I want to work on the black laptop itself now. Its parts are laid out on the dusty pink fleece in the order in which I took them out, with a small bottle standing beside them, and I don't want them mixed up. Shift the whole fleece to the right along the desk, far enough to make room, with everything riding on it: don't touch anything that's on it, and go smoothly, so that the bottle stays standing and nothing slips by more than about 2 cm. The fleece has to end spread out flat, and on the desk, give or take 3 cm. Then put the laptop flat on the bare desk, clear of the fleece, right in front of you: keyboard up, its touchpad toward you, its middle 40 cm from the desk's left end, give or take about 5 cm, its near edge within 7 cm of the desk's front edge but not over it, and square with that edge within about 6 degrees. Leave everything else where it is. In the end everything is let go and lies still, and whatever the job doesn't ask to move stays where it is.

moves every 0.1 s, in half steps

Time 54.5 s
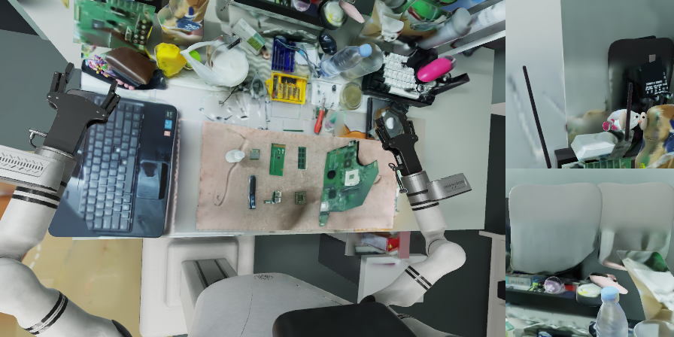C609 R640644276480527594598498521063e625636157 L476643286530527592595502468063e479636168

R501510496497500494500 L498508502497502505500
R503520491492498487500 L496516503496502509500
R503534483486496478500e528488475 L492530503491504520500
R506544477481494471500e537482467 L489540504487506527500e449484497
R514550467480494465495 L486542502485508529500e437478499
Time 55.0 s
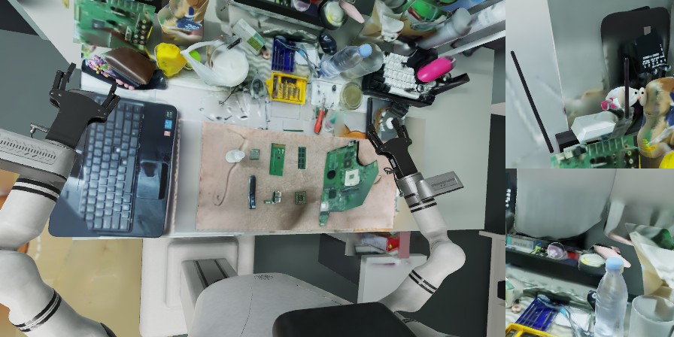C609 R640651273481538590596487525063e629634154 L476648287529536589593511465063e474634168

R516546465480494465495 L478542500483510531500
R513546461478492469494 L479542498483510529500
R513544461478490469500e535480480 L483540497485512529500
R515544457476490470500e537478479 L482540493485512527500
R518542454478488467500 L480538491485512527500
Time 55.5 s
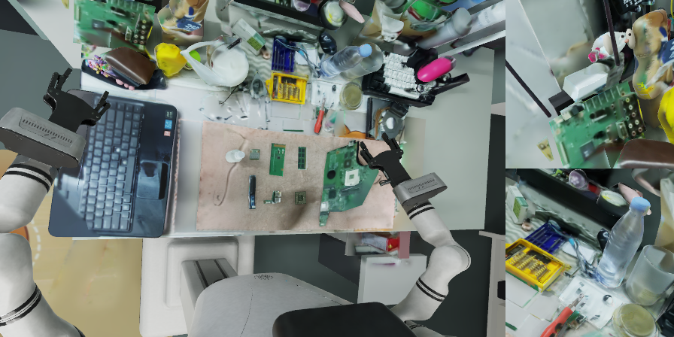C609 R643664263489561579585465539057e636630150 L470660286524557578582530452063e463630172

R519540450476488470500 L480538489483514528500
R517538446477488472500 L479536487482514526500
R519536446477486472494 L477534486482516526500
R518536444475484474494 L476534482482516526500
R522532441475484474494 L476532480482516526500
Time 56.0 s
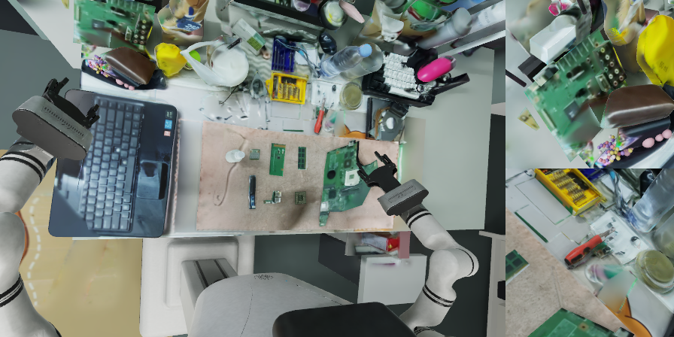C609 R647674249498578563569456557051e641626147 L465669282519574565567539436063e455624178

R521530437475484474500 L476532480482518524500
R521526435475484476500 L474530478482518522500
R521524435475482476500 L473528476482518522500
R523522435473482476495 L473526472482520522500
R523520433474482478495 L473524472482520522500
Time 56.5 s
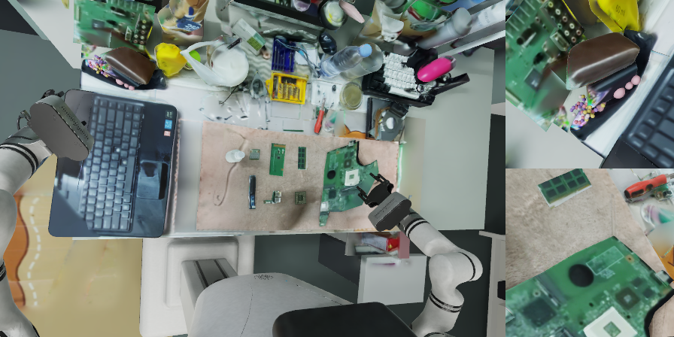C609 R652680232507590543550459577046e647621146 L459677275513586549546538420063e449618184

R523516435474482480495 L472522470481520520500
R523516433474482480500 L472522470481520518500
R523512433474480482500 L472520468481520518500
R521508433474482482500 L474516468481520518500
R522504431473482485500 L472514466480520516500
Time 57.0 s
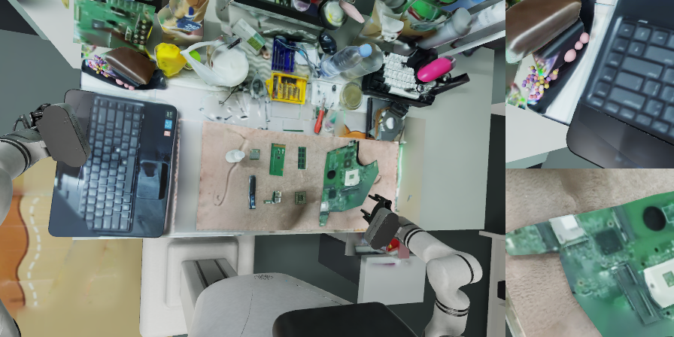C609 R657684214516596523530473591043e653616145 L452683267506595531524529407063e446613190

R521502433473480485500 L470512467478522514500
R521500433473480487494 L471510465478522514500
R519498436476482488494 L474506468480520514500
R513496461484490493500 L484504480487512506500
R510504468486490492500 L485502484489510506500
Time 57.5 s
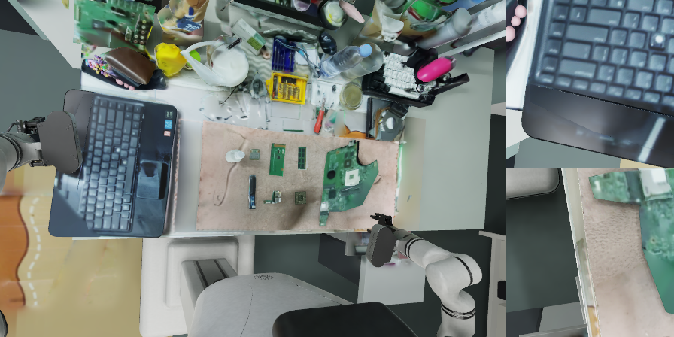C609 R661684200524597506515490598038e657612145 L446685259500599514505514401063e444608196

R510508466484488493500 L484502477487514506500
R512508465485490495500 L482502477487512506500
R511504480491494496500 L487500486492506503500
R504512491495496497494 L492498491494506503500
R504518497498498498494 L492498489492506503500
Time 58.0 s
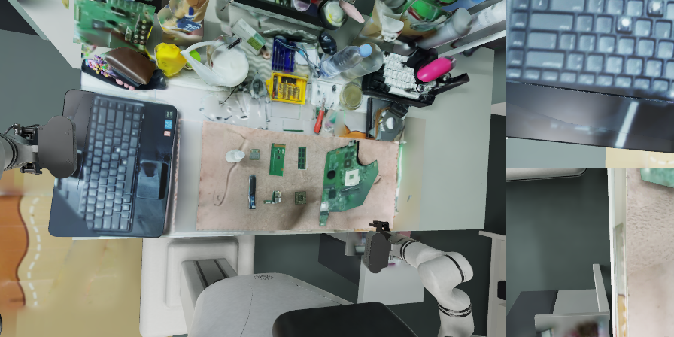C609 R663687194527596499508499600034e658611146 L443686255497600506496506400063e444606198

R500518500 L492498489494506503500
R500514500498498500500 L492500491494506503500
R499516496 L492500491494506501500
R500514500 L493498493496504501500
R500514500 L492498491496504503500
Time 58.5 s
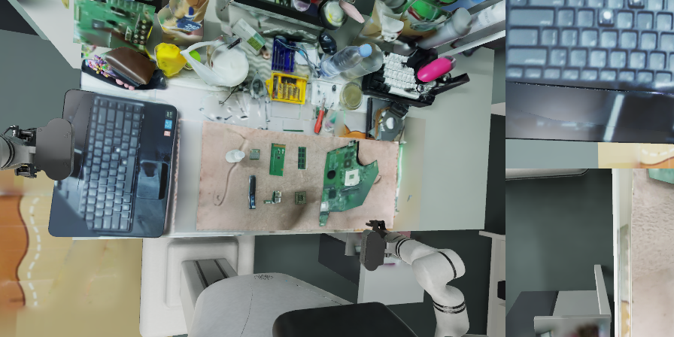C609 R663691194527596499507499600033e657612145 L441686253495600502491501400063e444604200

R500510498 L497500494
R498506498
hold
hold
hold
R500506500
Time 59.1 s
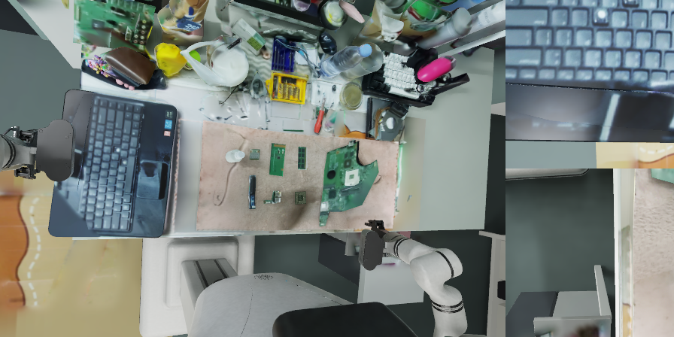C609 R663692194527596499507499600033e656612145 L441686253495600501490501400063e444604200

R500512502
R500508502
R498508502
R499512504500500500500
R499510504
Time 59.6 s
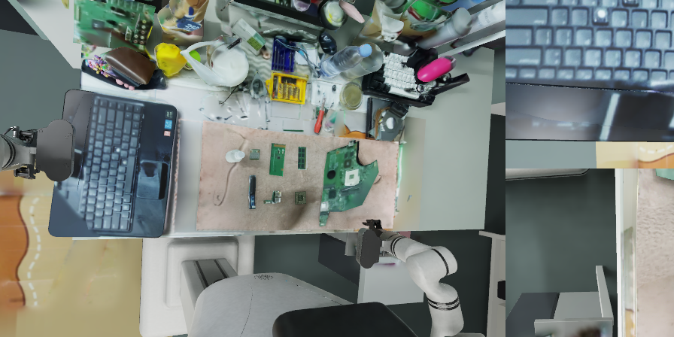C609 R663694194527596498508500600033e656613145 L441686253494600501490501400063e444604200

R499506504
R501506504
R500506502
R500506502
R498508502
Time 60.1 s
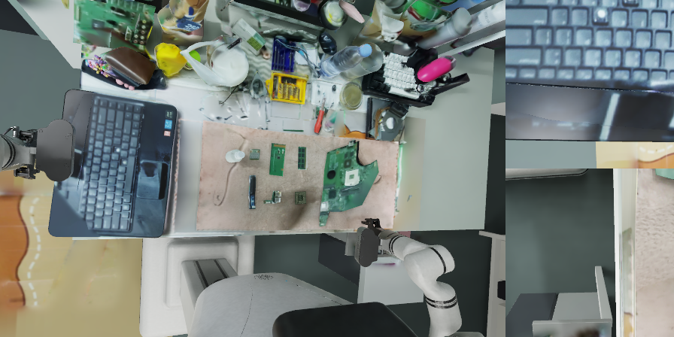C609 R663696194527596498507500600033e655614145 L441686253494600501490501400063e444604200

R498508500
R498508500
R500508500
R500508500
R500500500
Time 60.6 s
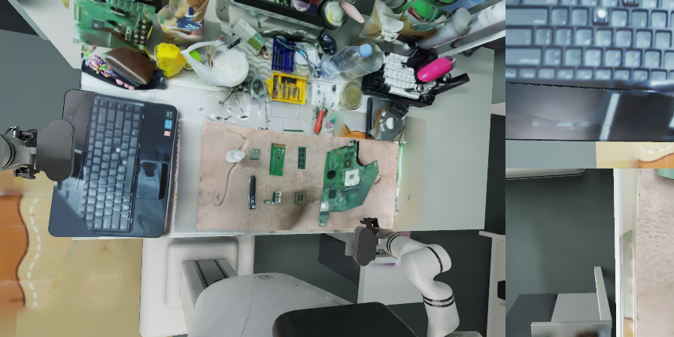C609 R663697194527596498507500600031e655614145 L441686253494600501490501400063e444604200

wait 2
R500496500
R498494500
R498496500
R500498502502500500469
R500498502502500500469
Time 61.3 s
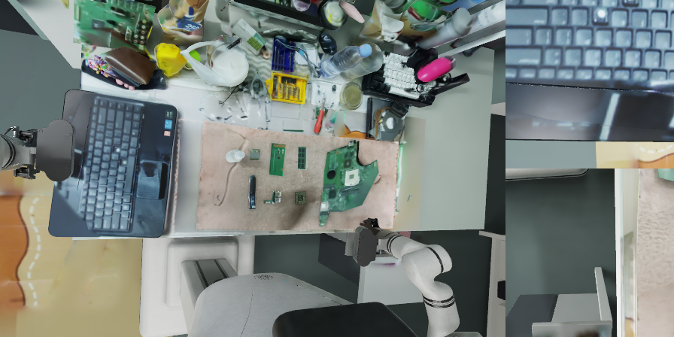C609 R663697194527596498507500600014e655614145 L441686253494600501490501400063e444604200

R502498502500500500482
R502498502500500500492
R502500502500500500492
R502500500500500500492
R500500500
R500500502
hold
R500500500
R506496499
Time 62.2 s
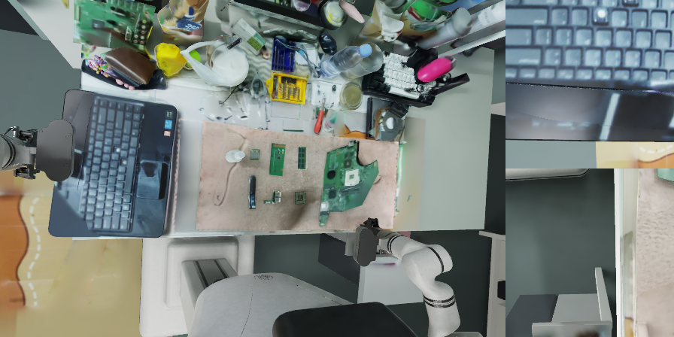C609 R663697194527596498507500600009e655614145 L441686253494600501490501400063e444604200

R510494500
R518494499
R522496496
R529498493500502498492
R531500490
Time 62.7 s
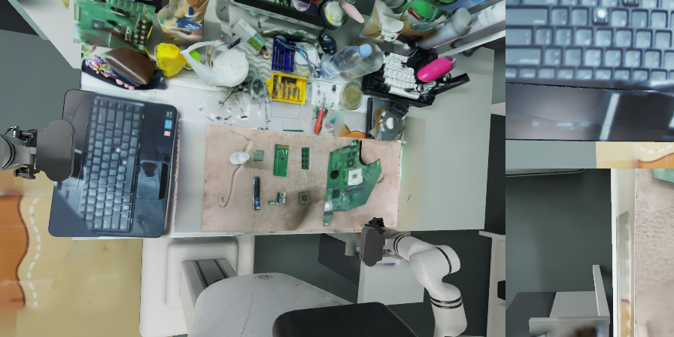C609 R667696195527596499507499600009e656612144 L441686253494600501490501400063e444604200

R533500490
R533498492498504498492
R533498492
R531500494
R532500496
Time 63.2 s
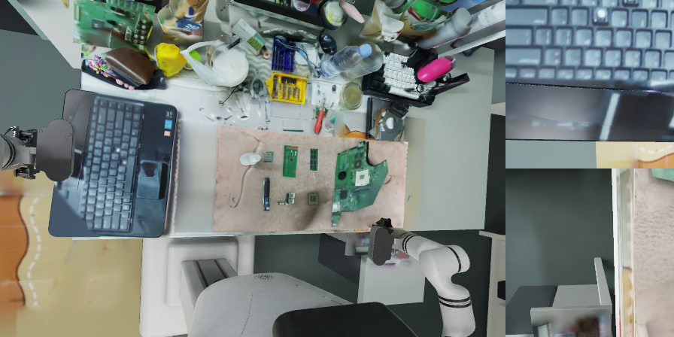C609 R675696194527596498508500600009e658609143 L441686253494600501490501400063e444604200

R531500492
R531498492500504500492
R531500492
R533500494
R531500492
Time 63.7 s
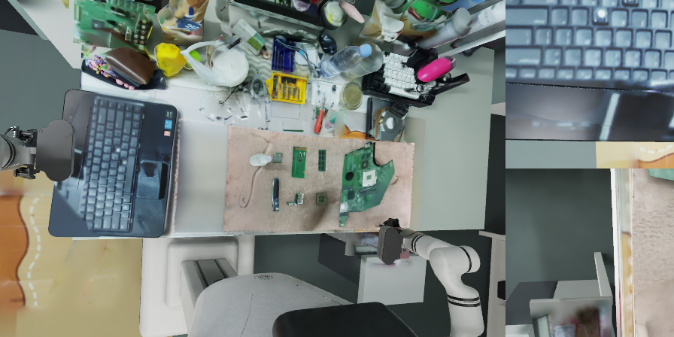C609 R682696193527596498509499600009e660606143 L441686253494600501490501400063e444604200

R533498492
R531498492
R531500494
R531500494
R531498494
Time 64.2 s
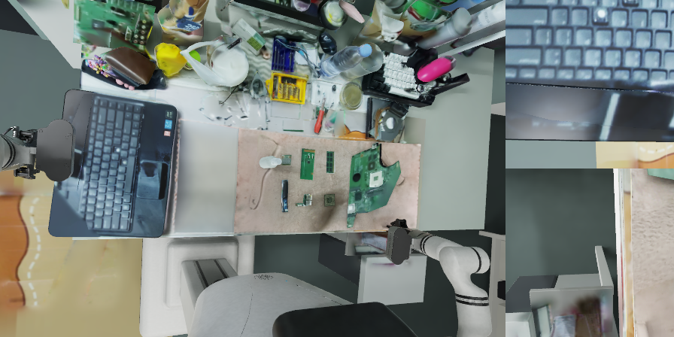C609 R689696192527596498510500600009e661604143 L441686253494600501490501400063e444604200

R532498496
R532500496
R532500496
R530498499
R530498499
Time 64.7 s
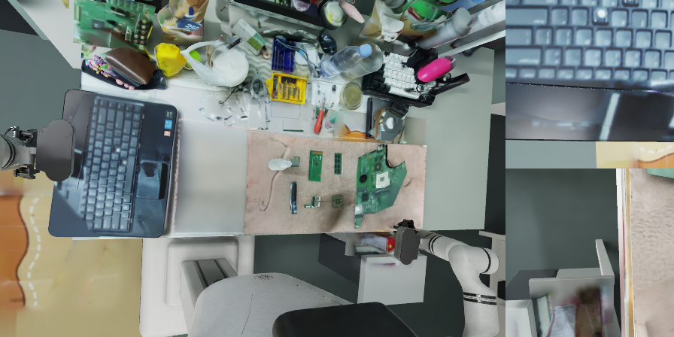C609 R696696191527596497510500600009e662602143 L441686253494600501490501400063e444604200

R530498499500502500492
R532498498
R533498500
R531498501
R531498501
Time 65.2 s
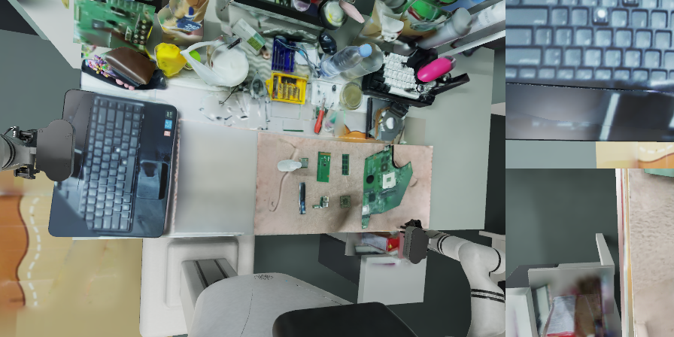C609 R705696190526596497510500599009e664600145 L441686253494600501490501400063e444604200

R531498501
R531498501
R531500501
R533500500
R531498501
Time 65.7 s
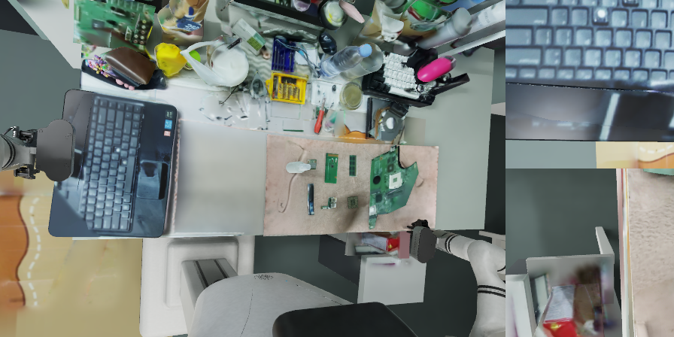C609 R712696190526596497510500599009e665600148 L441686253494600501490501400063e444604200

R531498501
R531498501
R531498501
R531498501
R531498501
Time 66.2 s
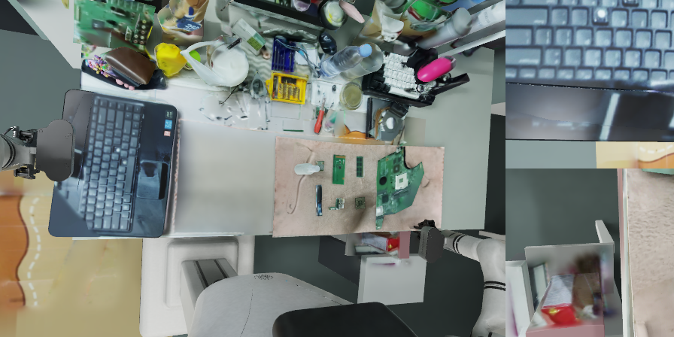C609 R719696189526596497510500599009e667599151 L441686253494600501490500400063e444604200

R531498503
R531498503
R527498503
R519498503
R517498503
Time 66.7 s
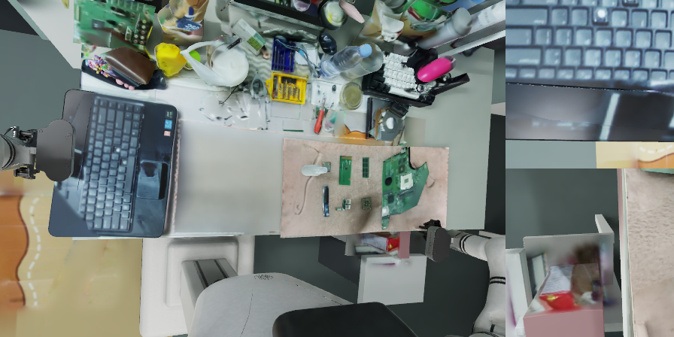C609 R725696189526596497510500599009e668599155 L441686253494600501490500400063e444604200

R517498503
R517498503
R511498502
R513498502
R514498501
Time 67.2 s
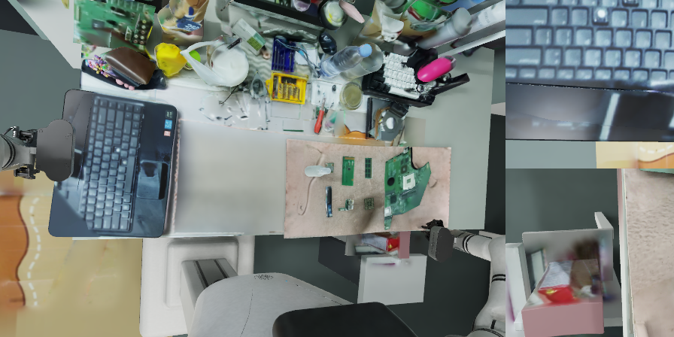C609 R728696189526596497510500599009e668599157 L441686253494600501490500400063e444604200

R511498502
R505498503
R503498504
R503498504
R503498504
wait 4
R500500500500502500514
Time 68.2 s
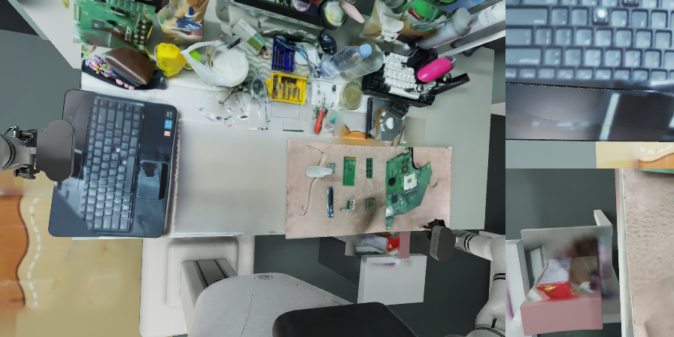C609 R729696189527596497511500599009e669599158 L441686253494600501490500400063e444604200

R500498500500502500508
R500492500500500500514
R498486498500500500508
R495464495500500500512
R493444493498500500507
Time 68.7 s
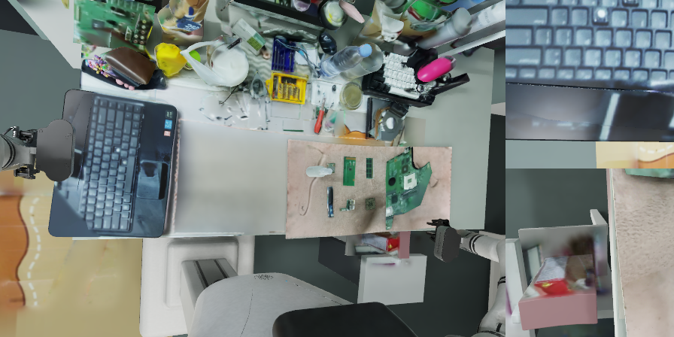C609 R729692190527596498511499599027e669597156 L441686253494600501490500400063e444604200

R469450495498502502509
R443464500499502504506
R440478494497500507500
R440490496
R433502500499500504500
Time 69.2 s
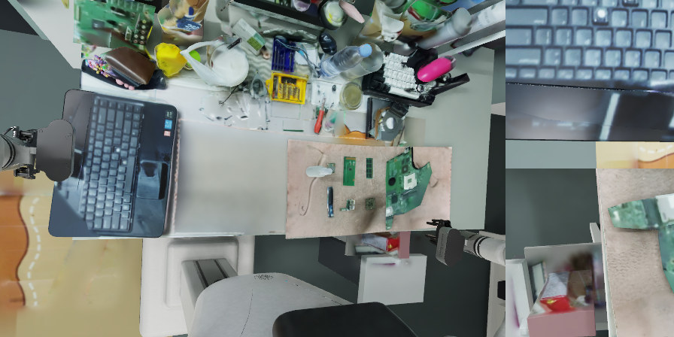C609 R716682193525597499511499599035e669592149 L441686253494600501490500400063e444604200

R429510499499498506500
R426510497497500507500
R425510499497500507500
R427510501499500506500
R427510499499500506505
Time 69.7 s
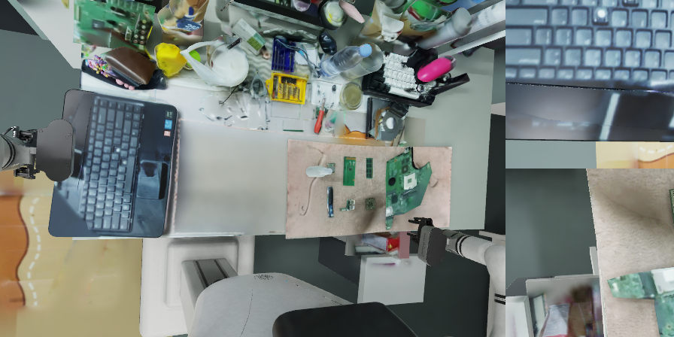C609 R698684195520598499511498599036e667594145 L441686253494600501490500400063e444604200

R427508501499500506505
R427508503497500507500
R427508503497500507500
R426508509499498506500
R426508509499498506500
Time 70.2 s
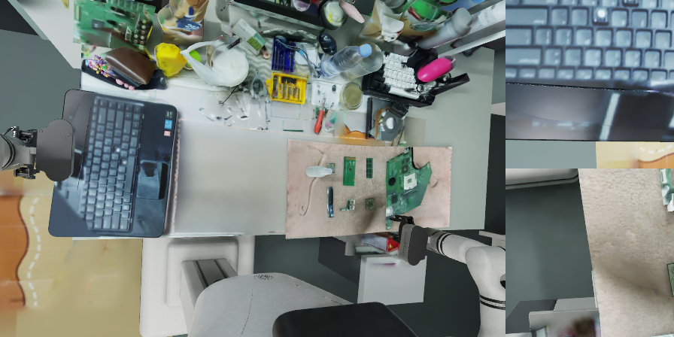C609 R681685197515599499511499599040e666597145 L441686253494600501490500400063e444604200

R426506509499498506500
R426506509501498506500
R428506509501500506500
R426506509499500506505
R427504511499498504505
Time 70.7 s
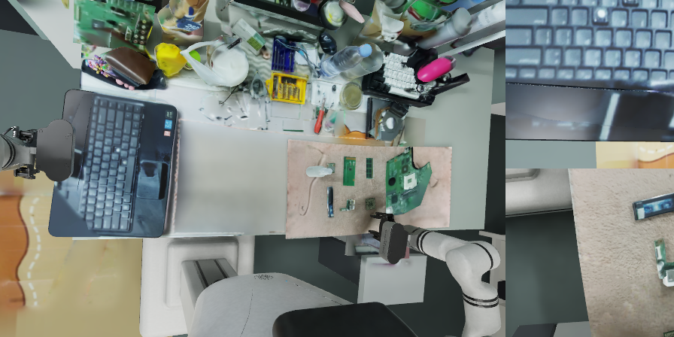C609 R661686200510599500512499599042e664603149 L441686253494600501490500400063e444604200

R427504513499498504500
R427504513501498506500
R428504515501498506500
R427504513499498506500
R428502517501498506500
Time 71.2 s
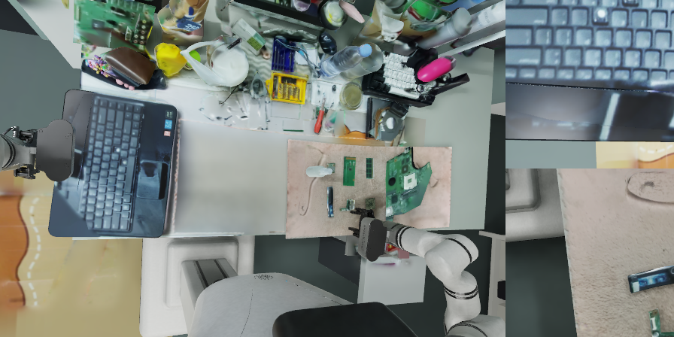C609 R645687204506600500511499599044e662610157 L441686253494600501490500400063e444604200

R426502517501498506500
R428502515
R428502517501498506505
R426502517501498506505
R426502517499500506500
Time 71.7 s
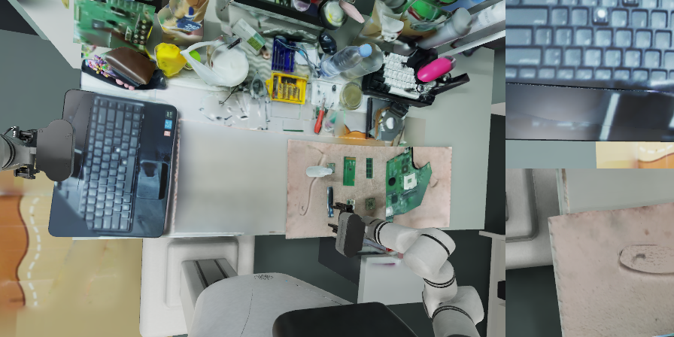C609 R625687208501600501511499599048e656620169 L441686253494600501490500400063e444604200

R426502517499498506500
R428502517501498506500e475516555
R428502517e475510555
R431500521501498504500
R429500521501498506500
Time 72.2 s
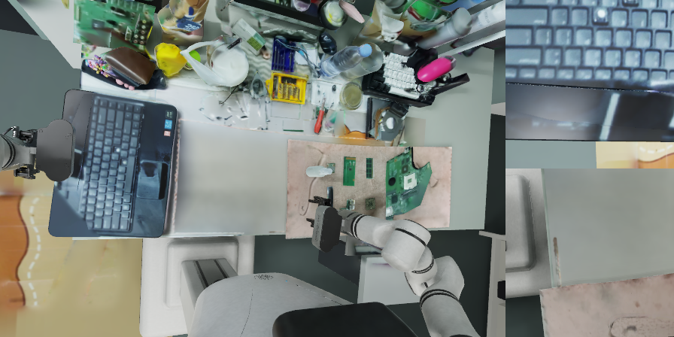C609 R607688214496600502511499599048e648624183 L441686253494600501490500400063e444604200

R428502519499498506500
R428502519499498506505e465504553
R426500519501498506505e467498555
R428498519
R428500519501498504500
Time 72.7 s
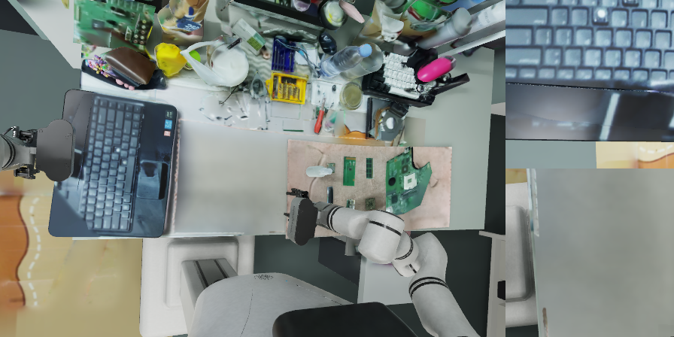C609 R589688219492600502511499599053e638626195 L441686253494600501490500400063e444604200

R429500521501498506500
R431500521e463492543
R429500521501500504500e464486547
R429498521501498506500
R430498519499498506500
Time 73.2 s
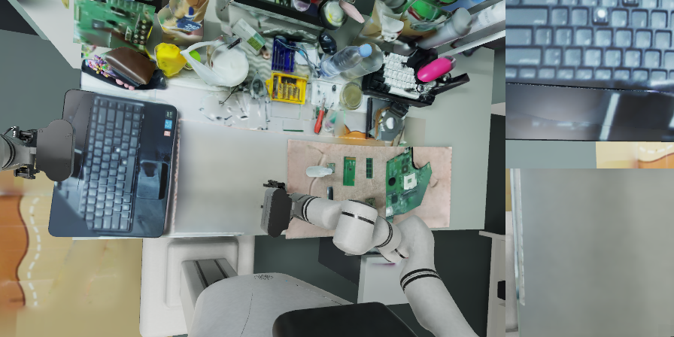C609 R572688225487599503511499599053e627625205 L441686253494600501490500400063e444604200

R431498521499498506505
R427498521501498506505e458480540
R429498521e461474542
R431498523501498504500
R431498521501498506500
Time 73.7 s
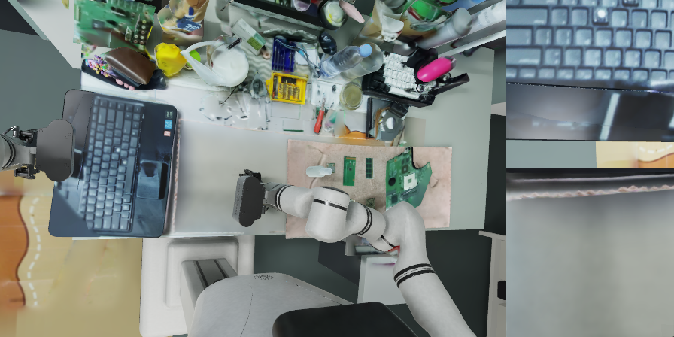C609 R556688231484599503511499599057e617621213 L441686253494600501490500400063e444604200

R430498519
R431498521501498504500e457464534
R429498521501498506500e460458536
R434496526
R435498524501500504505
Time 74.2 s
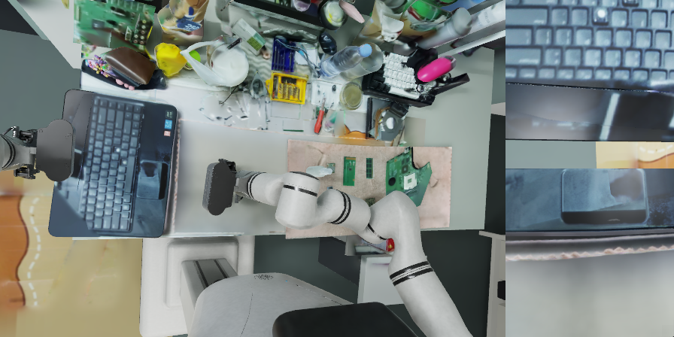C609 R537688239479598504511498599058e604613219 L441686253494600501490500400063e444604200

R432496516499498506505
R443498512e460462517
R457500508500498502500e471460519
R468498512
R476500512500500502500
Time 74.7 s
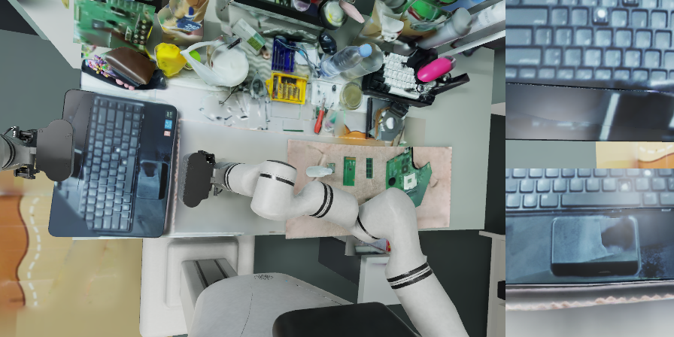C609 R526687243476597504510498599061e595606222 L441686253494600501490500400063e444604200

R474500505
R480500500e483476507
R482500499e486472511
R487498504
R489500506
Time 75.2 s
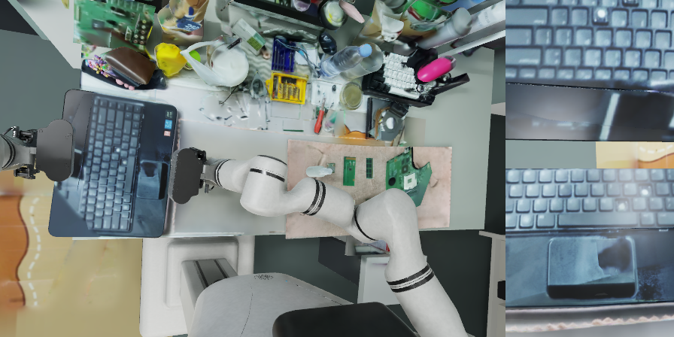C609 R520687245475597504510498599061e590601223 L441686253494600501490500400063e444604200

R488502502500500502500
R487502498e493484505
R495502497e495484505
hold
hold
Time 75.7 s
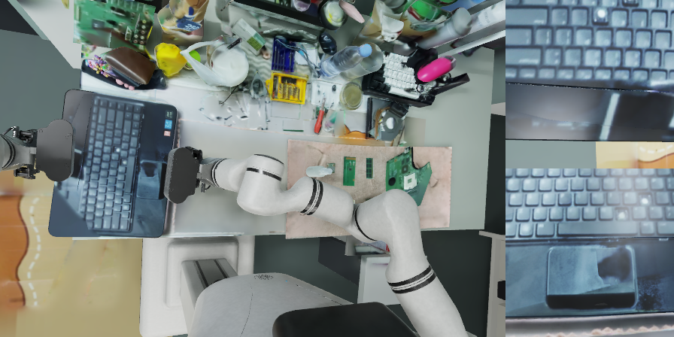C609 R518687245473596504510498600061e589599224 L441686253494600501490500400063e444604200

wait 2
R502508500 L502508500
R500514500501500496500 L504516499
R495528497 L508534497
R491538496503498495500 L511548496
R495538495e480500489 L511548496
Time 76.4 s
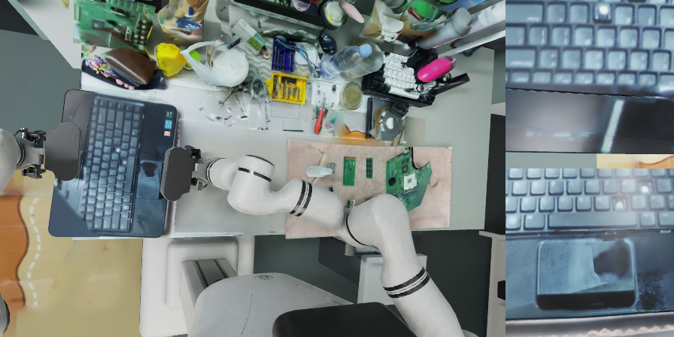C609 R518693246477597506511497599061e585600222 L442692253494600501490501400063e445607199

R493534493e487498494 L509542496498500498500
R487518496501498504500 L512524498497500494500
R481506495501500506500 L520508500499500492500
R475500496499500508500 L527502501501500492500
R473500499500498510500 L530502499501500492500
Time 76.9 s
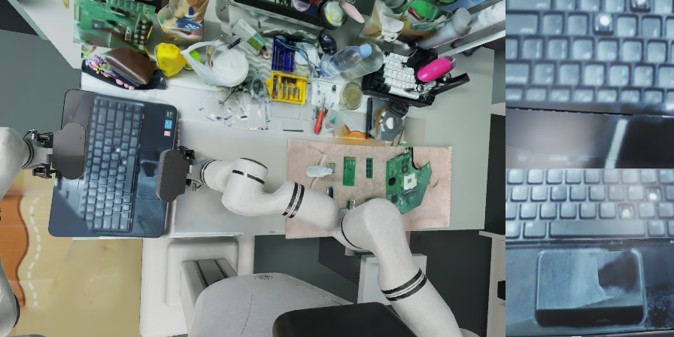C609 R514695246473596507510496599061e583600221 L446697252498600500490500400063e447609200

R471496499500500510500 L532502496500500490500
R473494497499500508500e497488505 L536502496498500488500
R473492497501498508500e497486505 L536502496498500488500
R467486498502498510500 L542502497498500488500
R463484498500498512500 L546502498499500486500
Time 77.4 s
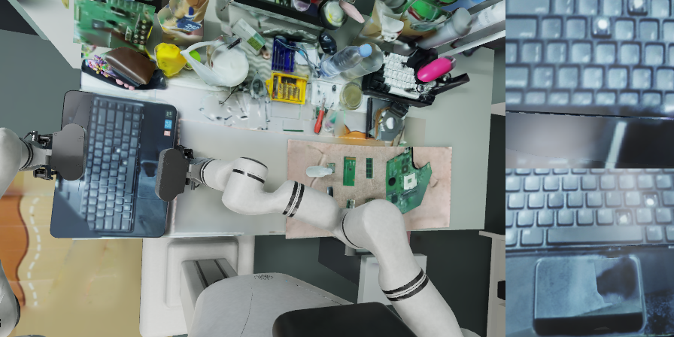C609 R513696247472596507511496599062e583599221 L446697251500600499491499400062e447609200

R459484497501498514500 L547500500499500486500
R459480497500500512500 L545498502500500488500
R459478497500500512500e497484507 L545494502500500488500
R459472495501500514500e500478510 L545488504500502488500
R455466496499502516500 L544484506502502487500
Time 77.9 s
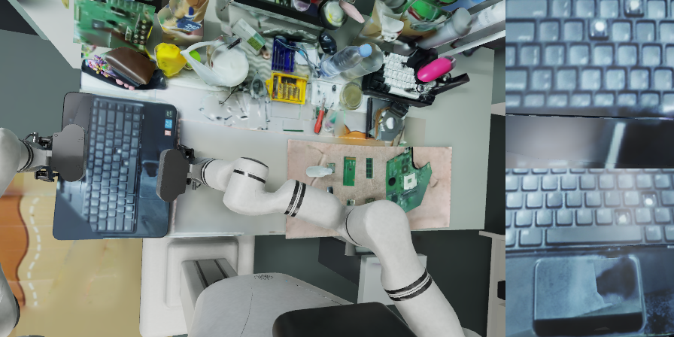C609 R514695247472596507510495599062e583597222 L447695250501600498491498400062e447609200

R453470496499500514500 L540488509502502489500
R455476496501500514500 L541496505502500487500
R456480492499502514500 L543498502500500488500
R456482492499502514500 L543498504500502488500
R457482496499502514500 L543498504500502488500
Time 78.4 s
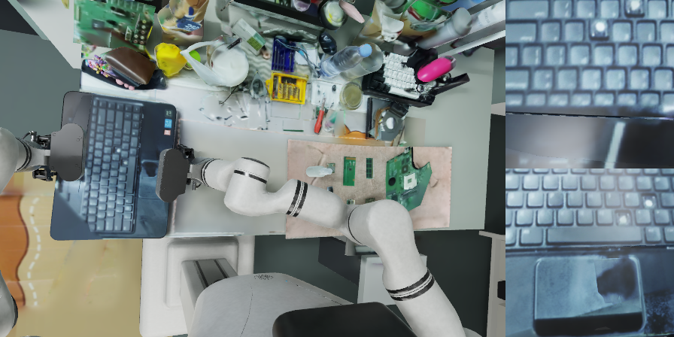C609 R514694247472596508510495599062e583596223 L447695251501600499491499400062e447609200

R457482496499500514500 L543498504502502487500
R457482496499500514500 L543498504502500487500
R454482494499502514500 L541498505502500487500
R457480489499504514500 L547498504500502488500
R461478487499504516500 L553496503500504488500
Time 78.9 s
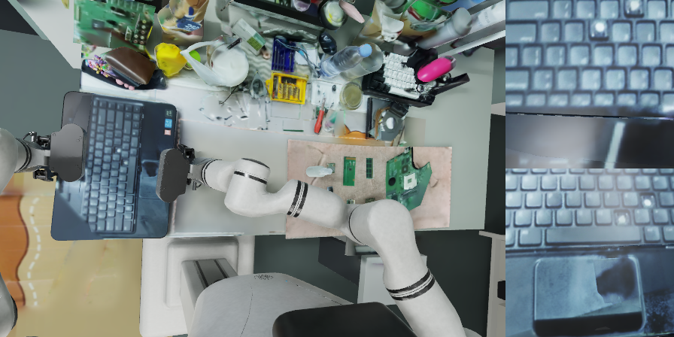C609 R514693246472596508511495599062e585595223 L447694251501600499491499400062e447609199

R468474481499504516500 L569492500500506488500
R474470480499506516500 L581490498501508486500
R487468472499508518500 L596494491501510484500
R498468464501510518500e552472527 L607496485499512484500
R502470465501510518500e551472523 L617498485499516486500
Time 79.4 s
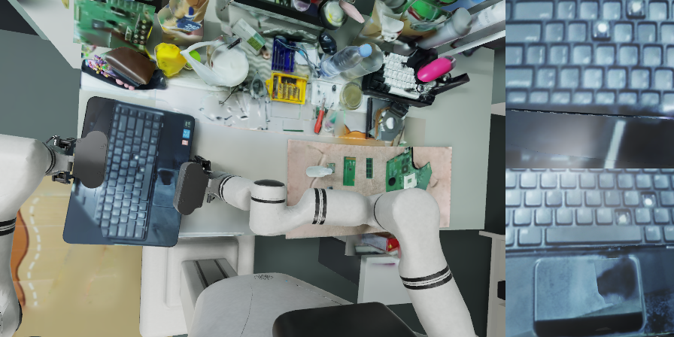C609 R523692240474596510518494598062e593592228 L456692249502600499485499401062e447611198

R498470466502510520500 L617500485498516486500
R497472470502510522500 L618500487498516486500
R500500500500500500500 L500500500500500500500
R500500500500500500500 L500500500500500500500
R484488499503514508500 L497496509
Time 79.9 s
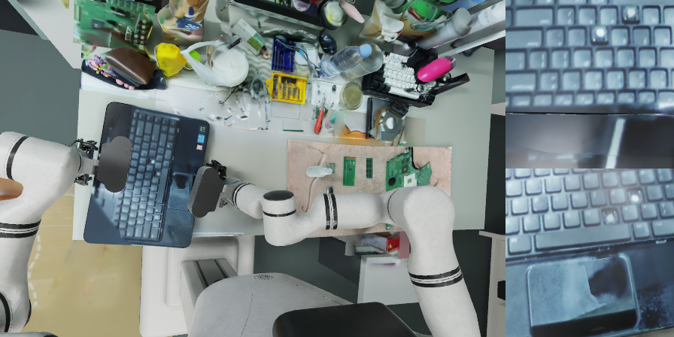C609 R533694237479597513526493596062e597589230 L467692248502600499480500402063e449612199

R475494496501498506500 L507498503
R479498508 L496500499
R477496506e503522495
R481496505e505522495
R480496504501500506500
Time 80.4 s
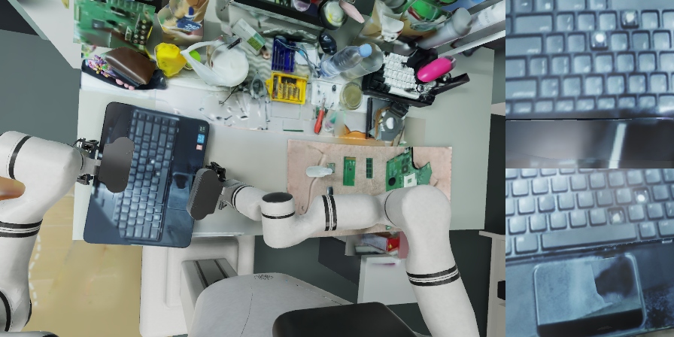C609 R533694236479597512526493596063e598591229 L467692248502600499479500402063e449612199

R480494504501498506500
R480494504501498506500
R480494504501500506500
R480494504501500506500
R488494502496496501500 L487500498501498504500
R496494501491492496500 L477500494501496506500
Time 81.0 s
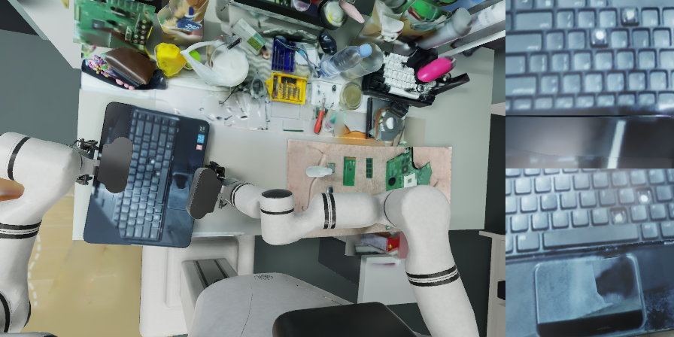C609 R533694237480597511524494597063e597591229 L466692248502600499479500402063e449612199

R500502500490492490500 L477512496501494508500
R505514495490490488500 L484524501502494510500
R502518489490492492500 L498526500501496506500
R496514491493496495500 L506522497
R489508494496498501500 L509514496
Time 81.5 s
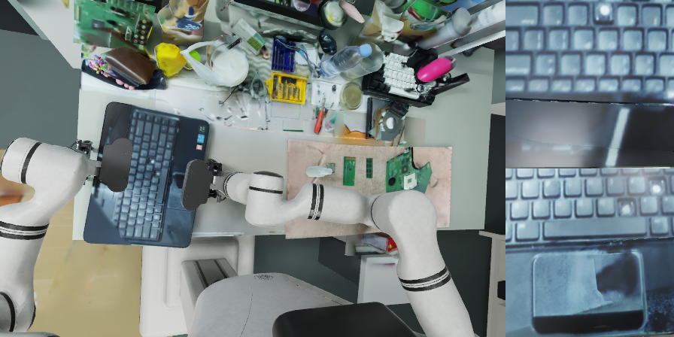C609 R533696238487599503517499599063e592592227 L463696248496600501483500401063e450614198

R485504495 L513506496499500496500
R479500498501500506500 L522502496499500494500
R473498499502500510500 L526502495499500492500
R464496500500498512500 L530502495498500490500
R456492502501500514500e494494501 L530502497498500490500
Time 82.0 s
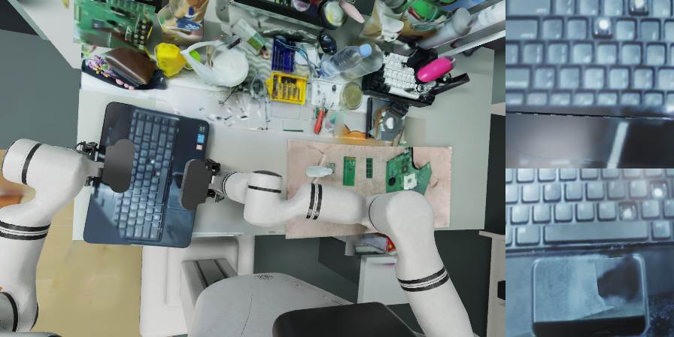C609 R532697238486599503517500598063e591593227 L466697247500600500484500401063e450615197

R456492502502500514500e494492501 L531502494498500490500
R450488503503500516500 L538500495498500490500
R444486504501500518500 L542500495498502488500
R442486504501500518500 L544500494498502488500
R442482504501500518500 L544498494498502488500
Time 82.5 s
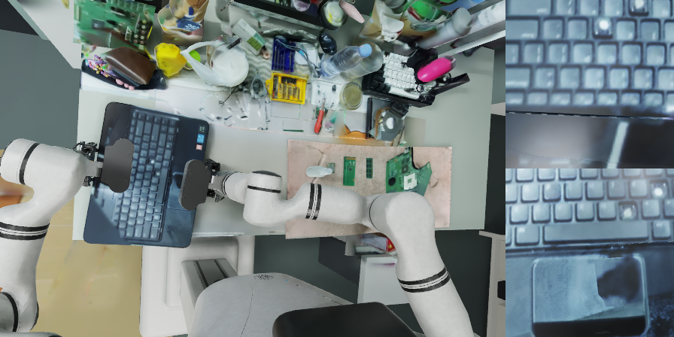C609 R532697238486599503517500599063e591592227 L466697247500600500484500401062e450615197

R442478504501500518500 L544494494498502488500
R442472504504500520500 L544488494498502488500
R441466502502500520500 L546484498498502488500
R443472502501500518500 L547488500500502488500
R443478502501502518500 L547494502499502486500
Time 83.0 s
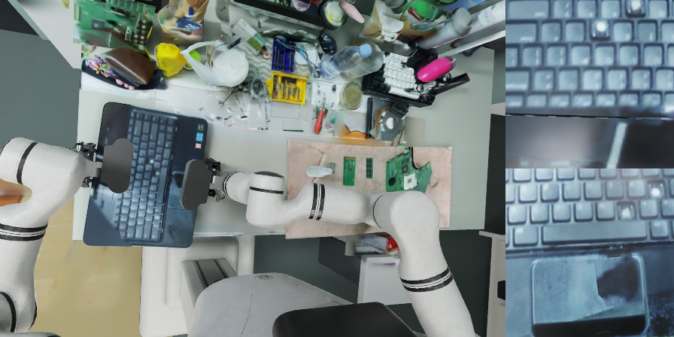C609 R532695238485599504517499599062e592591228 L465694247500600499485499401062e450614198

R443480498499500518500 L546498498499502486500
R443480498499500516500 L546500498500502488500
R443480498499502516500e494492499 L547500500500502488500
R443480498499502518500 L547498500500504488500
R443482498499502518500 L547498500500504488500
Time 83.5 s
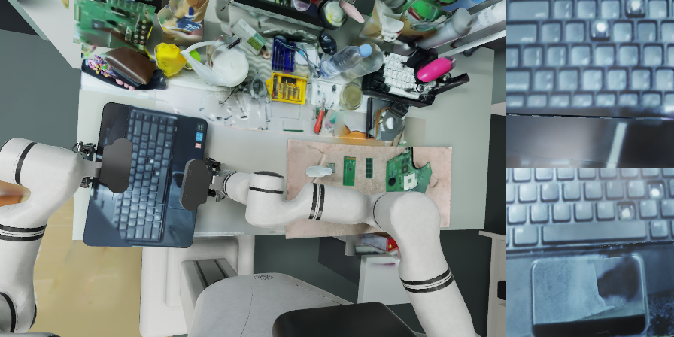C609 R532695238486599504516498599062e591590228 L465694246500600499485499401062e450614198

R443482498499500518500 L547500500500504488500
R446480495499502518500 L551498499500504488500
R448478495499504518500 L553496501500506488500
R458476491501506518500 L563490501500508488500
R465472488501508518500 L571486501500510488500
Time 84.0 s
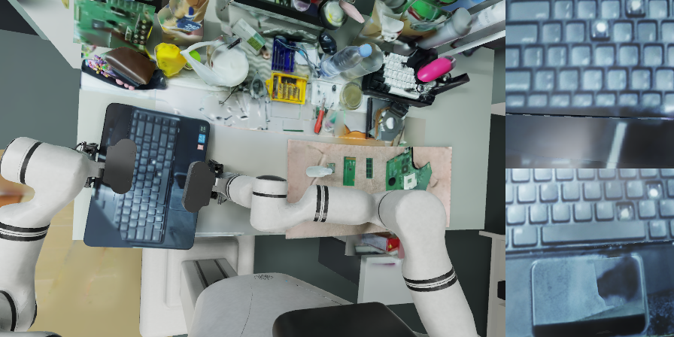C609 R534694237485599505520498598062e593588229 L467693247500600499483499402062e451614199

R475476486501508518500 L582492502499514486500
R481480485501512518500 L590498502498516486500
R485482484501512516500 L594500501498516486500
R483482487501510516500 L592498502500516488500
R480482489501510518500e539514503 L590498502500516488500
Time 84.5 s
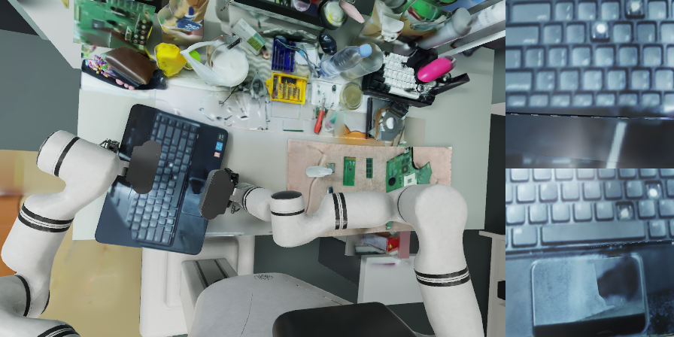C609 R544694232488599506529498596062e600586231 L479693248501600499473499404062e454615203

R480482489501510518500e541520501 L592500504498516488500
R500500500500500500500 L500500500500500500500
R500500500500500500500 L500500500500500500500
R487496494501506504500 L511500504
R484498493 L513502504
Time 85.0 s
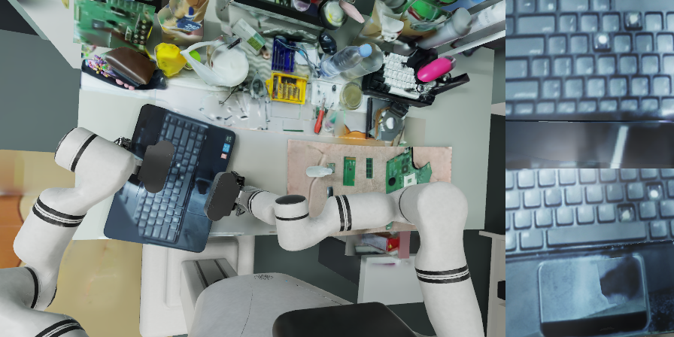C609 R546694230489599506533498594062e603588231 L483693250502600499469500405062e456615205

R488500500
R488498500
R488498500
R488498500
R488498500
R488498500
R493492497 L490492502
R499486496 L480484504
R513476506500494500500 L472482483498486502500
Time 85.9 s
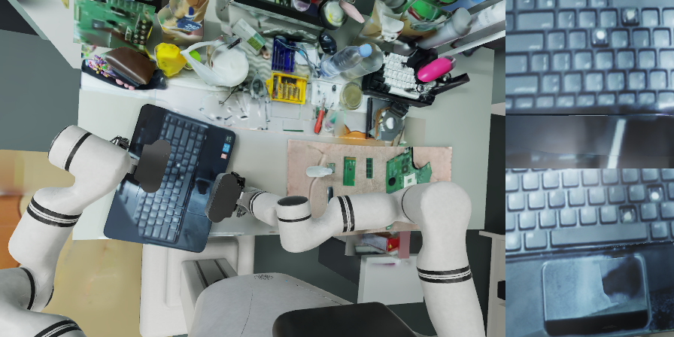C609 R547692230488599506531498595062e603587231 L481691249502600499471500404062e455615204

R526470518502490498500 L471482461496474503500
R523480537503484493500e518498501 L475490441494470503500
R513494550503478491500e504510499 L482496434495468505500
R511502551503480491500 L486500431495468505500
R508500547501478492500 L488500433497468505500
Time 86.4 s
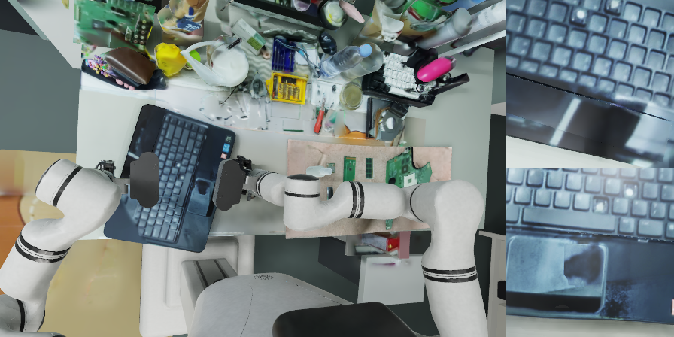C609 R551689240493599507516494599062e606586232 L477689236500600496496496400062e452617196

R505498550501478492500 L488498431497468505500
R505498550501478492500 L488498431497468505500
R505498548501478492500 L488500431497468505500
R505498548501480492500 L488500433497470505500e485496452
R502500524499488496500 L493498459496482503500e481486475
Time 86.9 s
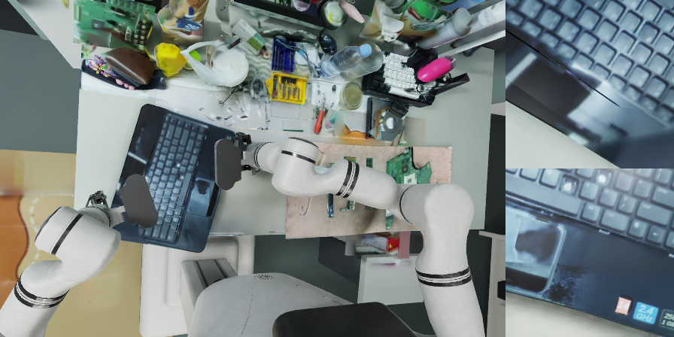C609 R553688256499600508493492599062e600585231 L474689218497600493527494404062e450620182

R501500518499490496500 L490498465497486505500
R502500524499484494500 L491498463499482504500
R501500526499486496500 L493500459498482502500
R498500513500492498500 L495498472498488502500e487488482
R500500510500494498500 L496498478498490502500e484482489
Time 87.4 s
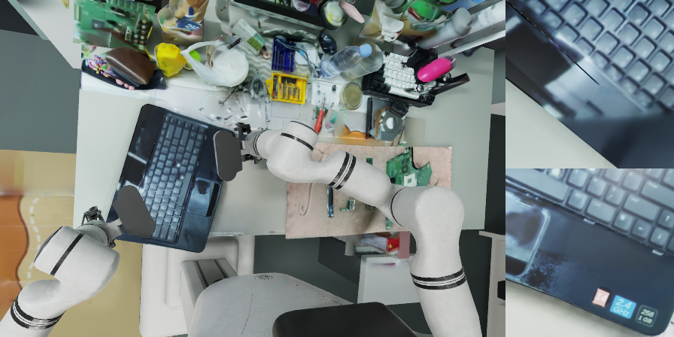C609 R554687261501600508484492598062e596586230 L473688211496599491539493408062e448618177

R500500510499492496500 L495498481500492502500
R500502510499494496500 L495498481500492502500
R497502505498494498500 L495498483498492502500
R499502506498494498500 L495500485498494502500e489488494
R499500506 L498500486500494502500e486484492
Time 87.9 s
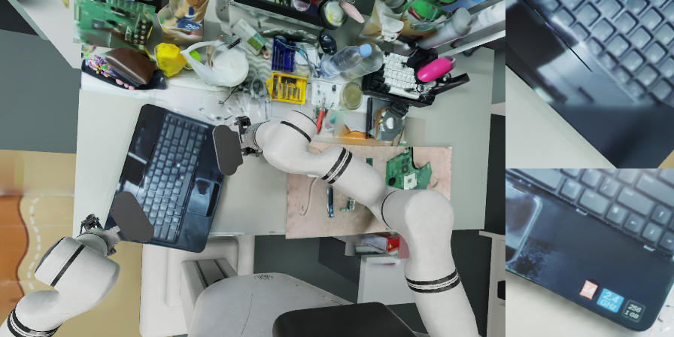C609 R555687265504600508478493597062e592587229 L472688207494599490546494412062e447616174

R499500504500496498500 L495498485500494502500
L496498489
R497502496 L497500494
R497502496
R497502496
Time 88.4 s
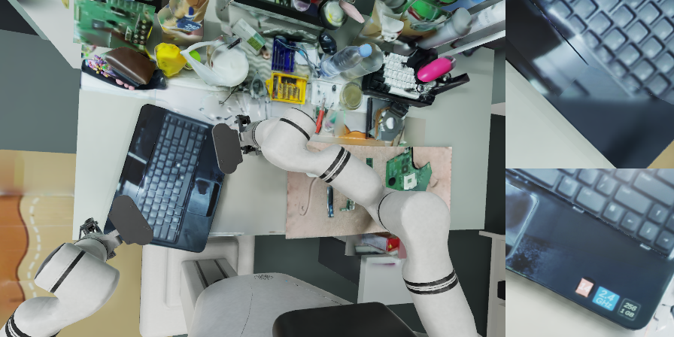C609 R555687266504600508476493597062e591587228 L472688205494599490548494413062e446615172

R497502496
R497502496
hold
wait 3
R502506498 L498504500
R504514497 L498510500504498499500
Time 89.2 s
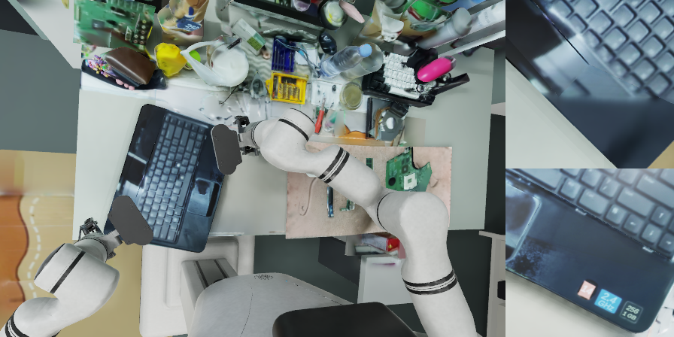C609 R554688266504600508476493597062e590588228 L471689205494599491549495413062e446615171

R506530497500498500500 L498526498508498501500
R506540497 L501536496510500500500
R504540497 L506536497508500499500
R502536498 L506532499
R493522493499500504500 L513518504501498496500
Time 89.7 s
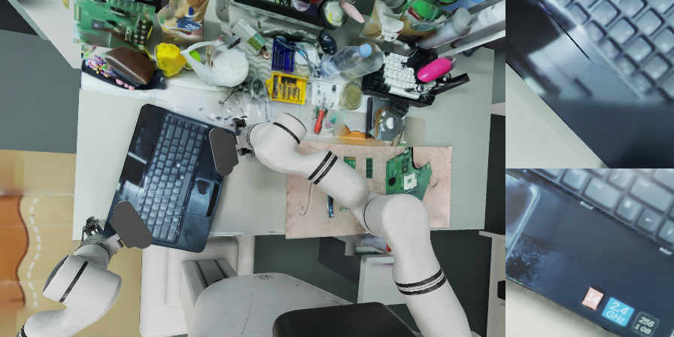C609 R555695265504600508475493597062e588592226 L471696205494600497549501413062e448616164

R484510489497500507500 L522504508503498491500
R478502490497500509500 L527500513504500489500
R474500488496500509500 L529502513504500489500
R472500483494500509500 L527502515504500491500
R471502477494500509500 L530500519506500491500
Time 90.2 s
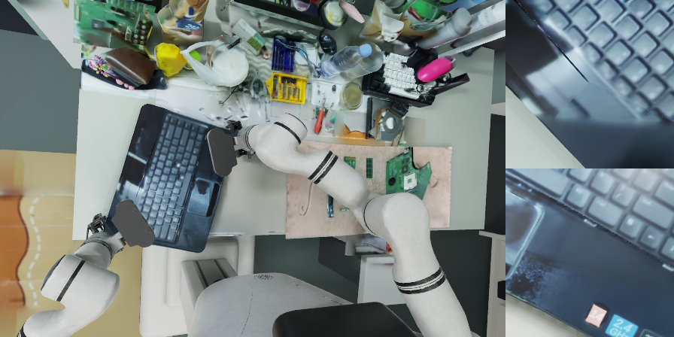C609 R551696264499600506475494597062e589593226 L475697206500600499549499413062e449617163

R473502476493500507500 L528498519507500493500
R469500473492500510500 L531496525508500490500
R464500470492498510500 L536496528510500488500
R464500470492498510500 L536496528510500490500
R464498470492500510500 L534492529508500490500
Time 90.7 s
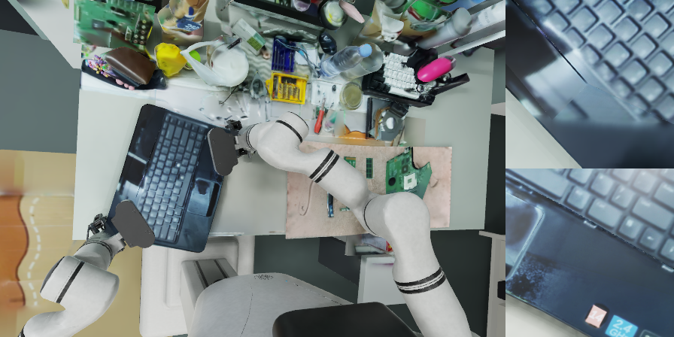C609 R551696264498600505475494597063e589593226 L476697206500600499549499413063e449617162

R464496470494500509500 L534490529508500490500
R464490470494500509500 L534484530508500490500
R466486470492498510500 L534478530510500490500
R466490471492498510500 L535482534512502490500
R462496470492498510500 L532490531510502490500
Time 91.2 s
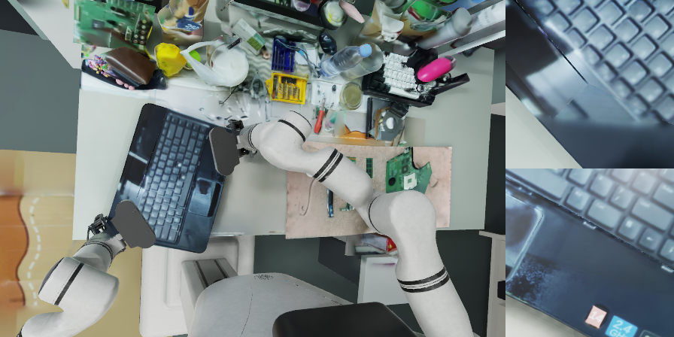C609 R552694264498600505476494597064e591592227 L476695206501600499550499413063e449617162

R460498469492498510500 L529492527508502490500
R462498468494498509500 L529494527509502492500
R462498468494498509500 L529494527509502492500
R462500470494498509500 L532494529510502490500
R464500472494500509500 L532494533510502490500
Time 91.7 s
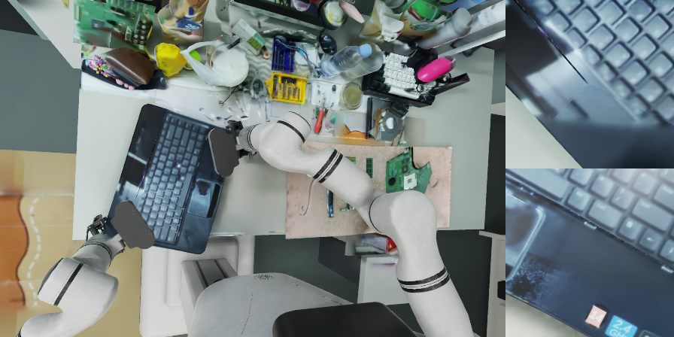C609 R551694263498600505475495597064e591592227 L476695206501600499550499413063e449616163

R464500472494500509500 L534492530510502490500
R468498469494502509500 L535492534510504490500
R472498466492504512500 L535490536510506490500
R477496463492506512500 L536490540508510490500
R480496459494510511500 L534490543508512490500
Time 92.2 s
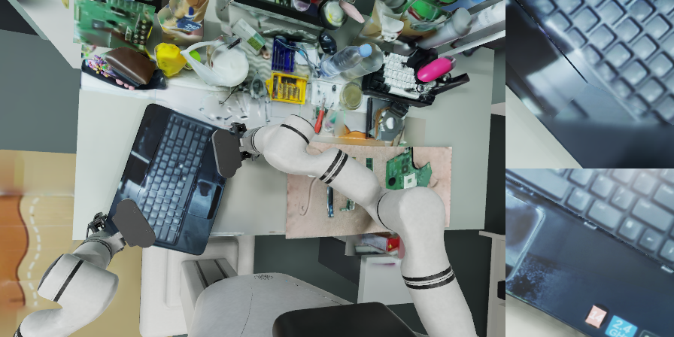C609 R554694261498600505480495598064e595591229 L476694208500600499546499411063e448616165

R486494454494514511500 L537488546510516490500
R491490451494516511500 L539486550510520488500
R493490450494518511500 L542486555508524488500
R493492450496520513500 L545488557508524488500
R491494451496520513500 L549490556508524488500
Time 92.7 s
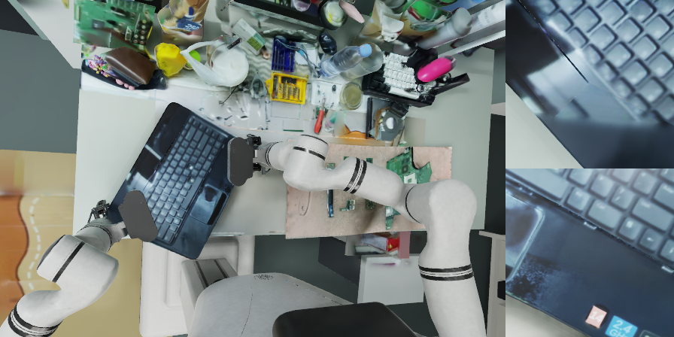C609 R563693253500600505499495600064e607588231 L476693215500600499530499405063e446615173

R487494451496518513500 L550494552508524486500
R481494453497520515500 L550494552508526486500
R482494455499520514500 L554492551506526487500
R480494459499520514500 L558492553506526487500
R479494461499518514500 L562494550506524487500
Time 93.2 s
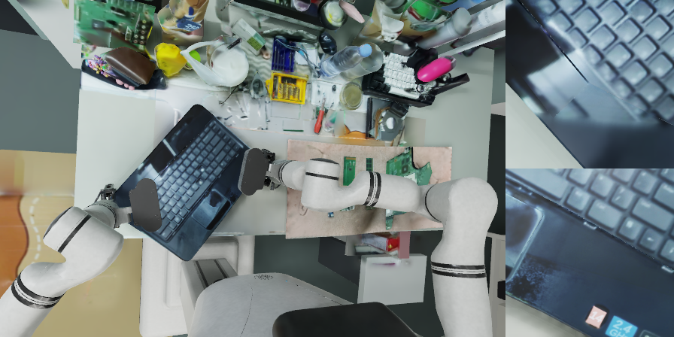C609 R571693244502600505519495598064e616587232 L478693224500600499510499400063e446615184

R475492462499518516500e531514494 L563494548505524485500
R473492462499518516500e531518492 L565494547505526485500
R473492464501520514500 L569494545503526485500
R471490465501520514500 L571494544503526485500
R472492468501518514500 L576494541503526483500
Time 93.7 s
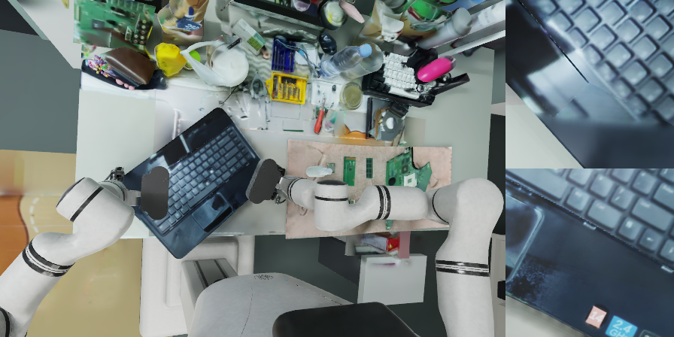C609 R576693235502600505539495592064e622589230 L481693233500600499490499401063e448614195

R472492470501518514500 L580494538501526484500
R473492472501520514500e521522490 L582494540501526484500
R471492475502520514500e520524488 L584494538501526484500
R467492477502520514500 L582494536499526486500
R464492480502518514500 L581496532498526486500
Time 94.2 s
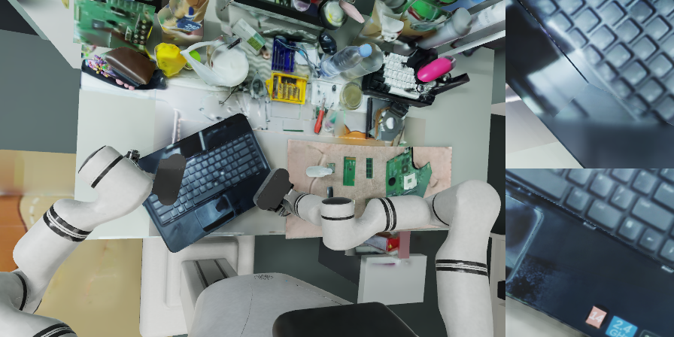C609 R581693226504600504555495583064e626593228 L487693243500600499472499404063e453613205

R465492484502518514500 L585496532499526484500
R465492486504518513500 L587496529499526484500
R463492486504520513500 L588494527497526484500
R463494488504520513500e508526488 L588494525496526487500
R464494492504520513500e508528486 L589496523496526487500
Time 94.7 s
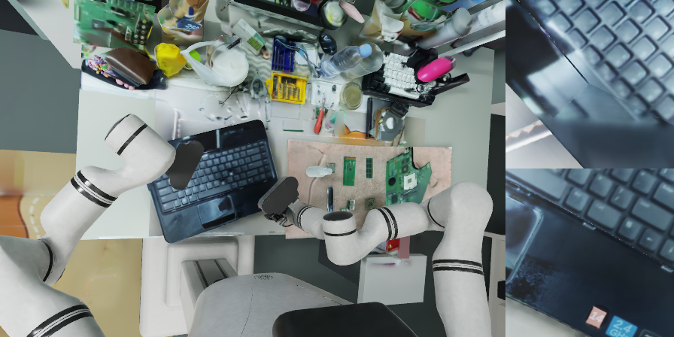C609 R583693219506600503570494571064e628596226 L495693253500600498453498412063e460610216

R462492495504520513500 L589496523497528484500
R461492499506520513500 L591496520495526485500
R460492501508520513500 L591496518496526487500
R460494503506518513500 L590494516496526487500
R460494505506518513500 L589496510494524487500
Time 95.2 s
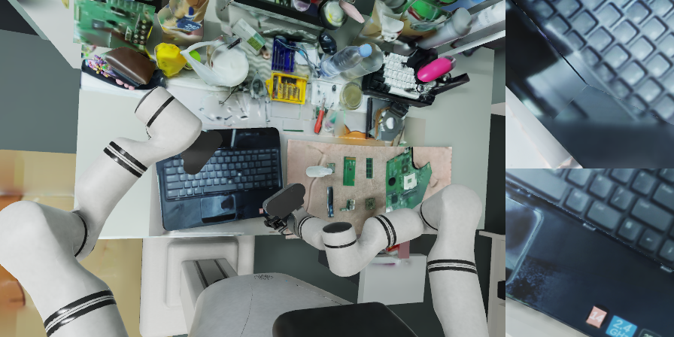C609 R584693212506600501584494554064e629601224 L505693264500600498434499425063e472607225

R461494511508514513500 L582496504494518487500
R460494515508510513500 L574496495494516487500
R459494520508508513500 L567496488494512489500
R461494521508506511500 L564498484494510489500
R463498523508504511500 L556502482494506489500
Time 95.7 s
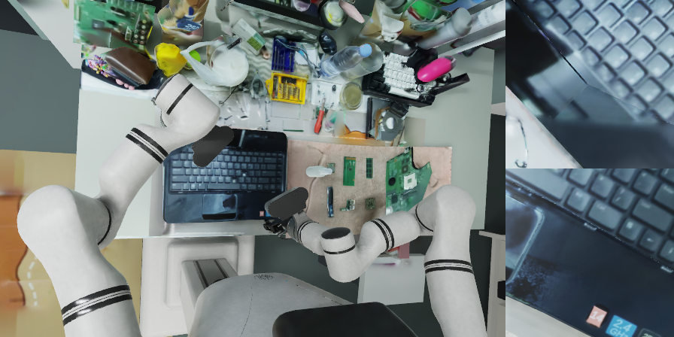C609 R585693209507600500588494547064e628603223 L511693268499600498428499431063e478605229

R463502523508502511500 L545508480494504489500
R469506520506500509500 L540510483496504491500
R475506517505500507500e503514491 L532510486497504492500
R480504512503500508500e504516489 L525508490499502496500
R487506504501500506500 L519504493
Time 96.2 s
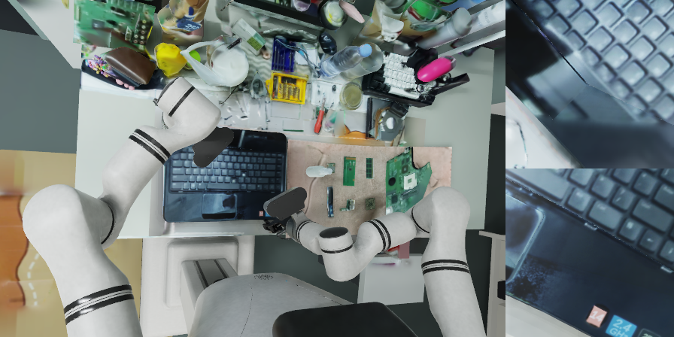C609 R585694209508600500588493547064e628606222 L511695269499600499427499432063e479606229

R491504497500502502500 L514502498502502498500
R499504492498502500500 L507500503502502502500
R499502492 L507500503
R502500487496500499500 L503498508502502500500
R505498485 L500496510504500501500
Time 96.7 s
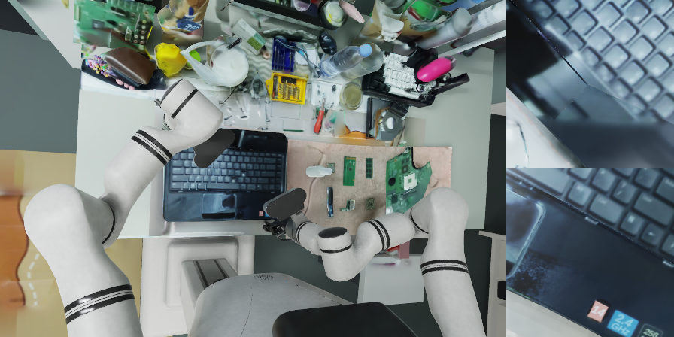C609 R585695207508600498588493546063e628606222 L511695269498600501427499432063e479606229

R508496486496500499500 L496496513
R510496488495500497500 L492496514504502501500
R512496490 L490494514505500503500
R508496490497500496500 L492496510
R505498495 L497498505
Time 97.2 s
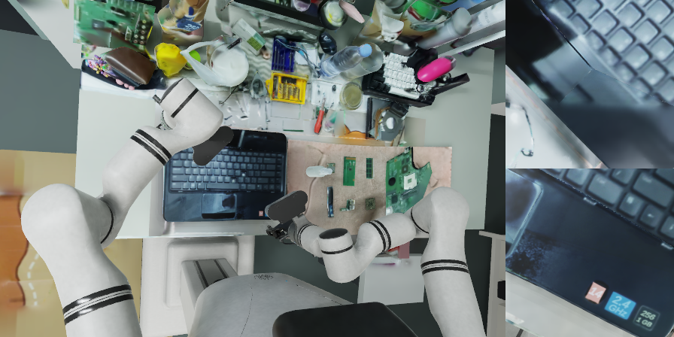C609 R587694204510599495588493547063e628606222 L510694272496600504427500432063e479605229

Re503508493
Re503508493
hold
hold
hold
R502488498496502501500 L500488502502500502500
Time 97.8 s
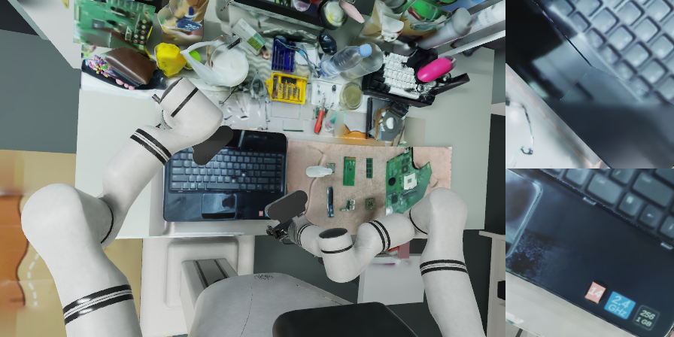C609 R587693204511599494588493547063e629606221 L509694272496600504427500432063e478605229

R503478495492502499500 L498476502
R516460497489500498500 L486458502
R526448499487500498500 L476446504
R541448501490500500500 L462448503
R551454501 L454454502
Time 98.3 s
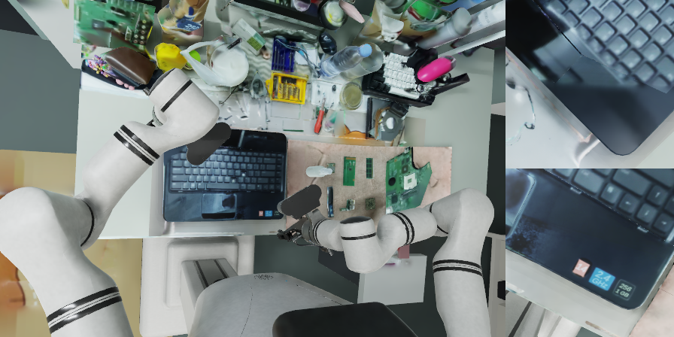C609 R592683203510598485588498547063e635600222 L504682273496600505426500432063e473600230

R557456500496502499500 L447456499
R555456500494502499500 L449456499
R551460501 L453458500
R549462499496502499500e545474480 L455462500
R528478499e526490485 L475478498
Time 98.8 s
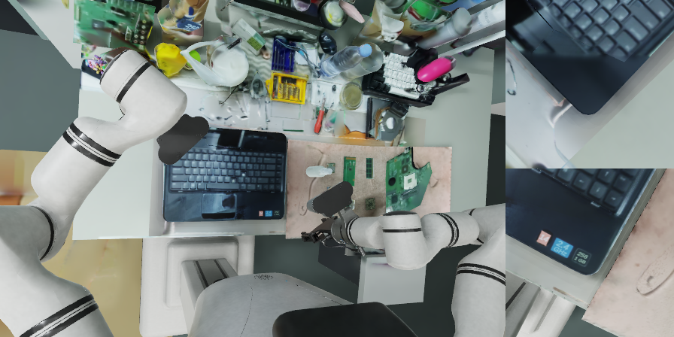C609 R604673203510598481588500547063e647592219 L492672274495600505426500432063e465595228

R512494498 L491494497
hold
hold
hold
hold
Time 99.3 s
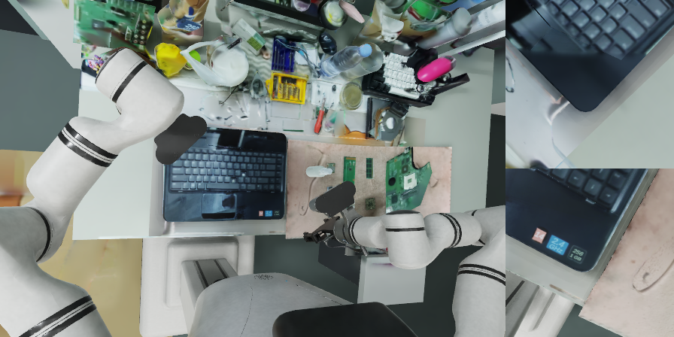C609 R604672203510598481589500546063e647592218 L492672274495600505427500432063e464594228

hold
hold
hold
hold
hold
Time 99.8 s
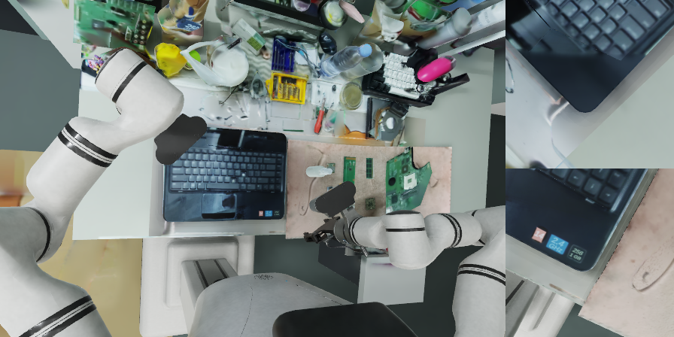C609 R604672203510598481589500546063e648592218 L492672273495600505427500432063e464594228

hold
hold
hold
hold
hold
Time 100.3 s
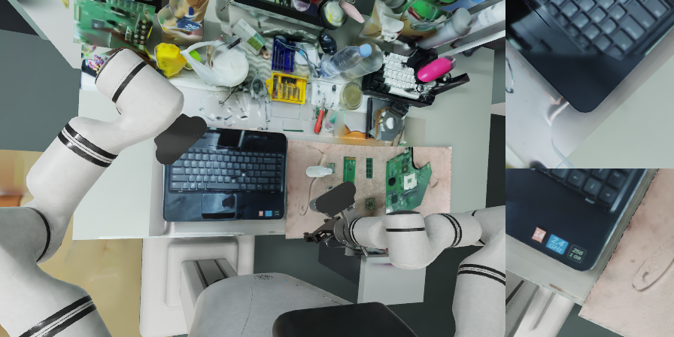C609 R604672203510598481589500546063e648592218 L492672273495600505427500432063e464594228

done
